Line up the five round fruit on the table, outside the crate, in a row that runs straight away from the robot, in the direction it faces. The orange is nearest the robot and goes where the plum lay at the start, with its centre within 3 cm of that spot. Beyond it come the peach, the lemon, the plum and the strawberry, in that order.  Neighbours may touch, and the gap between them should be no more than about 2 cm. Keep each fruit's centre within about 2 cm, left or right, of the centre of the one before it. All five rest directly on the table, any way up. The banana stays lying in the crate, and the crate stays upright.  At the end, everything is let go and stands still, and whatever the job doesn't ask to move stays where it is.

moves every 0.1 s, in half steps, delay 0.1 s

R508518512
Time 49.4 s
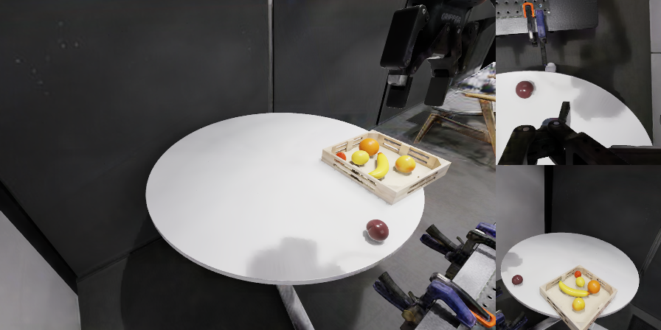C534 R555535323491597477414481453084e652455260

R515536525
R529572547506498498500
R540600567509496497500
R551624580513492495500
R554634583515490495500
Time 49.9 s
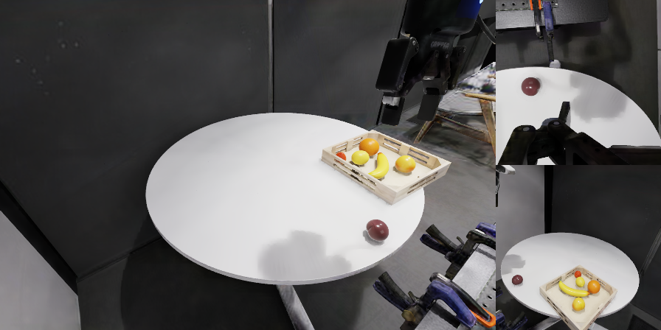C534 R560547330492598481414484452084e649454263

R553640581517488494500
R552640577519488494500
R548642572521488493500
R545644569521488493500
R541648564518488492500
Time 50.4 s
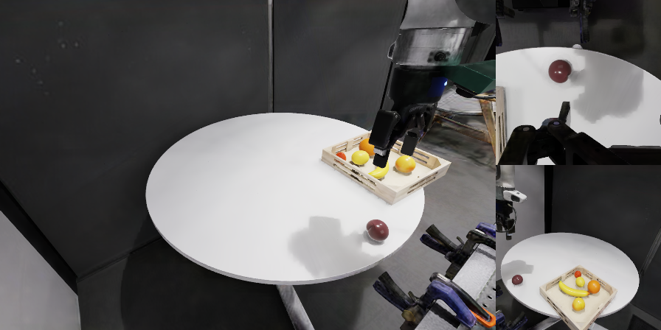C534 R568574344497600492416493446084e641452272

R540652560514490493500
R533652552511492494500
R526652546507492496500
R516628535503494497500
R509606527
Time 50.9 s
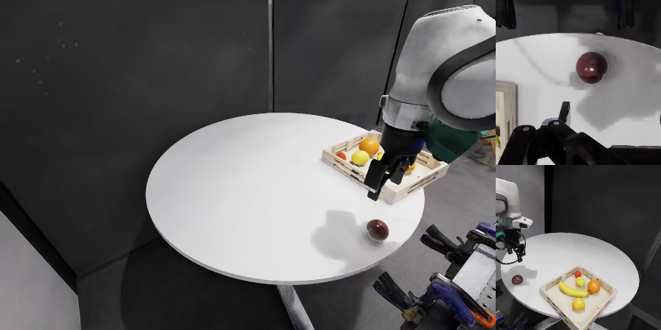C534 R574598352500600500418500443084e630452287

R502566518
R498532518
R493508517
R496496518
R497494516
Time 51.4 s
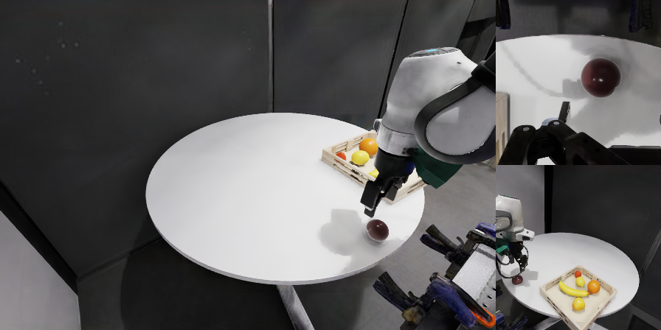C534 R575609353500600499418500442084e622454299

R498494513
R499496511
R500498506
hold
hold
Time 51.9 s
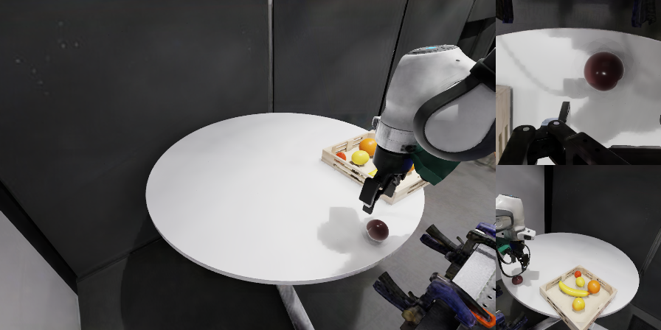C534 R575609355500600500419500442084e622454300

hold
hold
R502526495500500500486
R506550494500500500486
R511574488500500500489
R516588484
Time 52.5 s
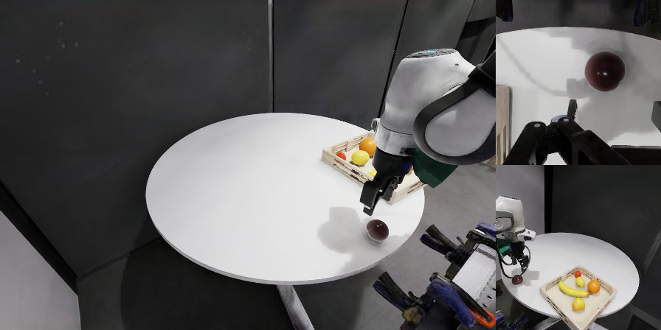C534 R575611355500600501419500441071e621455302

R518580483
R517566488
R512550492
R508538493
R504530494
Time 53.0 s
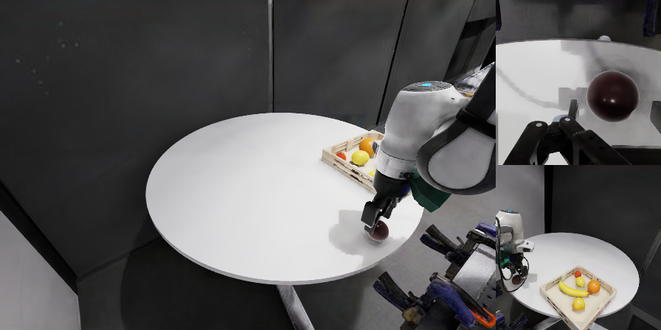C534 R578624352500600499419500441070e614461313

R503526497
R503522497
R502520499
R502516499
R501514502
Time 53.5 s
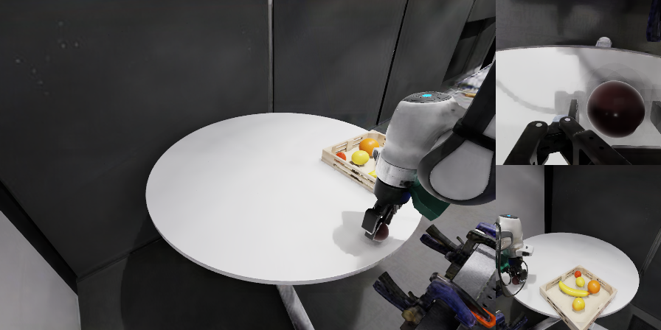C534 R578628351500600499419499441070e612463316

R501510502
R501508502
R501504502
R501504502
hold
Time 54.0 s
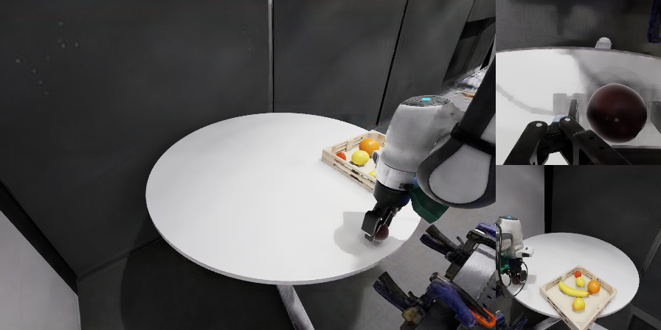C534 R578629351500600499419499441070e611464317

R501502504
hold
hold
hold
hold
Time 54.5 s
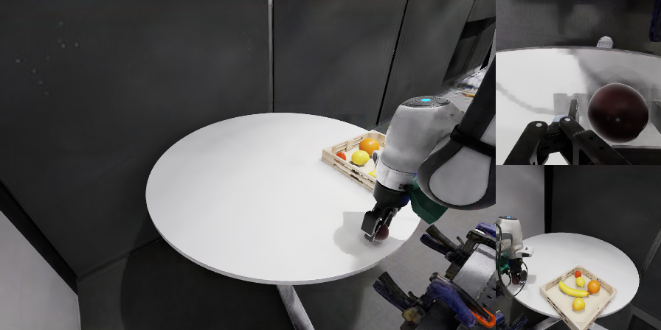C534 R578629351500600500419500441070e610464317

hold
hold
R500500500500500500460
R500500500500500500460
R500498500500500500460
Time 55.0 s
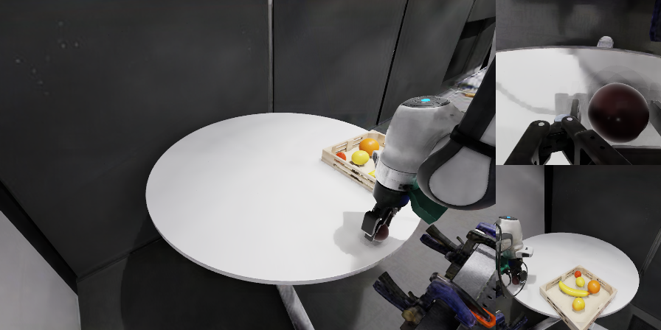C534 R578630351500600500419500442062e610464317

R500498500500500500460
R501500497500500500460
R501500497500500500460
R500476500500500500460
R499454503
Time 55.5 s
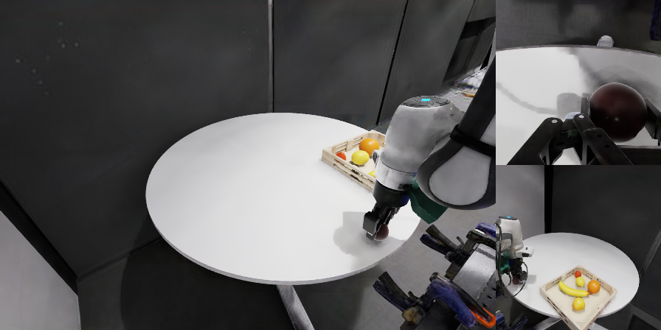C534 R578629352500600500419500442050e610464316

R476424534
R456398562
R430398600
R415410622
R407438631
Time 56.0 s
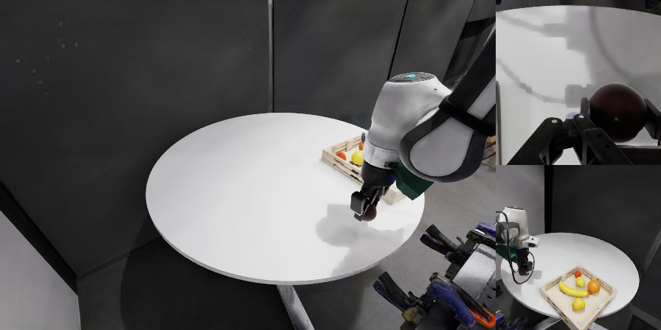C534 R569616365500600503418502442050e613461313

R404464632491498499490
R402490628491498499490
R400508629489498499490
R414518607489498499490
R429522588489496499490
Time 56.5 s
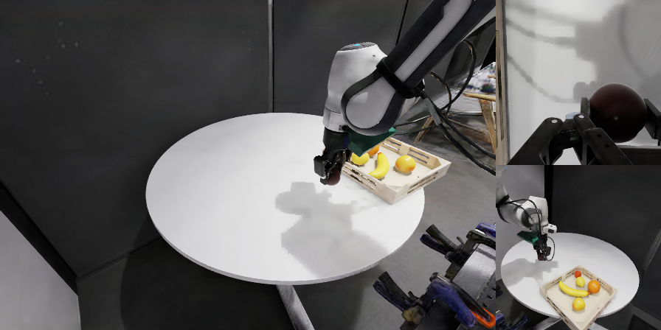C534 R552610389500600505418503443050e609466319

R452518552489496499490
R473510526490496501490
R487502506490496501490
R495496498490496501490
R497494492490496501490
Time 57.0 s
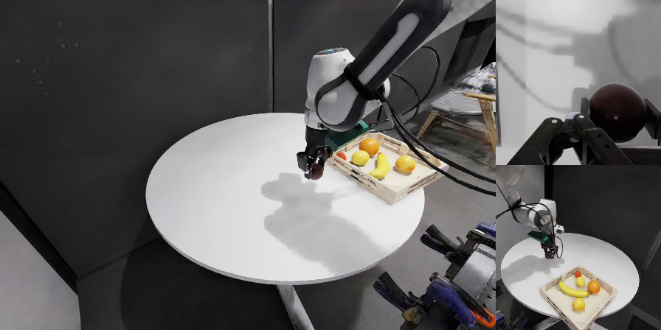C534 R547614397501600504418503443050e604472326

R497492492490496501490
R496494493492498503490
R496496495
R498498494
hold
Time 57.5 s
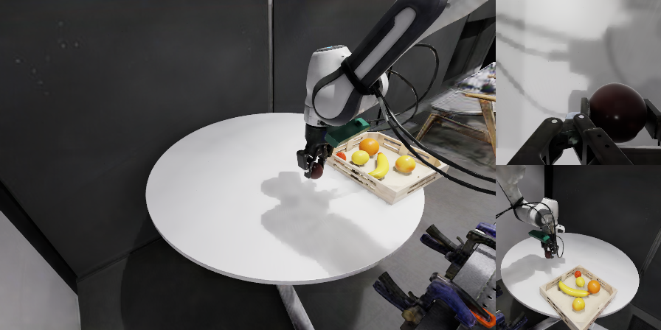C534 R546613396500600500419500442050e605473327

hold
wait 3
R503516497
R506534494
R509550490
R509562490
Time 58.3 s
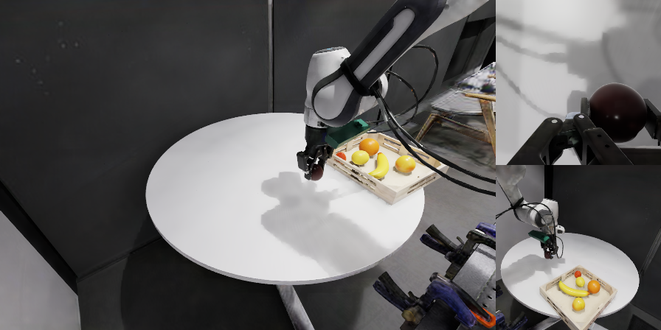C534 R547615395501600498419499442050e604474328

R506560494
R506554498
R506544500507500502490
R507536502507500502490
R507530502507500502490
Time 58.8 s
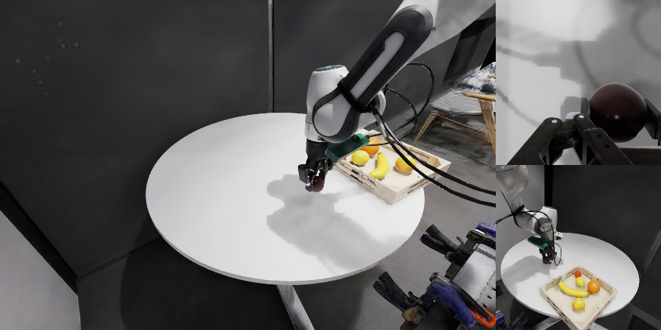C534 R548624393501600497419499442050e603477331

R508528504507500502490
R508524504507500502490
R508524506509500501490
R508520506509500501490
R508518506508500499490
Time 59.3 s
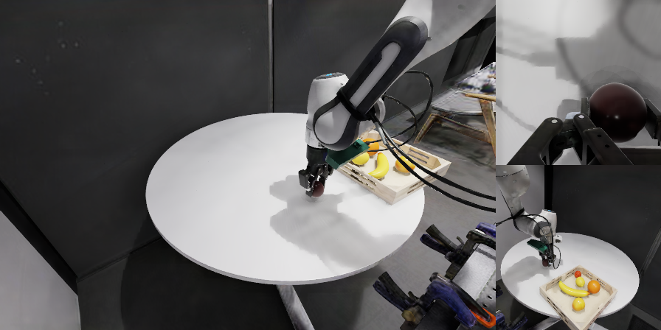C534 R548628392500600497418498442050e602479332

R506512506506500500490
R504508507508500499490
R503506509509500501490
R503506509509500501490
R503506509508500499490
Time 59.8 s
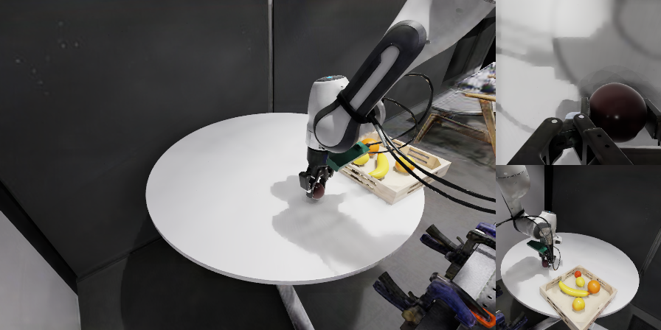C534 R548629392500600497418498442050e601480333

R506506504506498500490
R503504501
hold
hold
hold
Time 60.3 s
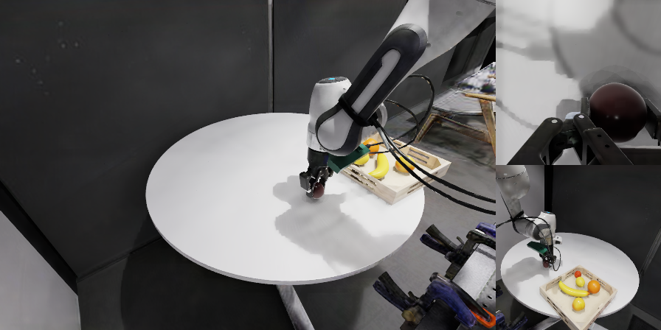C534 R548629393499600500419499441050e601480333

R503500497
R503500497499502498522
R503500497499502498522
R503500497499502498522
R502498499500502500515
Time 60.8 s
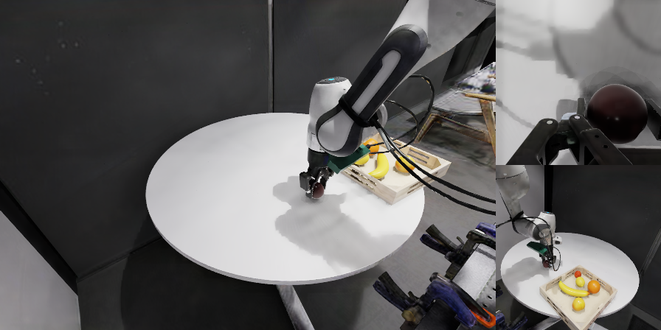C534 R549630393500600500419500441061e601480332

R502472499500500500507
R501446497
R513406513500496500500
R525374523499492498500
R553382562497470499500
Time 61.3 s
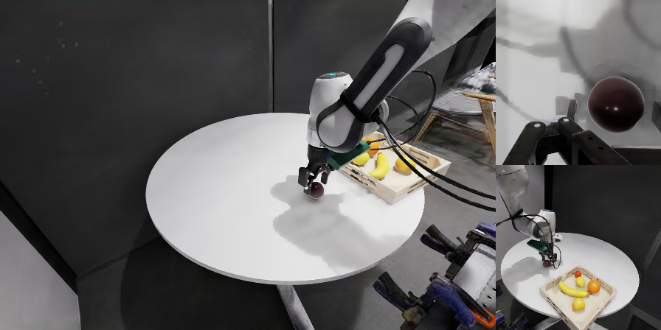C534 R548625394499600501419500442072e602478331

R577402596495450498500
R594436620495434498500
R591464632493424498500
R582484630494418500500
R570496630492414501500
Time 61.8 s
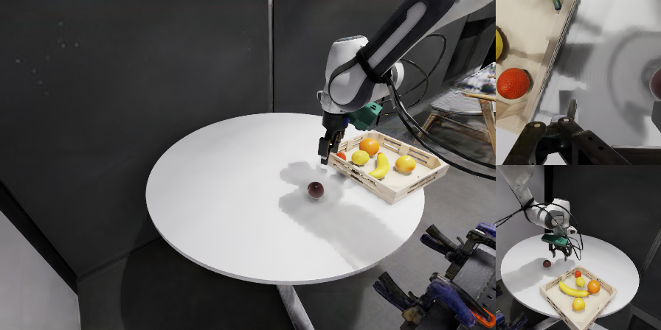C534 R564609413501600503441503419072e612473331

R564506632492418501500
R562510637492422501500
R550510620492438503500
R537510602492454503500
R514508567493472504500
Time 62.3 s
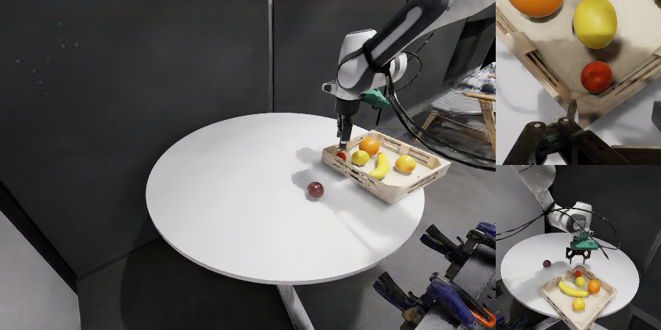C534 R579609436502600503482503402072e619480342

R498504539493482504500
R487500519493488504500
R486496509492490503500
R490494508492492503500
R494494506494494502500
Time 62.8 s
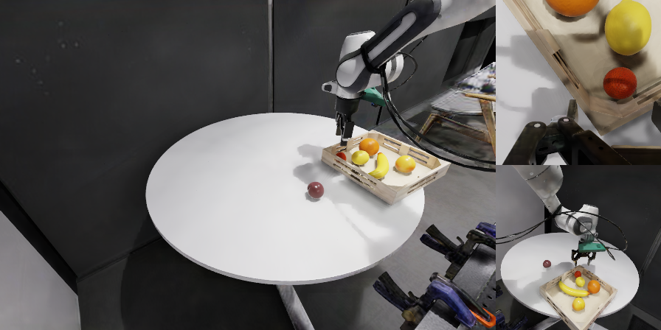C534 R580611441502600502491502400072e620485346

R496496508495496504500
R500500506
hold
hold
R495502498
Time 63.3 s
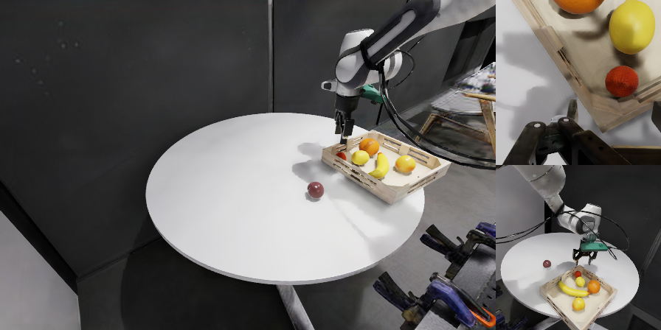C534 R581610443500600500492500400072e621486347

R494500496
R496498495
R499498496
hold
hold
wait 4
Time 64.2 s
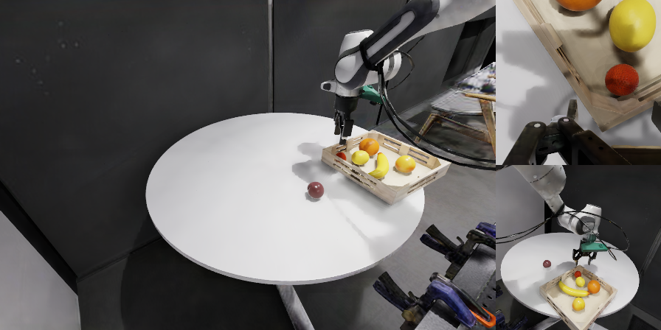C534 R580611443500600499493499400072e621487347

hold
hold
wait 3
R504518488502486499480
R507538478502472499480
R509554478502472499483
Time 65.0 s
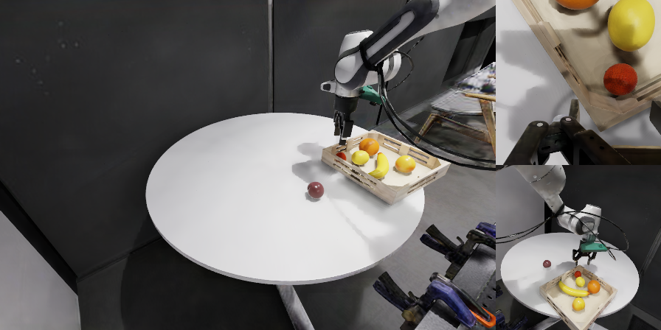C534 R580611441500600499495499400064e621487347

R511564482504478499493
R510562492506486500500
R508558499506490500500
R506550504506494500500
R503544508506494500500
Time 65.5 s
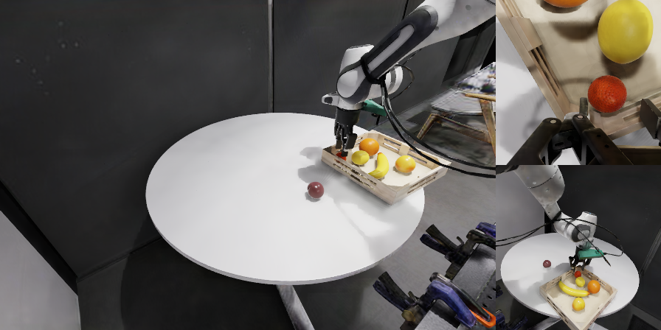C534 R581620436500600497504497400052e621488348

R501538510506494500500
R501534510506494500500
R502532512506494500500
R502530512506494500500
R502526512506496500500
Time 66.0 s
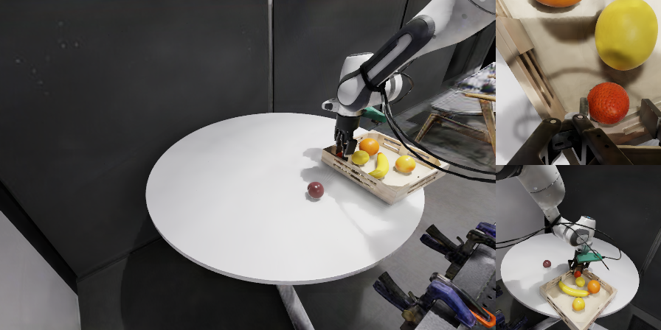C534 R582625435500600497504497400052e621490349

R500524513506496500500
R500520513506496500500
R498518513508496499500
R498516513508496499500
R498514513506496500500
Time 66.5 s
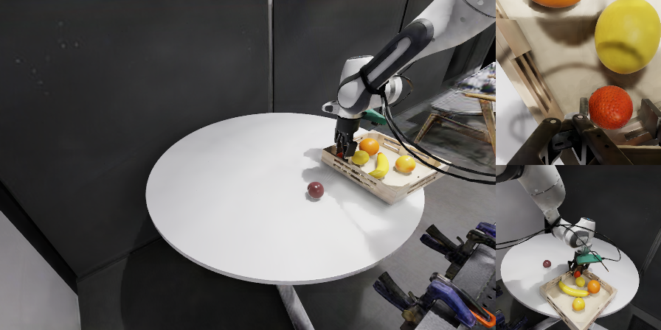C534 R582627435500600497504497400052e621491350

R498514513506496500500
R498512513506496500500
R499512511506496500500
R500510506
R501506504
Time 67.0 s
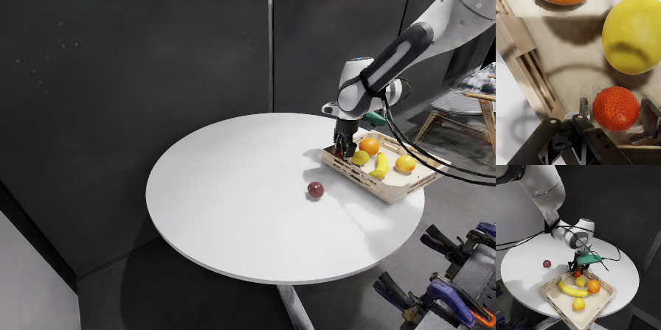C534 R582628436500600499506499400052e621491350

hold
hold
R501496502
R500496500
hold
R500496500
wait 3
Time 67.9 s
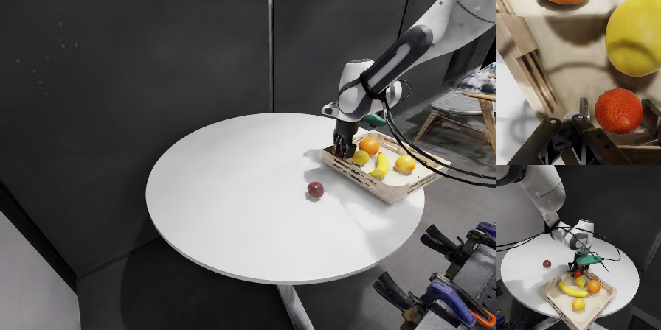C534 R582629437500600500506500400052e621492351

hold
hold
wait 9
R501500497497500499460
R501500497497500499460
R501500497497500499460
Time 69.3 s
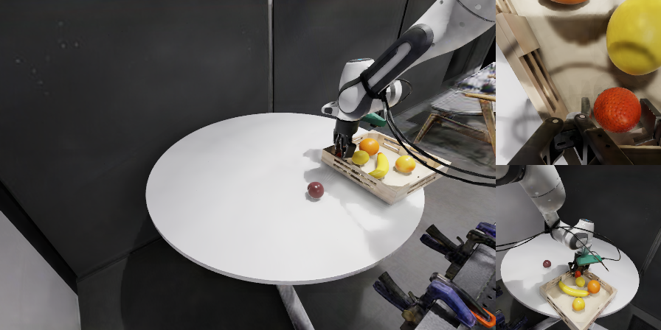C534 R581628437500600501506501400045e621492351

R501500497497500499460
R503500497497500499460
R501500497497500499460
R503478497
R502454495
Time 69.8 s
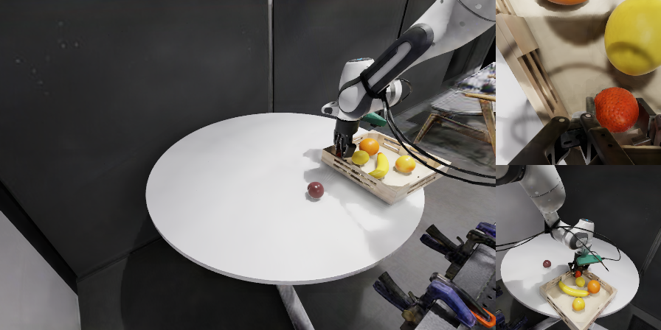C534 R582628436500600500506500400040e621490350

R501410497
R501370497
R471364478501514502490
R443372456501526502490
R412414429499548503490
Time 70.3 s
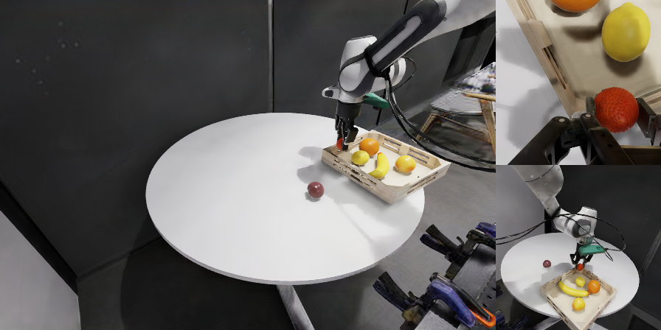C534 R580611437501600500503500400040e622484345

R392454412499562503490
R387486405499574503490
R393506410501580502490
R401516420501584502490
R404520429503586501490
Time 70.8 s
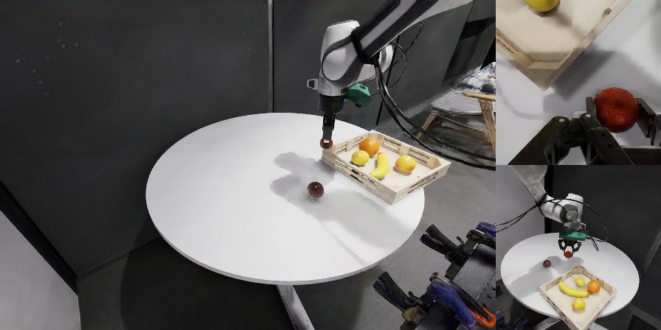C534 R560603422501600498463499407040e614477337

R402530436505584502490
R401538439507580502490
R414544451506562504490
R428548463506546504490
R458540487506528504490
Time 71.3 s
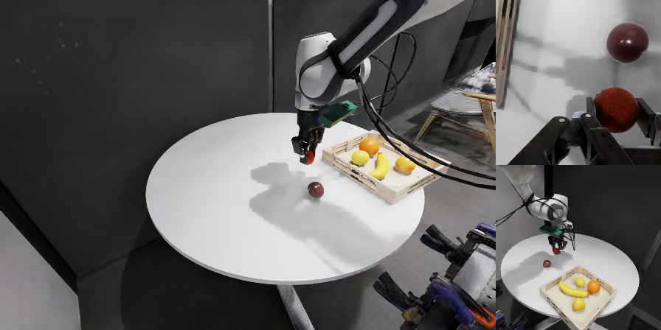C534 R541609406503600498423501436040e604477332

R479530505506518504490
R490518514504510507490
R493512517504506507490
R490510514504504507490
R489510512504504507490
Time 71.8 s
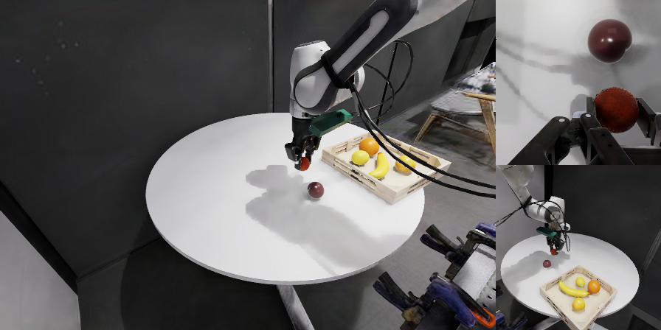C534 R539611406502600498419501441040e602479332

R490510508
R492508503
R496504499
hold
hold
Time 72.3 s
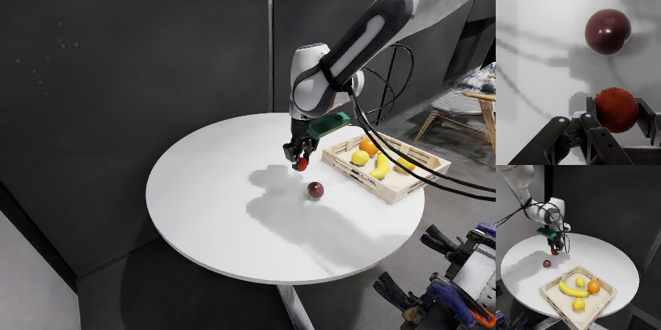C534 R538612407500600500418500443040e601480332

hold
hold
hold
hold
hold
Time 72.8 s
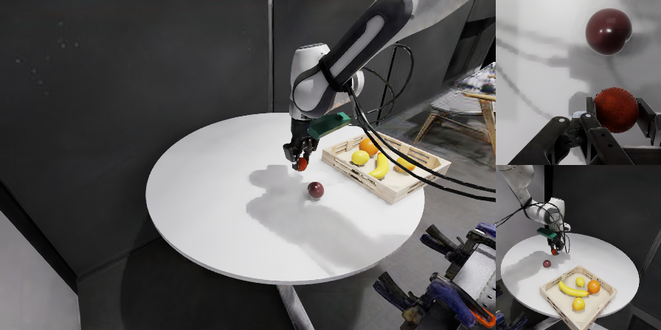C534 R538612407500600500418500442040e600480332

R505516496
R508532493
R509548490
R509558490
R508558491
R504552494
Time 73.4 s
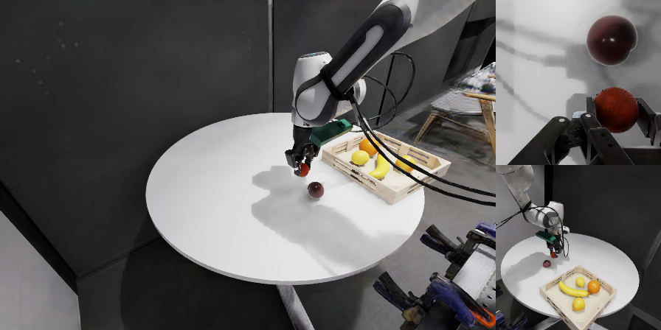C534 R540619405500600500418500442040e600481333

R503542497
R501536497
R502530499
R501528497
R500524500
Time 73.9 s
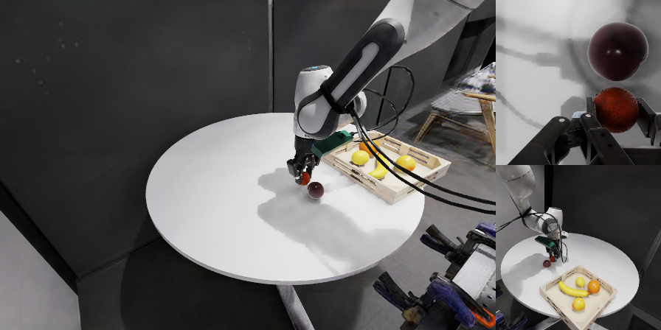C534 R541626404500600500418499442040e599484335

R500522500
R498520501
R498518501
R498514501
R498510501
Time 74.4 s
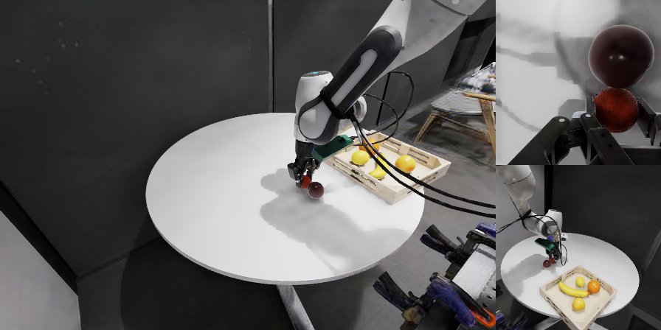C534 R541628403499600500418499442040e598485336

R499506503
R499506503
R499506503
R496506501
R496504501
R499504503
R499502503
R499502504
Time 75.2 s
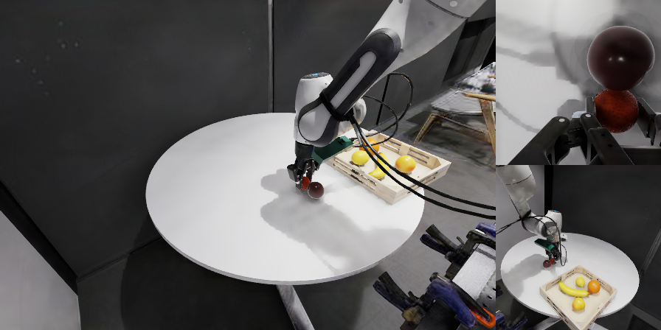C534 R541629403500600500418499442040e598486336

R499500504
R499500504
R499500504
R499500503
hold
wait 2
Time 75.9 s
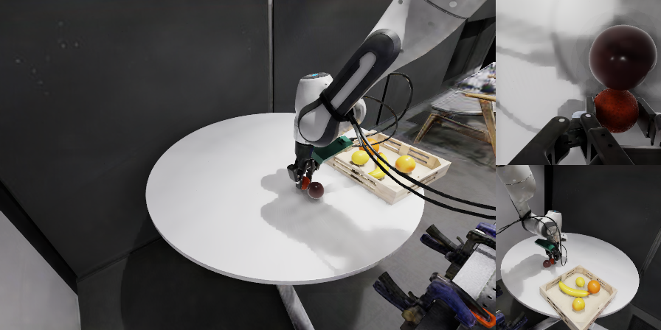C534 R541629404500600500419500442040e598486336

hold
R500500500499500498535
R500500500499500498535
R500498500499500498535
R499498498499502498527
R502474495497502499519
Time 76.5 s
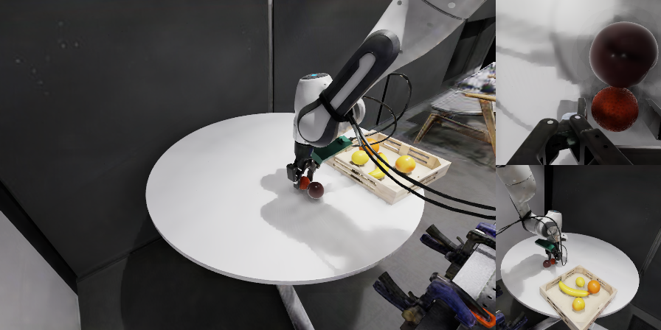C534 R541629404500600501419500441064e598486336

R506448494497502499510
R539416510497506499500
R570388527497512499500
R610392549497522499500
R639406560496528501500
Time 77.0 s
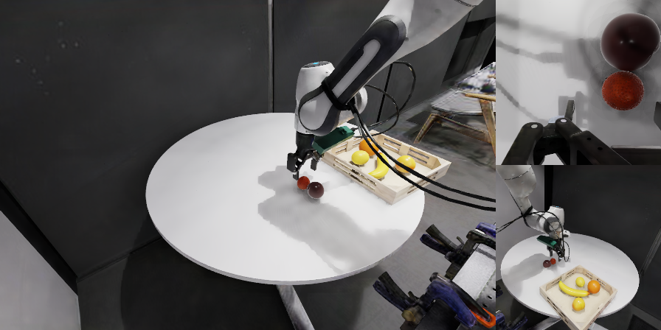C534 R546618411501600503416502445075e601482335

R656434561494534502500
R659456558492536503500
R654472555493536504500
R648480555493536504500
R640486558494532506500
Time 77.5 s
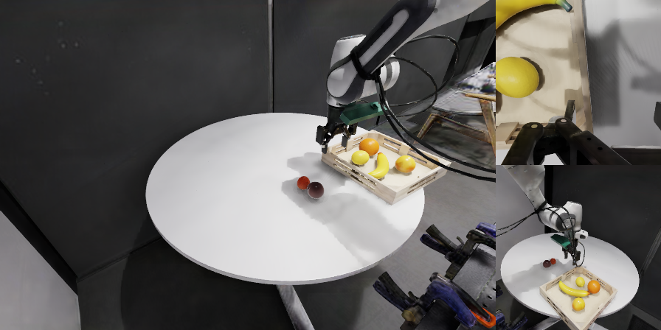C534 R576611428503600503406504467075e612478336

R634488560494528506500
R607494552494520506500
R583500544494514506500
R540504524494506506500
R511506509494500506500
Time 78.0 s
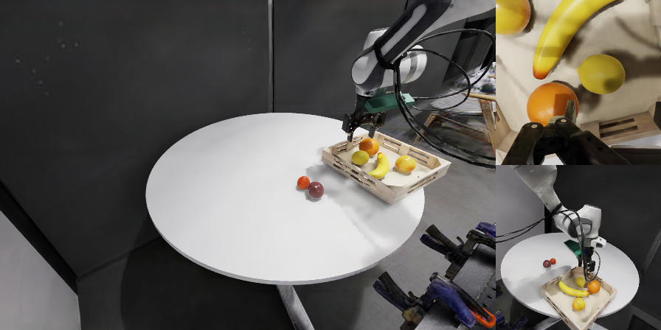C534 R597609438503600503402504482075e618478340

R495504498494498506500
R491502492494498506500
R491500492494498506500
R491500492494498506500
R494500494496496506500
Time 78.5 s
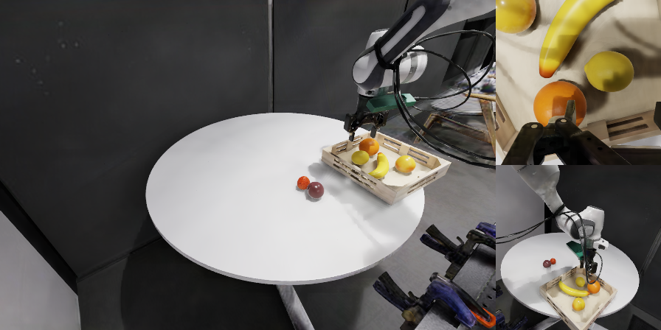C534 R598610439502600501402502483075e619479341

R495500498498498505500
hold
hold
hold
hold
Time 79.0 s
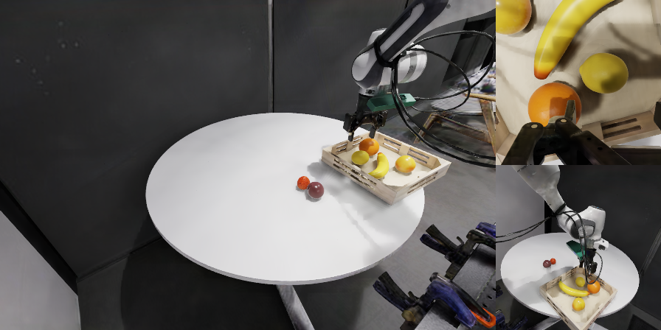C534 R597610439500600500402500482075e619480341

hold
hold
hold
hold
R502522493499508498500
R502544489499516498500
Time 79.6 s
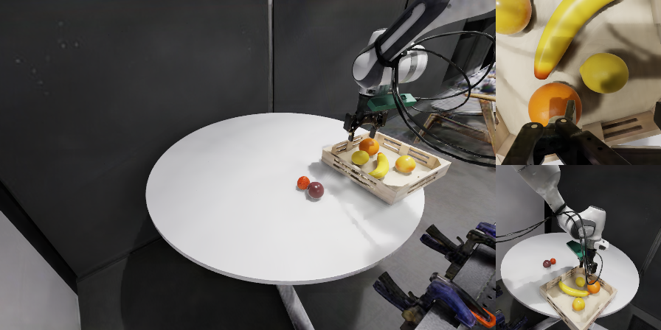C534 R598610439500600500402500482075e619480342

R503562484499518498500
R506572485502516499500
R505566490504512499500
R504554492506508498500
R504542494506508498500
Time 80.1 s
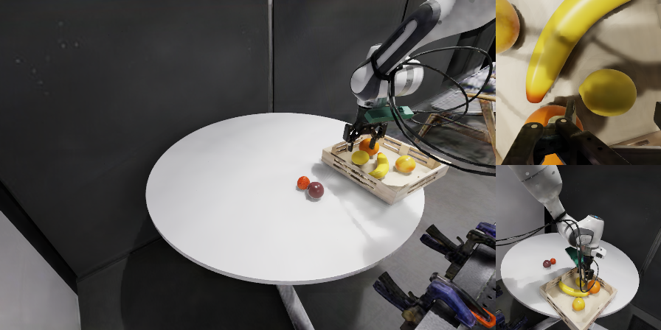C534 R598621435500600497401499487075e618484345

R502532495508506499500
R501524496508506499500
R500522494508506499500
R500520494506506500500
R500518494506506500500
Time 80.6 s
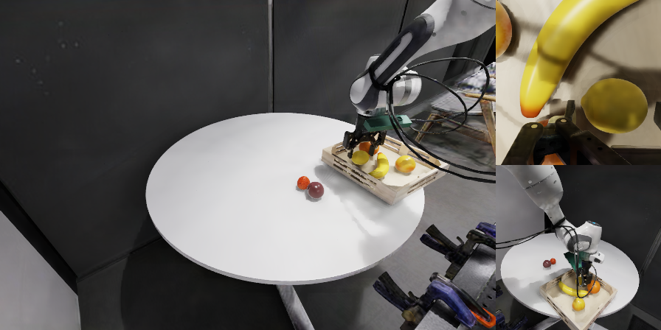C534 R599627435500600497401499488075e618487346

R500514494506506500500
R501512496506506500500
R501508496506504500500
R501504496506504498500
R501502497506504498500
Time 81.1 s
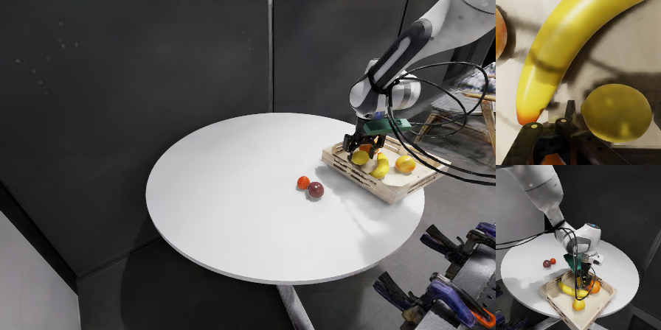C534 R599629434500600497401499488075e617488347

R501502497506504500500
R501502497506504500500
R501500496506504498500
R500498494
R499496496
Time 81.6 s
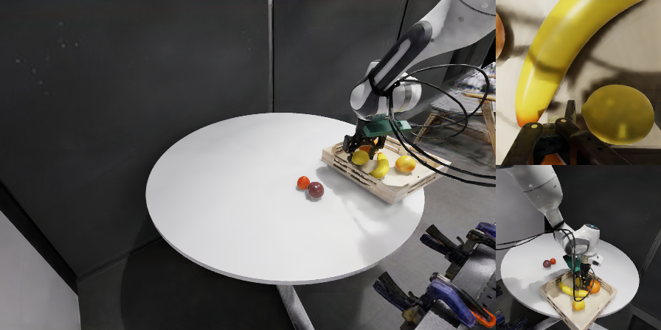C534 R599630434499600499401499490075e617488347

R501492496
R503492497
R506492498
R506492500
R506494500
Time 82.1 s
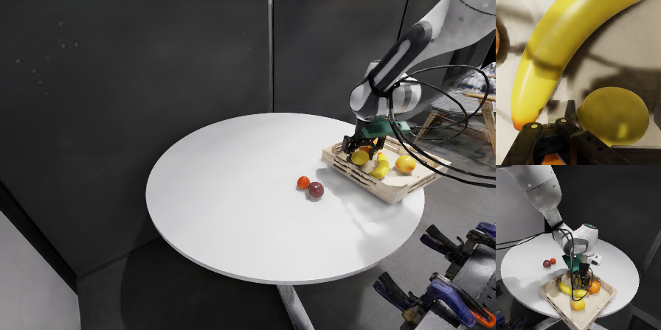C534 R598629434500600500400500491075e617487347

R506498500
hold
hold
hold
hold
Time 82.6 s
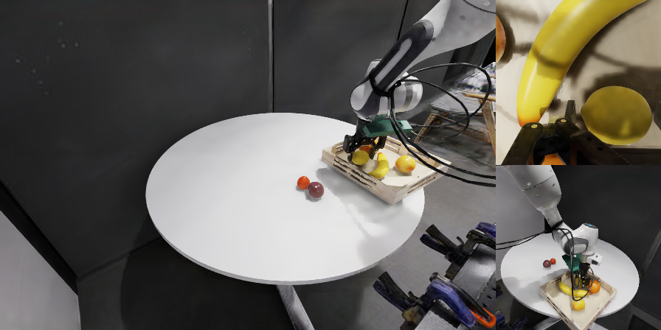C534 R599629434500600500400500490075e617487346

hold
R498500501498500501460
R498500501498500501460
R498500501498500501460
R500500500498500501460
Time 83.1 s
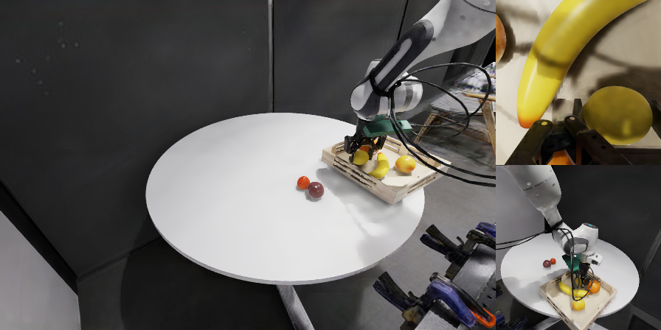C534 R599628434500600500400500490060e617487346

R499502498498500501460
R499502498498500501460
R501476496498500501460
R499450492
R479410469500492500490
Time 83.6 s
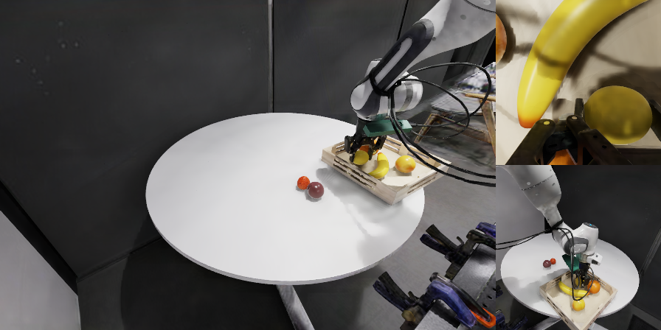C534 R599628434500600500400500490060e617486345

R460376446500486500490
R430380408500474500490
R408394379500466500490
R393430355500460500490
R392456345498454501490
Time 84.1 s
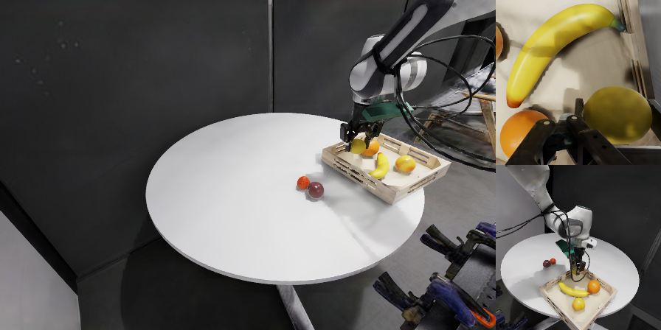C534 R588611424501600500402501478060e616475335

R393482342501452502490
R396494350501452504490
R399510359503454503490
R400518367506458504490
R418522395506468504490
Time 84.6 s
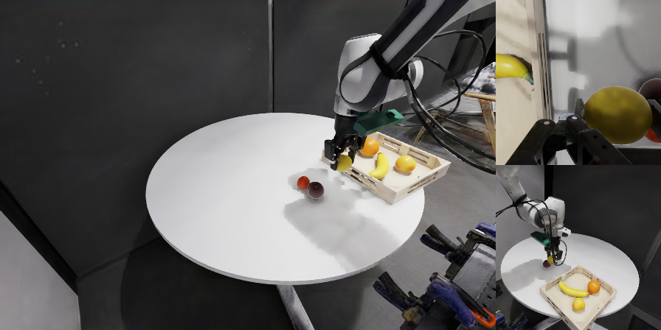C534 R566609396502600497412500453060e612466323

R434524419506476504490
R462512458506486504490
R482504485506494506490
R492498503506498506490
R494496508506498506490
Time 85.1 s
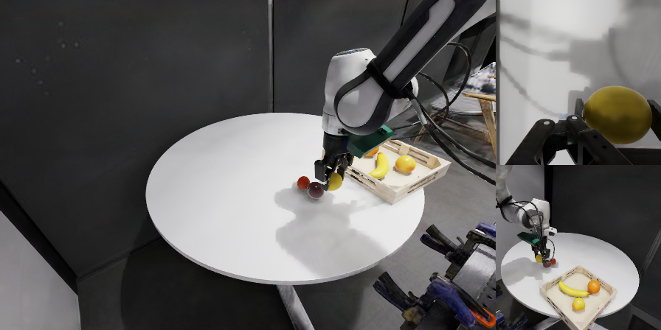C534 R556613382502600497418500442060e608466319

R494494508506498504490
R494494508506498504490
R498496505506500504490
R499496503
hold
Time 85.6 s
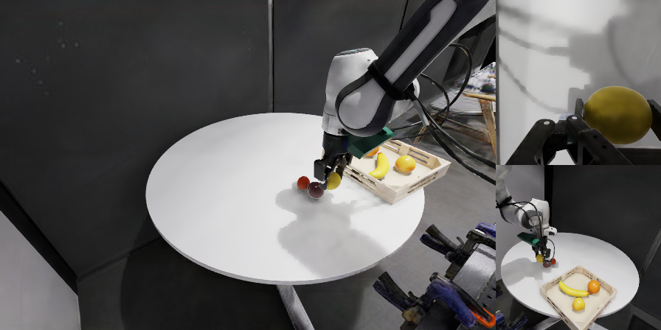C534 R556613383500600500419500442060e609466319

R499496498
hold
hold
hold
hold
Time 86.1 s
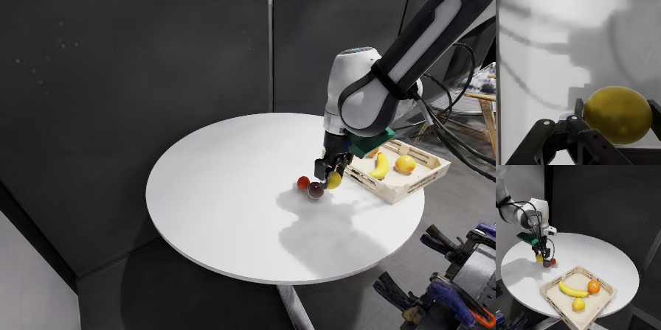C534 R556612383500600500419500442060e609465319

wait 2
R503518497
R506536494
R508552491
R508564491
R504566494
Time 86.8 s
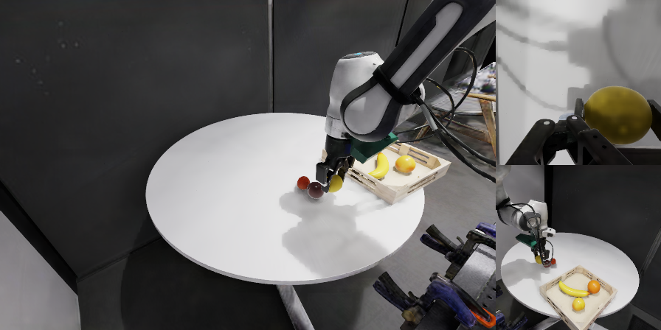C534 R557615381500600500418500442060e609466319

R504562499
R503552501
R503546503
R504540505
R504538505
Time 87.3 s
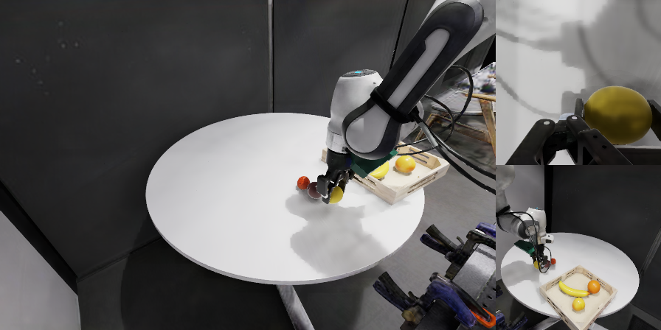C534 R558623379500600500419500442060e606469323

R504534507
R504532507
R504528507
R505526509
R503522509
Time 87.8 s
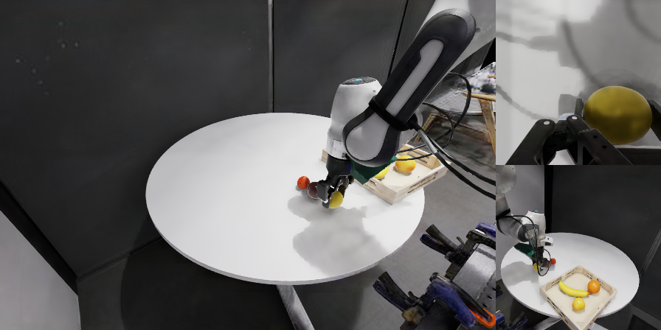C534 R558627378499600500419499442060e605471325

R503518509
R504516511
R504514511
R504514511
R501514510
R499510509
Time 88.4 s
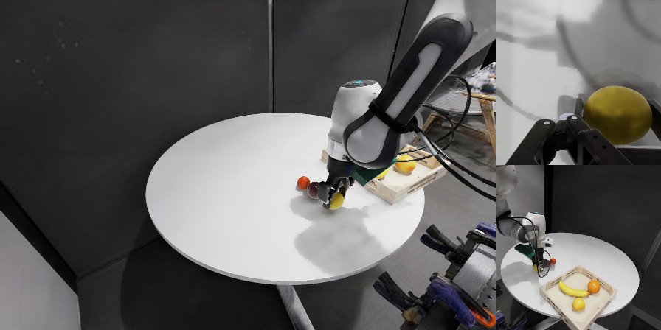C534 R559628379500600500418500442060e604472326

R494506506
R493502504
R494500502
hold
hold
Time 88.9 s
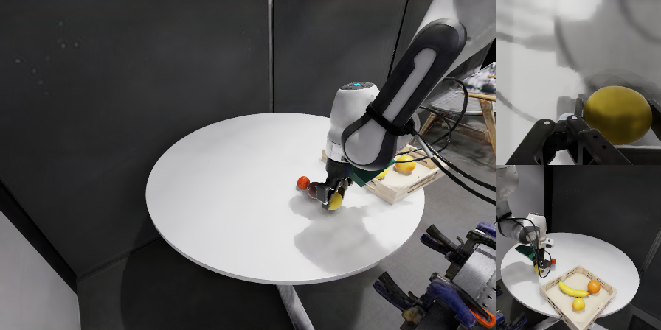C534 R558629380500600501419500442060e603473326

hold
hold
R501498497497500499524
R501498497497500499524
R501498497497500499524
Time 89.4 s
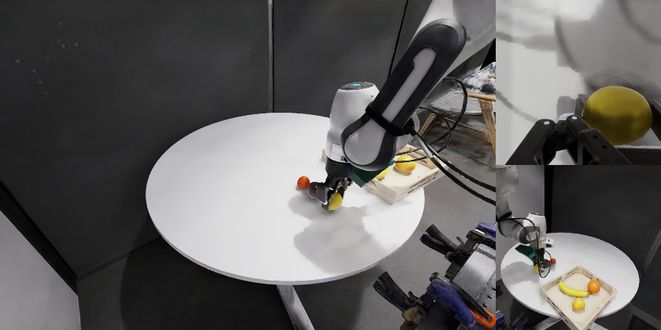C534 R558629380500600501419500442063e603473326

R501498497497500499517
R502474495497500499509
R506448494
R520406502
R533368510
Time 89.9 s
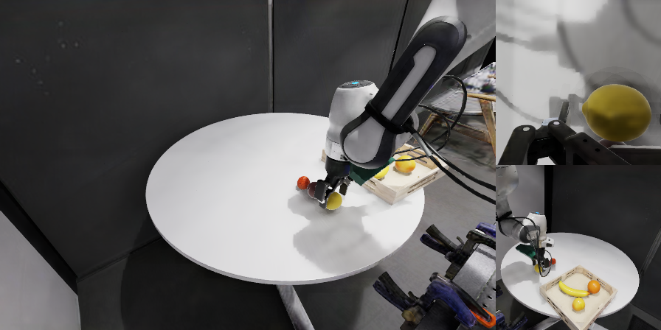C534 R558627380501600500419501442084e604472325

R576372536
R614390554
R647424564
R660452568
R660472566
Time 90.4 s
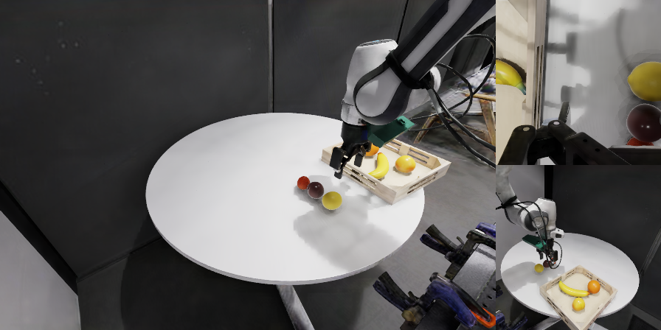C534 R576609394502600501418502443084e616464320

R654482566
R645488567
R641488572498496505500
R637494580498496505500
R637502584497496503500
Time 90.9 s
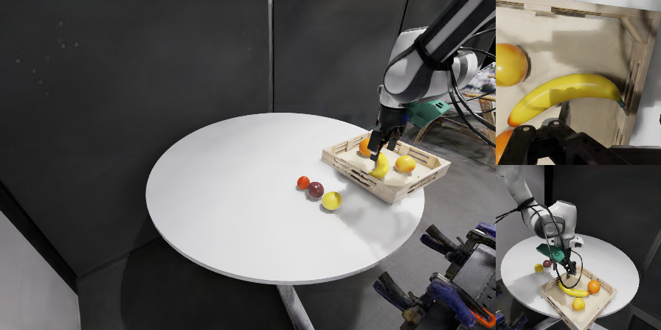C534 R606606408501600501418502443084e625464323

R633514588
R630522589
R604526575498496505500
R583526563498496505500
R543520540498496505500
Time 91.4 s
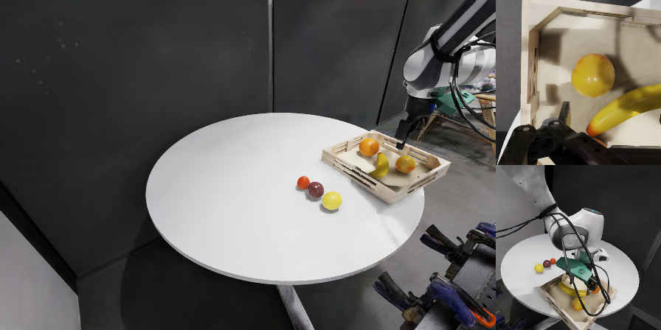C534 R631608423502600501418502443084e631468330

R516512522
R498506511
R493500504
R492500503
R494500500
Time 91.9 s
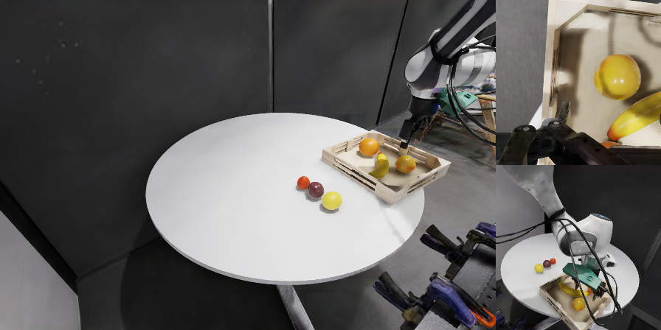C534 R634610425502600500418501443084e632470334

R494500500
R496502501
hold
hold
hold
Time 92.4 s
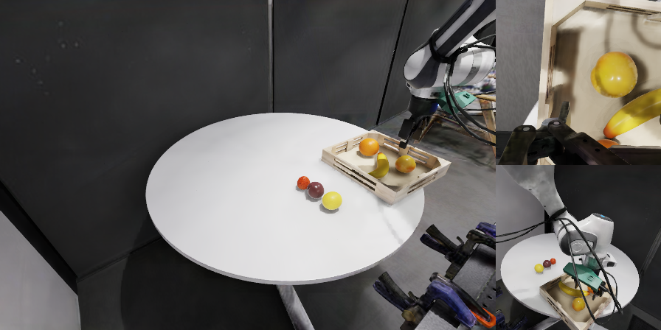C534 R633610426500600499419500442084e632470334

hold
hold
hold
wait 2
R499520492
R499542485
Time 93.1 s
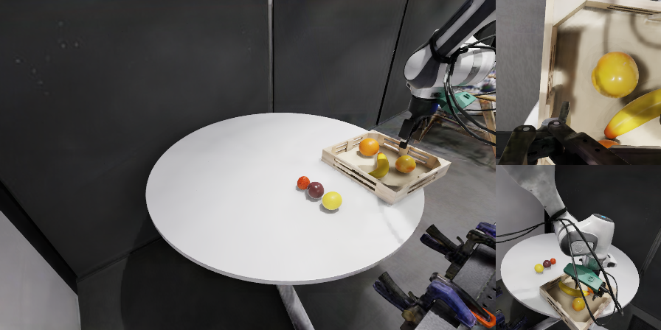C534 R633610426500600499419499442084e633471335

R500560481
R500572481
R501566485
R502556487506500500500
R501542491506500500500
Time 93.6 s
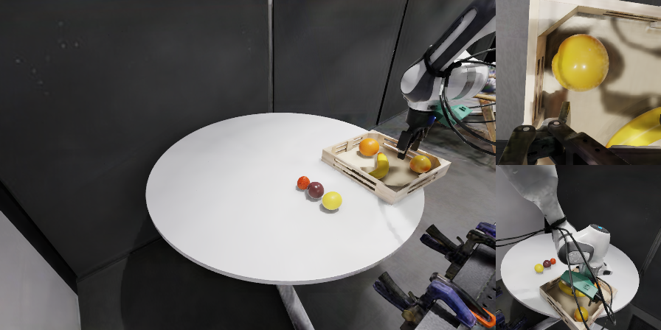C534 R633620422500600497419498442084e632474338

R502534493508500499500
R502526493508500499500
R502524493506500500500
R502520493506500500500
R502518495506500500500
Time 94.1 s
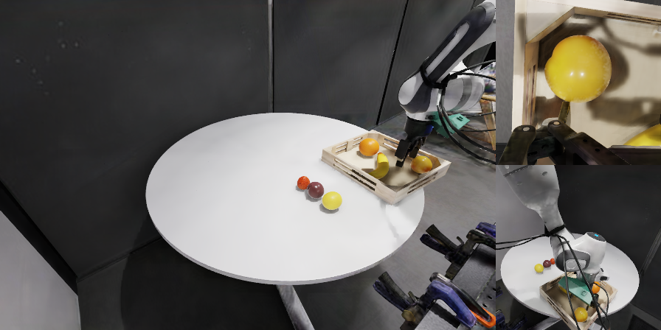C534 R633626421500600497419498442084e632477341

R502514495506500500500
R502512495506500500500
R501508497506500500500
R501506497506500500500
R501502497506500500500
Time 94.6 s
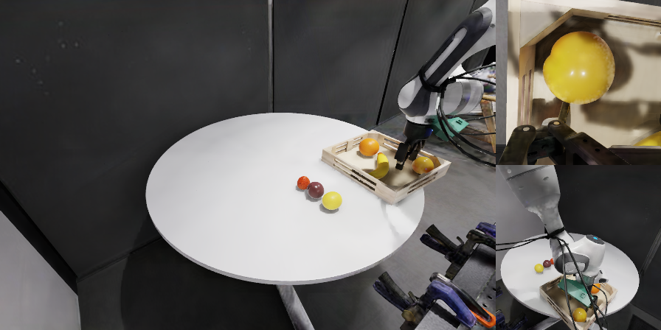C534 R633628421500600497419498442084e632478342

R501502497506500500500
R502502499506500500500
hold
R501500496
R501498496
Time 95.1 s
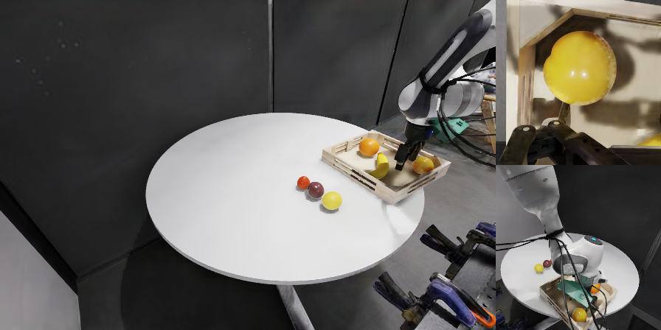C534 R633629421500600499419499442084e632478342

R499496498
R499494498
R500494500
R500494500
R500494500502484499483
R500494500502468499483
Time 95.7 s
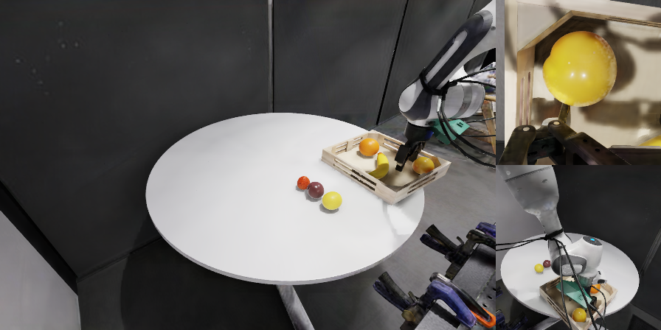C534 R633629421500600500420500441081e633478342

R505496496502450499486
R511496494504436499495
R521496493504430499500
R527496491503430497500
R532496489503442497500
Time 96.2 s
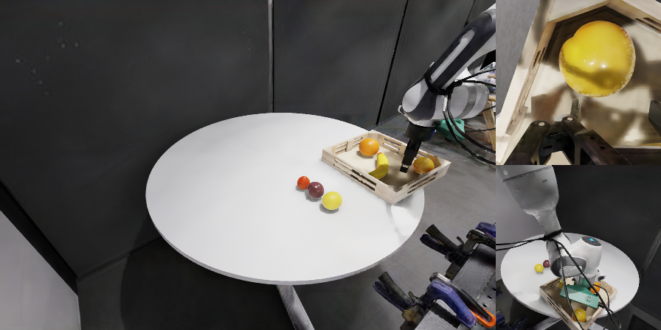C534 R634629420498600502446500416066e636478342

R534496488503452497500
R533496486501466497500
R533496486501478497500
R530496488501486497500
R528496488501492497500
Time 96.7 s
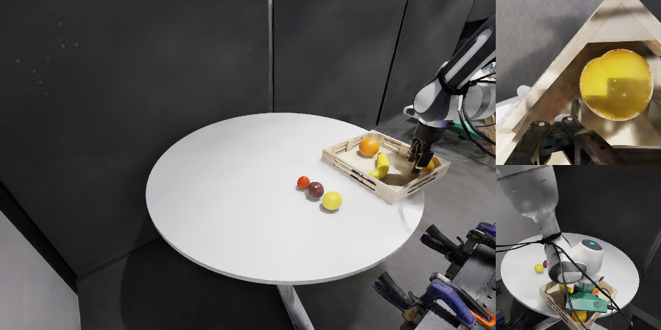C534 R640629419498600503465502406066e641477341

R524498490499494498500
R522498490
R518498492
R514498493
R511496494
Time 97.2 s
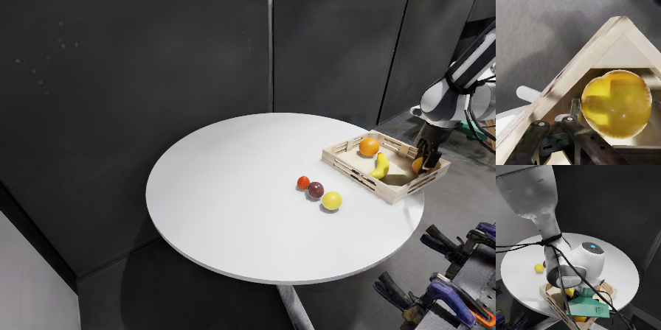C534 R643629418497600503466501406066e643477341

R509496495
R507496496
R505498496
R505498496
R503498497
R503498497
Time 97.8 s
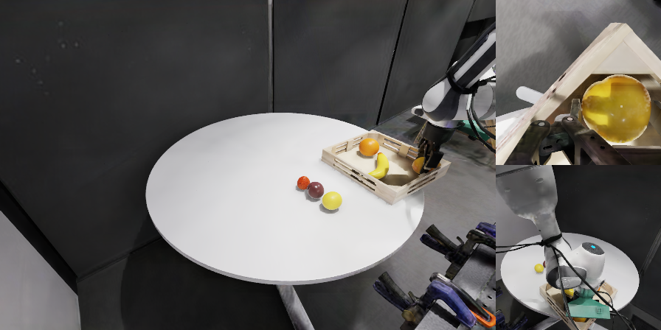C534 R644628417498600503467502406066e644476340

R503498497
hold
hold
hold
hold
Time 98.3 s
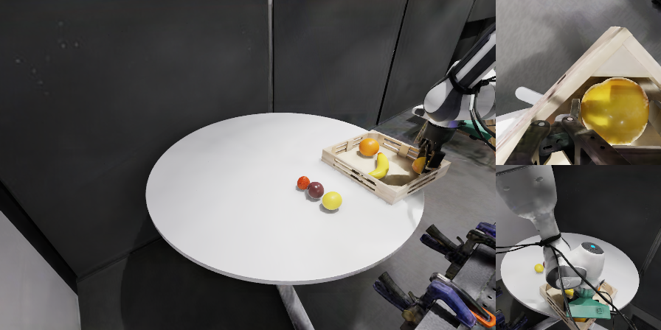C534 R645628417498600503468502405066e644476340

hold
hold
hold
hold
R500500500499500498460
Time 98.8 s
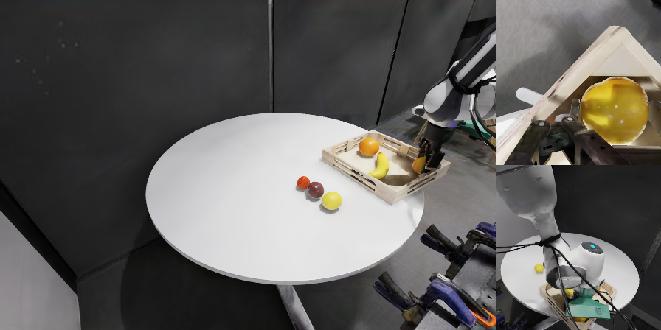C534 R645628417498600503467502406066e644476340

R500500500499500498460
R500500500500500500460
R499502498500500500460
R499502498500500500460
R499500498500500500460
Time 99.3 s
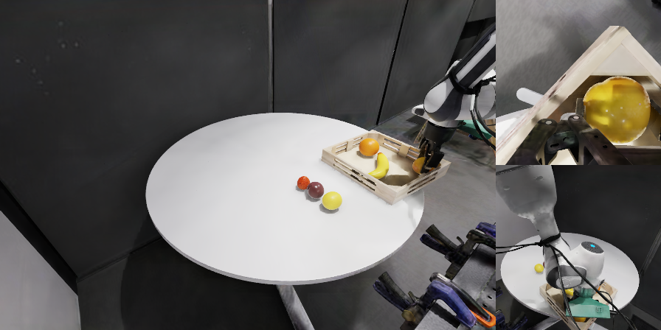C534 R645628417498600503467502406058e644475339

R499476496
R497452492
R466424474500506500490
R431402454497512499490
R391406434496520499490
R365418419496524499490
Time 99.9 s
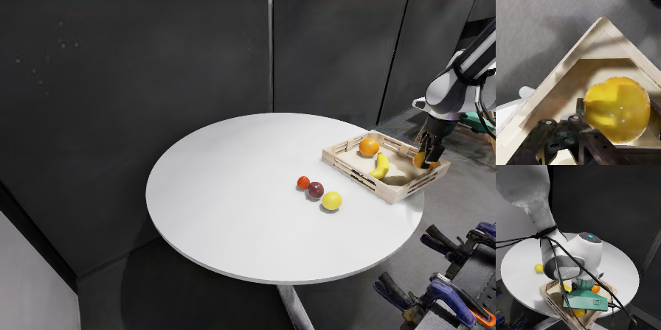C534 R640620415499600503464503407058e641471334

R352440407498530501490
R352458400498536501490
R356472399496540501490
R358478405498542501490
R357484409498542501490
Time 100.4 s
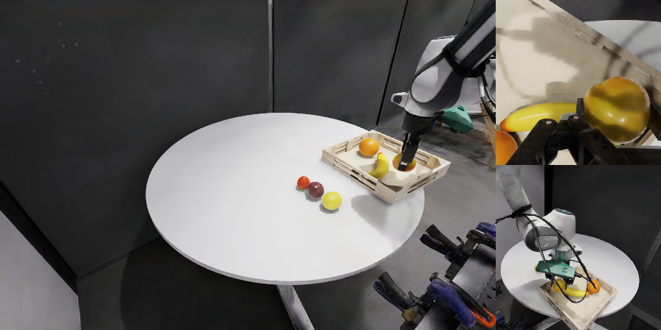C534 R609611397500600501444501417058e630461320

R356486414500542500490
R357492416500540500490
R357496416500538500490
R361502421500534500490
R364506424500530500490
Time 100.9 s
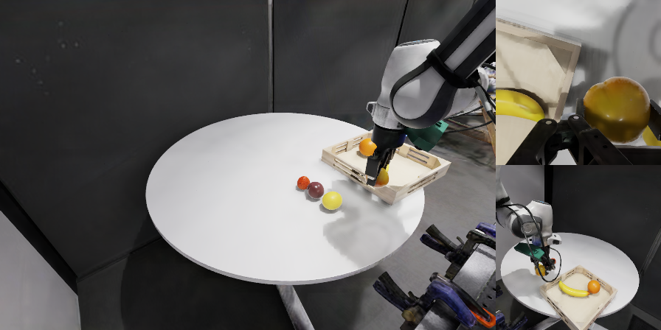C534 R581611379501600499425500434058e621459314

R387508441500524500490
R409510455502518499490
R447510480502510499490
R472510499
R487510511
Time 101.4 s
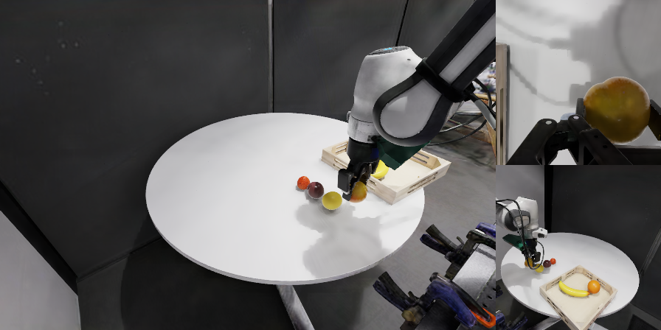C534 R566611369501600499419501442058e616459311

R490510514
R490510514
R491508516
R490506514
R493504511
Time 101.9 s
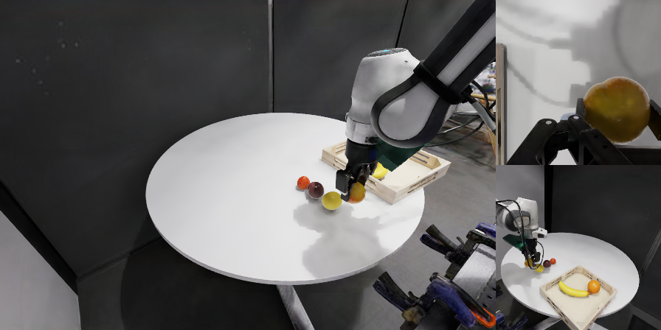C534 R565612369501600499418501442058e616460312

R496502506
hold
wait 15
R504514494
R508532491
R511550488
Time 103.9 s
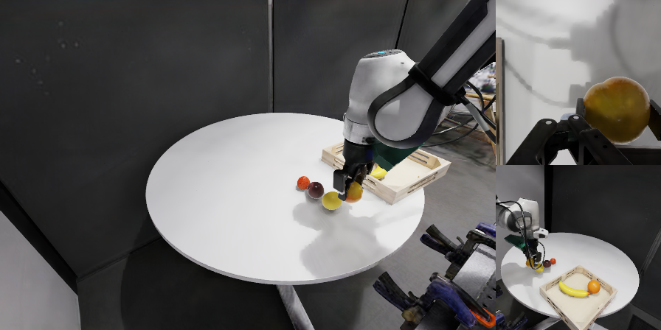C534 R565613370501600500418501442058e614461314

R510564486
R509566489
R505564490
R504556492
R502548495
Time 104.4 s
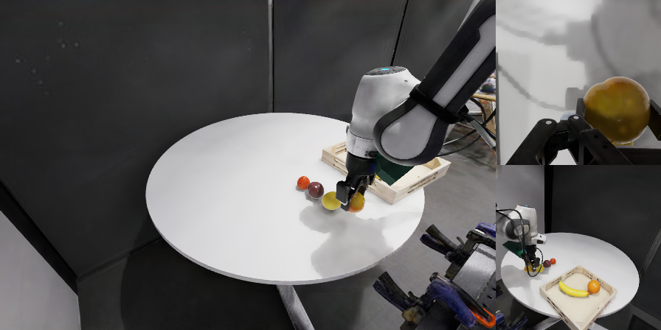C534 R567621368501600500418501442058e612463317

R502542495
R501538497
R501536497
R501534497
R499530498
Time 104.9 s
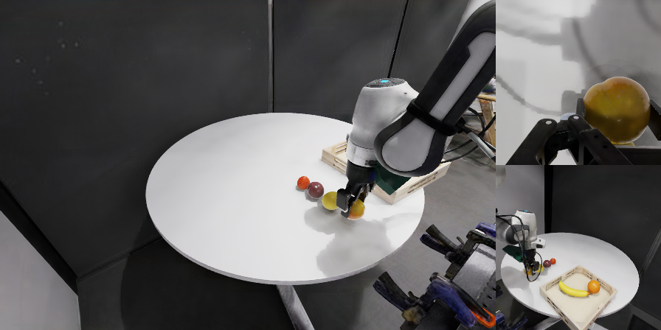C534 R567625367501600500418501442058e610466320

R499526498
R497522499
R498518501
R498516501
R498516501
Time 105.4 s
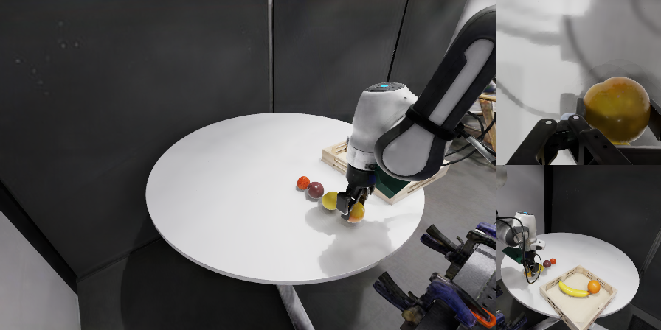C534 R568627367501600500418501442058e609467321

R498516501
R499514503
R497512503
R498506505
R498502505
R497500503
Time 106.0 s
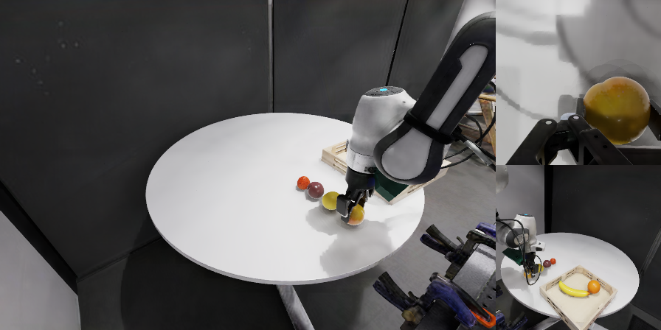C534 R568629367501600500418501442058e608468323

hold
hold
hold
R502498499498500501526
R502498499498500501526
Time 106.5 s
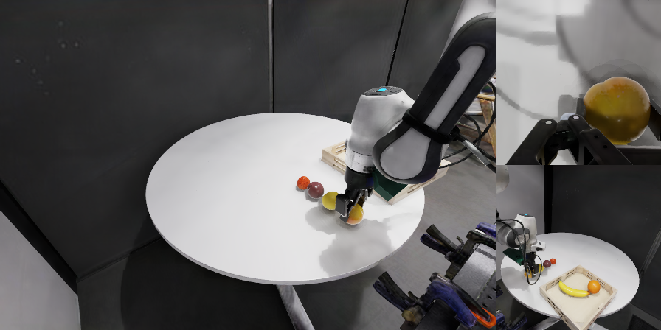C534 R567629367501600500418501442058e608468323

R502498499498500501526
R502498499498500501520
R503474497498500501511
R504450494
R513408506
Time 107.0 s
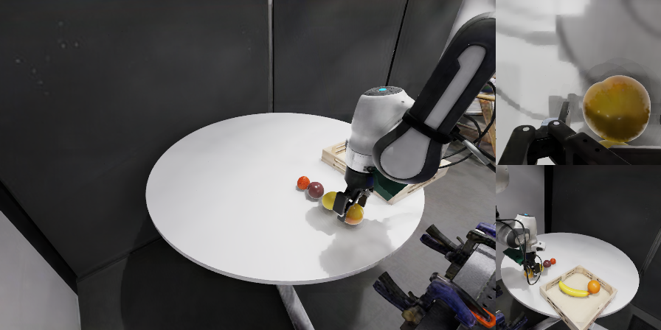C534 R567628367500600500418500442084e610467321

R520372516
R543374559
R561390593
R577422620
R582452630
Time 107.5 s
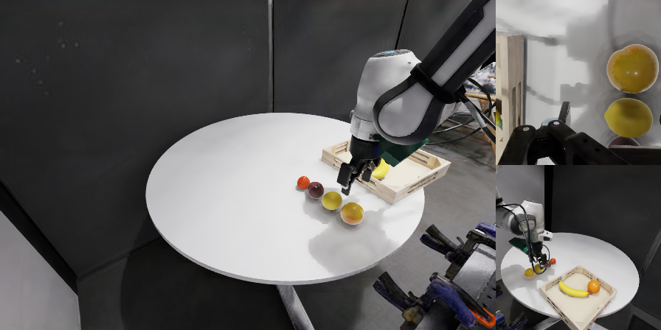C534 R572612379501600501418501443084e617461316

R583474637
R577486639494496500500
R571498641494496500500
R566506644494496500500
R565512647494496502500
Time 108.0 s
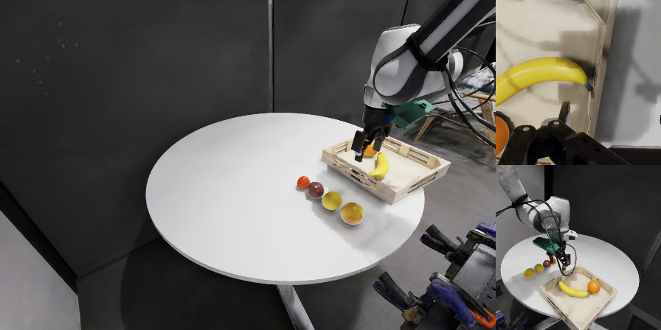C534 R591605408502600502418503443084e623464324

R564514649492496503500
R564516651492496503500
R565518653492496503500
R560522651495496504500
R557526649495496504500
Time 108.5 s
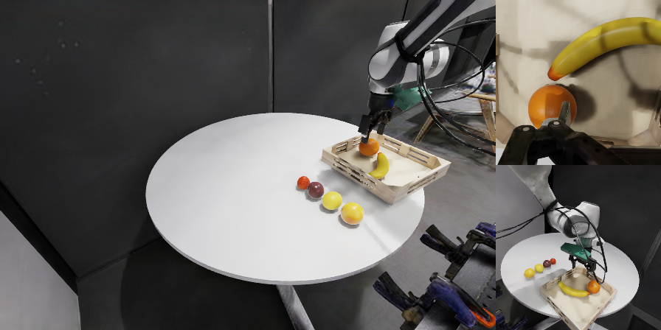C534 R604606433502600502418503443084e625473336

R545526624495496504500
R531526604493496504500
R512520566493496504500
R496512537495496504500
R487506517495496504500
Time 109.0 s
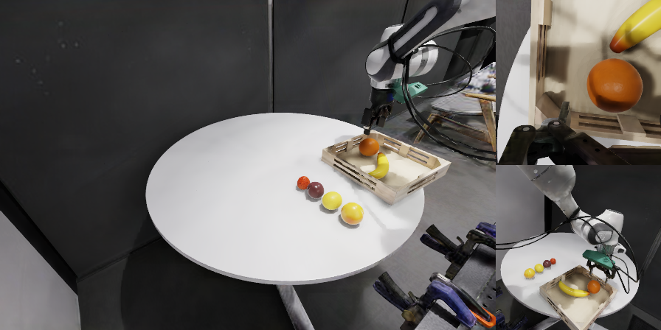C534 R614609452503600501417503444084e628486348

R485500505495496504500
R485496501495496504500
R487496498495496504500
R489498499
R494502500
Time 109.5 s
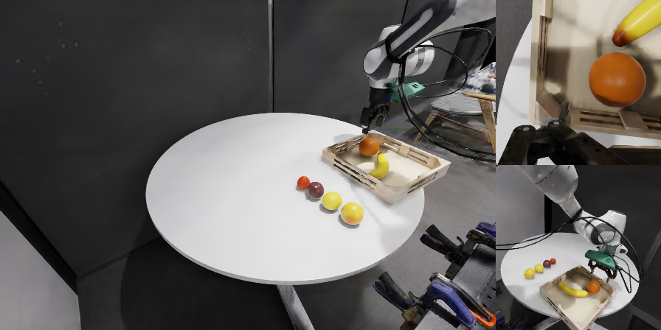C534 R613609454501600499418501443084e628488349

R498504501
R500504500
hold
hold
R502498499
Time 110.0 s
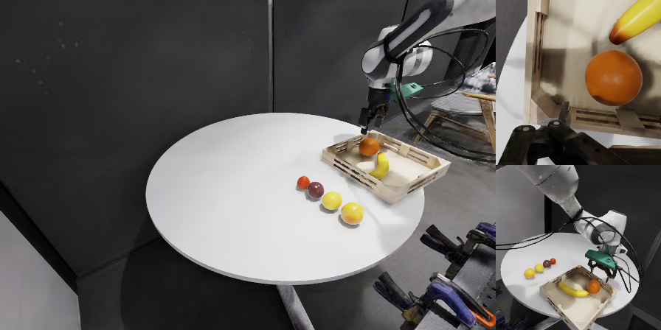C534 R612610454501600499418500442084e627489350

hold
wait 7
R500518494
R499538490
R499556485
R499572484
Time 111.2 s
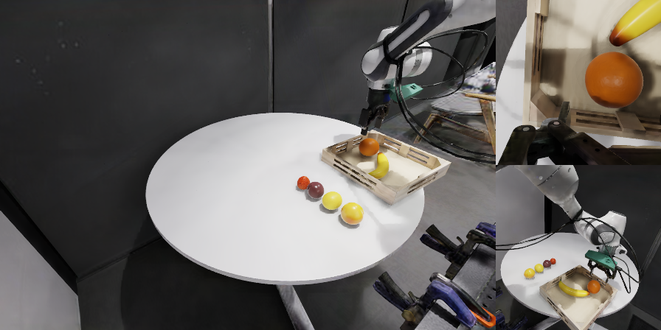C534 R612611453501600498419499442084e627489350

R501568489
R500560494506500500500
R501548496507502502500
R501538496507502502500
R501532496507502502500
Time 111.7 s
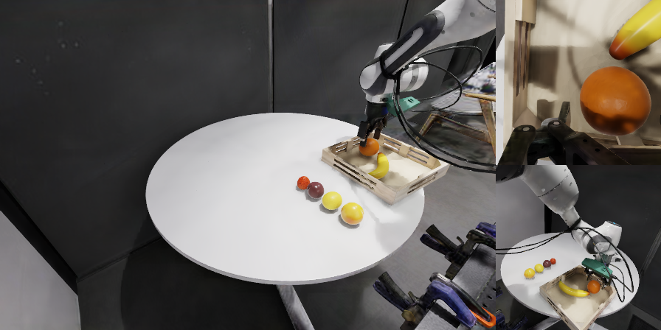C534 R613622450501600497418499442084e627493352

R499528496
R499526498
R499524498
R499522498
R497520499
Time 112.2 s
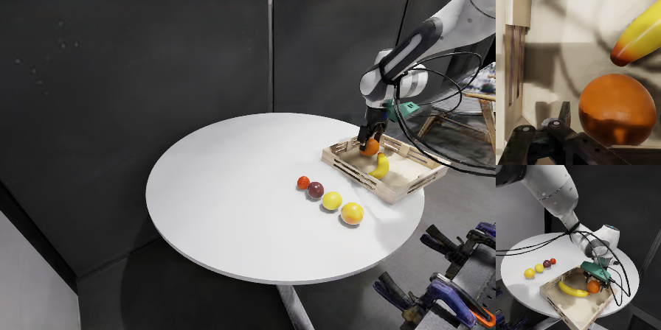C534 R613626449501600497418499442084e627494353

R498516501
R498512501
R498510501
R498508501
R498508501
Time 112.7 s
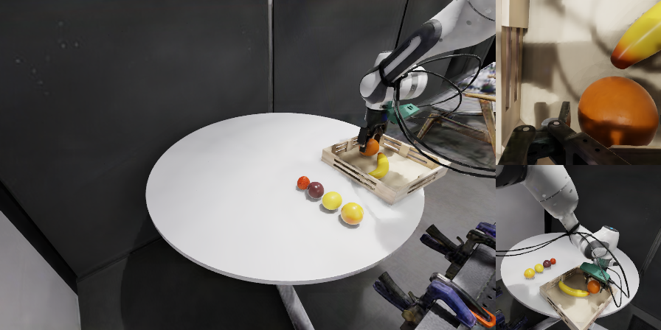C534 R613627449501600498418499442084e627495353

R498508501
R499504498
hold
hold
hold
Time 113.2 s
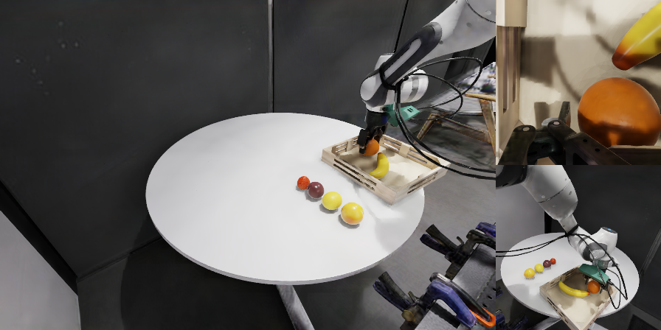C534 R613628449501600500418500442084e627495353

hold
hold
hold
hold
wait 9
R499500498497498499460
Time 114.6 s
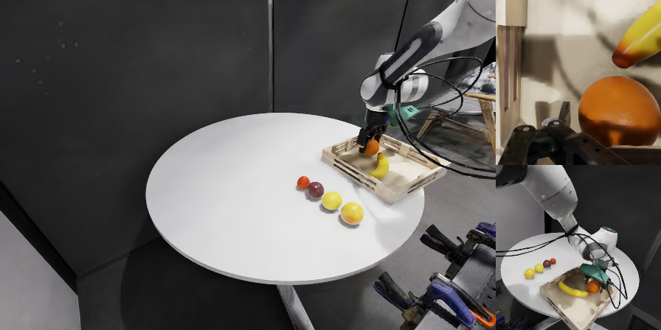C534 R613628449500600500418500443084e627495353

R499500498497498499460
R499500498497498499460
R499500498497498499460
R501502497497498499460
R501500497497498499460
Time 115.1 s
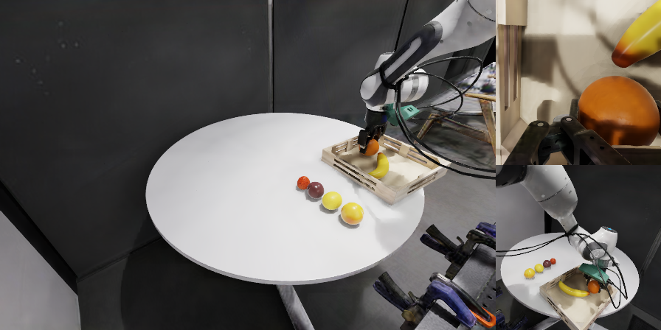C534 R613627449500600500418500443068e627494353

R501478496497500499460
R502456493
R488426464
R477406432
R460410389
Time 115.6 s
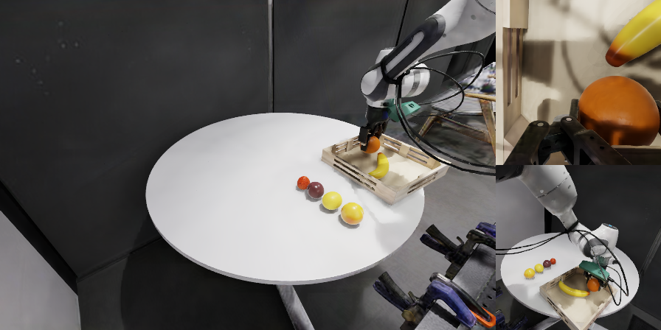C534 R611621447500600499418499442068e626489349

R450422359
R445442339
R447456332
R449470331508502499490
R451476333509502501490
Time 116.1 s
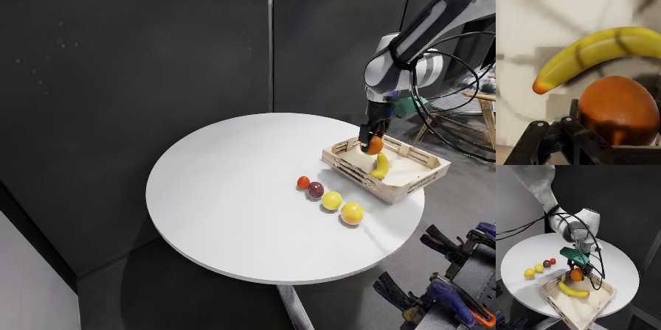C534 R601612423501600495419498442068e624474336

R453478337509502501490
R451480339509502501490
R451482343511502501490
R450484346511502501490
R448488347511502501490
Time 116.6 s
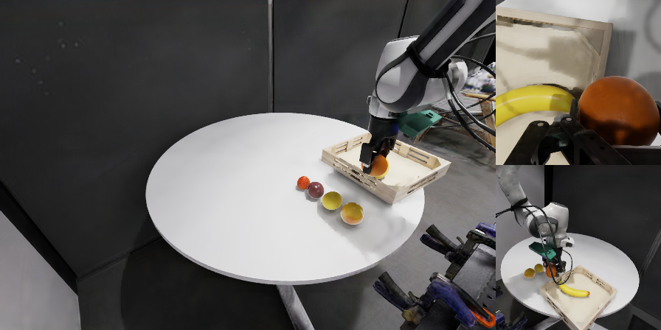C534 R590611392501600495419498442068e622462320

R446490349511502501490
R449492357511502502490
R448496361510502503490
R458496390510502505490
R465496417510502505490
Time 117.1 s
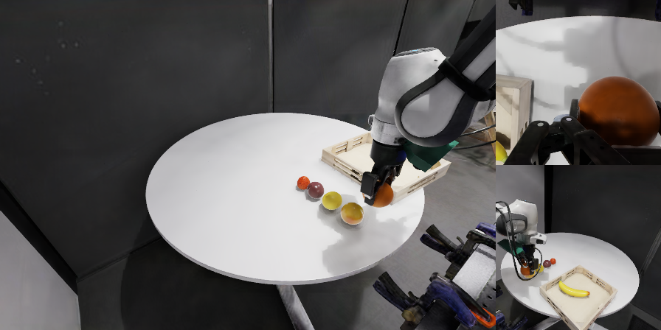C534 R579612359503600495419500441068e621457307

R478492459510502505490
R485490488508504506490
R490488508508504506490
R490488514508502506490
R490490514508502506490
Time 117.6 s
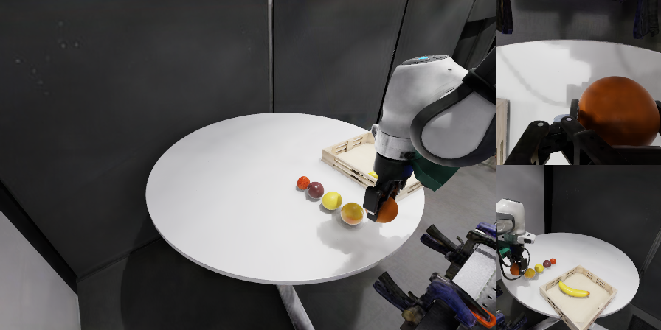C534 R577613353503600496419500441068e621455303

R490490514508502506490
R493492511506502504490
R496494506
R499496503
hold
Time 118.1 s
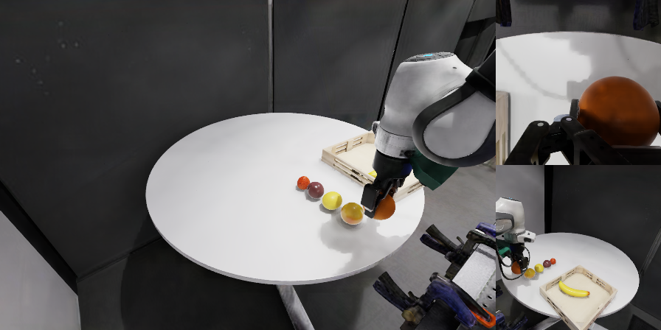C534 R576611354501600499418500442068e621455302

hold
hold
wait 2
R503518497
R504536494
R508552491
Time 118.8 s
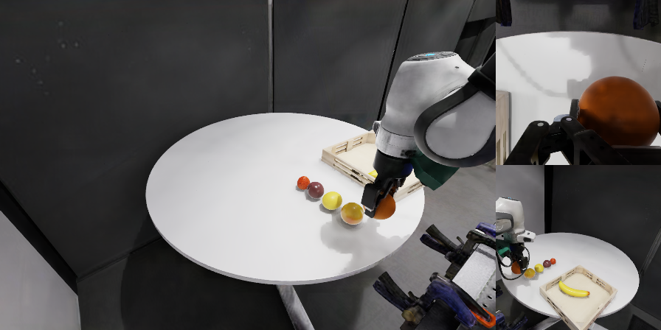C534 R576612354500600500418500442068e621455302

R509564490
R508566491
R504562494
R502556495
R501550497
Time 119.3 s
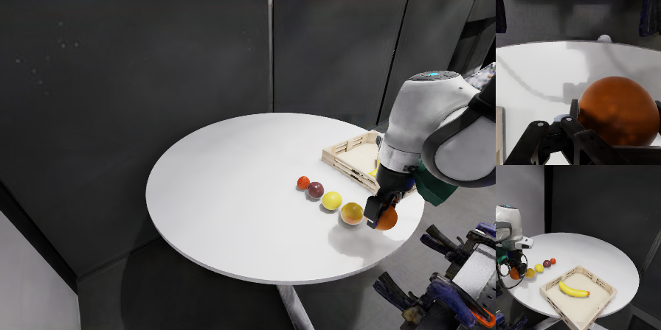C534 R578620352500600500418500442068e617458308

R500544500
R500540500
R499536503
R499534503
R498530505
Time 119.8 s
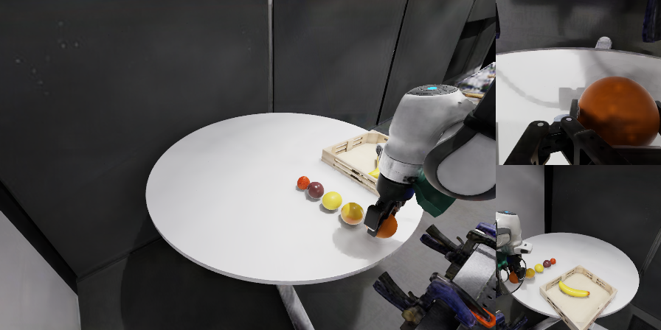C534 R579625350500600500418500442068e614461313

R498526505
R496522508
R496518508
R497516510
R495516510
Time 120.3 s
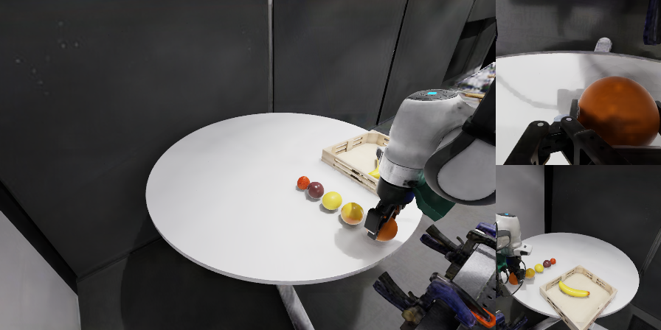C534 R579626350500600500418500442068e613462314

R495516510
R496516508
R496512506
R497508503
hold
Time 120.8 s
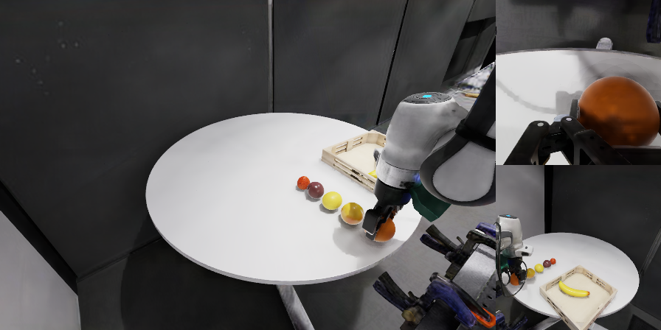C534 R579628351501600499418500442068e612463316

hold
hold
hold
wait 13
R502496499500500500516
R502496499500500500516
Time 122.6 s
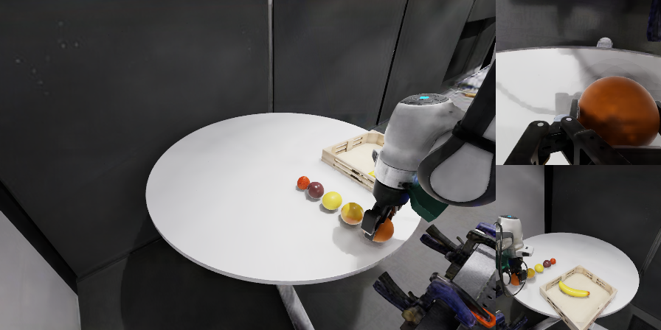C534 R578628351501600499418500442068e611463316

R502496499500500500516
R501496497500500500510
R505472496
R506446494
R503396497
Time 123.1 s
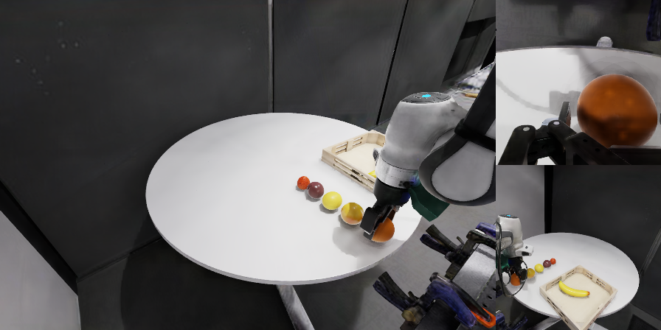C534 R578627351500600500418500442084e613462314

R501354502
R493324517
R486308528
R469324551
R450346570
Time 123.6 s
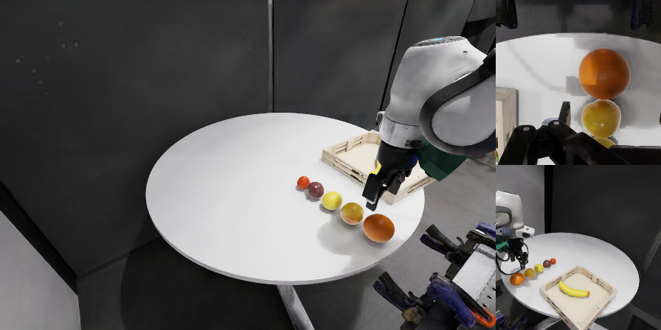C534 R576598356501600501417502444084e626453294

R442404577
R441456575492496501500
R456496551489496499500
R470516531489496498500
R481520519490494497500
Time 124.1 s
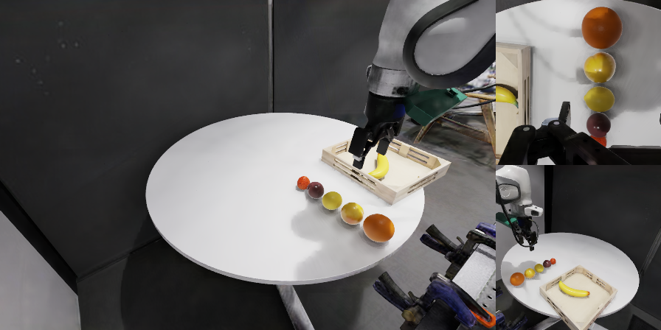C534 R568584366500600503417502444084e629452287

R487516511490494497500
R489512510493494498500
R491508510493494498500
R491508510494496500500
R492508507
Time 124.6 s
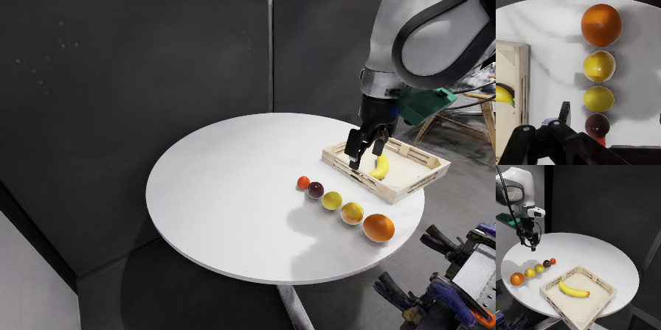C534 R567586367501600501418501443084e627452290

R494506502
R495502498
R496498495
R498496494
R501496496
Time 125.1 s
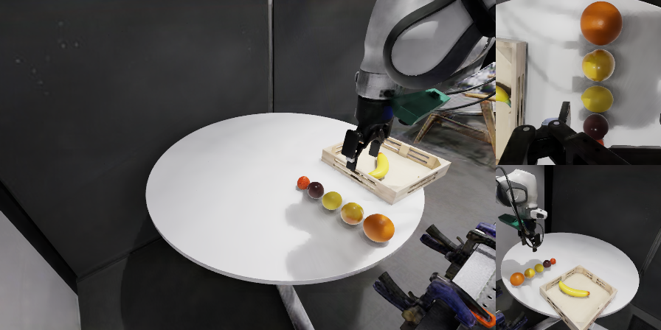C534 R566587368501600499418500442084e626453293

R503496497
R503496497
R503496497
R503496497
R503496497
R503496497
R503498497
R503500497
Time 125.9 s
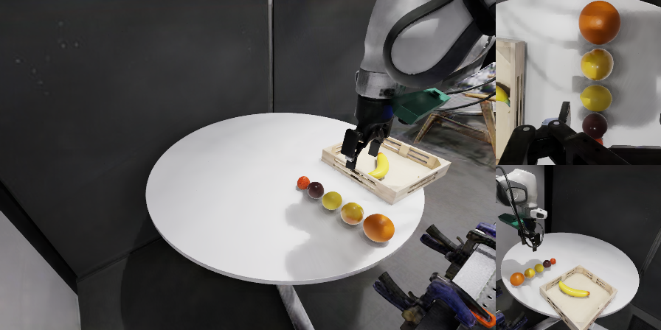C534 R566586368500600499418500442084e626453293

R503502497
R503502497
hold
hold
hold
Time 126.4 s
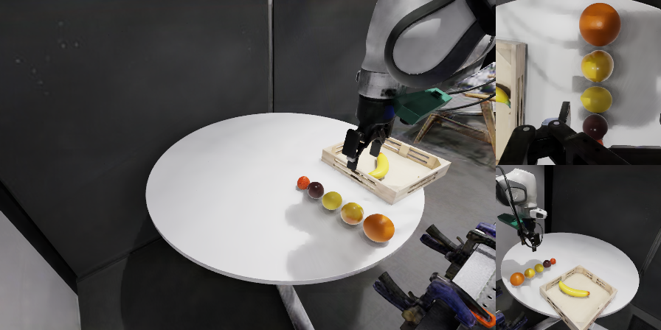C534 R567586368500600499418500442084e626452292

hold
hold
hold
hold
hold
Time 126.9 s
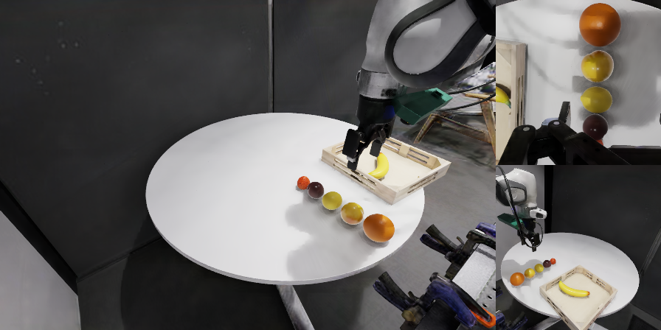C534 R567586368500600499418500442084e626452292

hold
hold
hold
hold
hold
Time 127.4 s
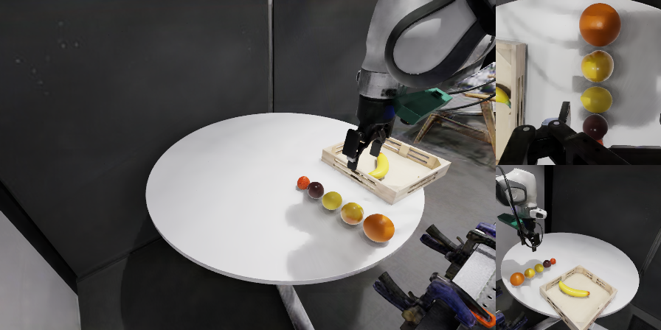C534 R567586368500600499418500442084e626452292

hold
hold
hold
hold
hold
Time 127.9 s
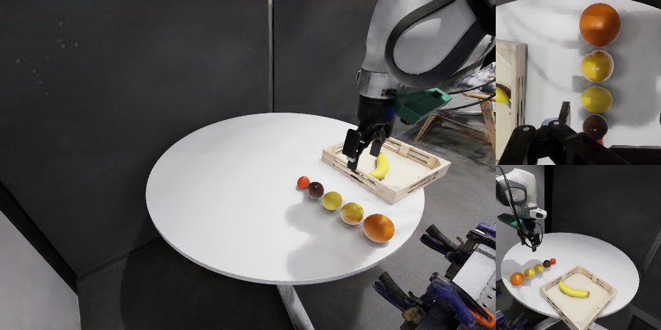C534 R567586368500600499418500442084e626452292

done
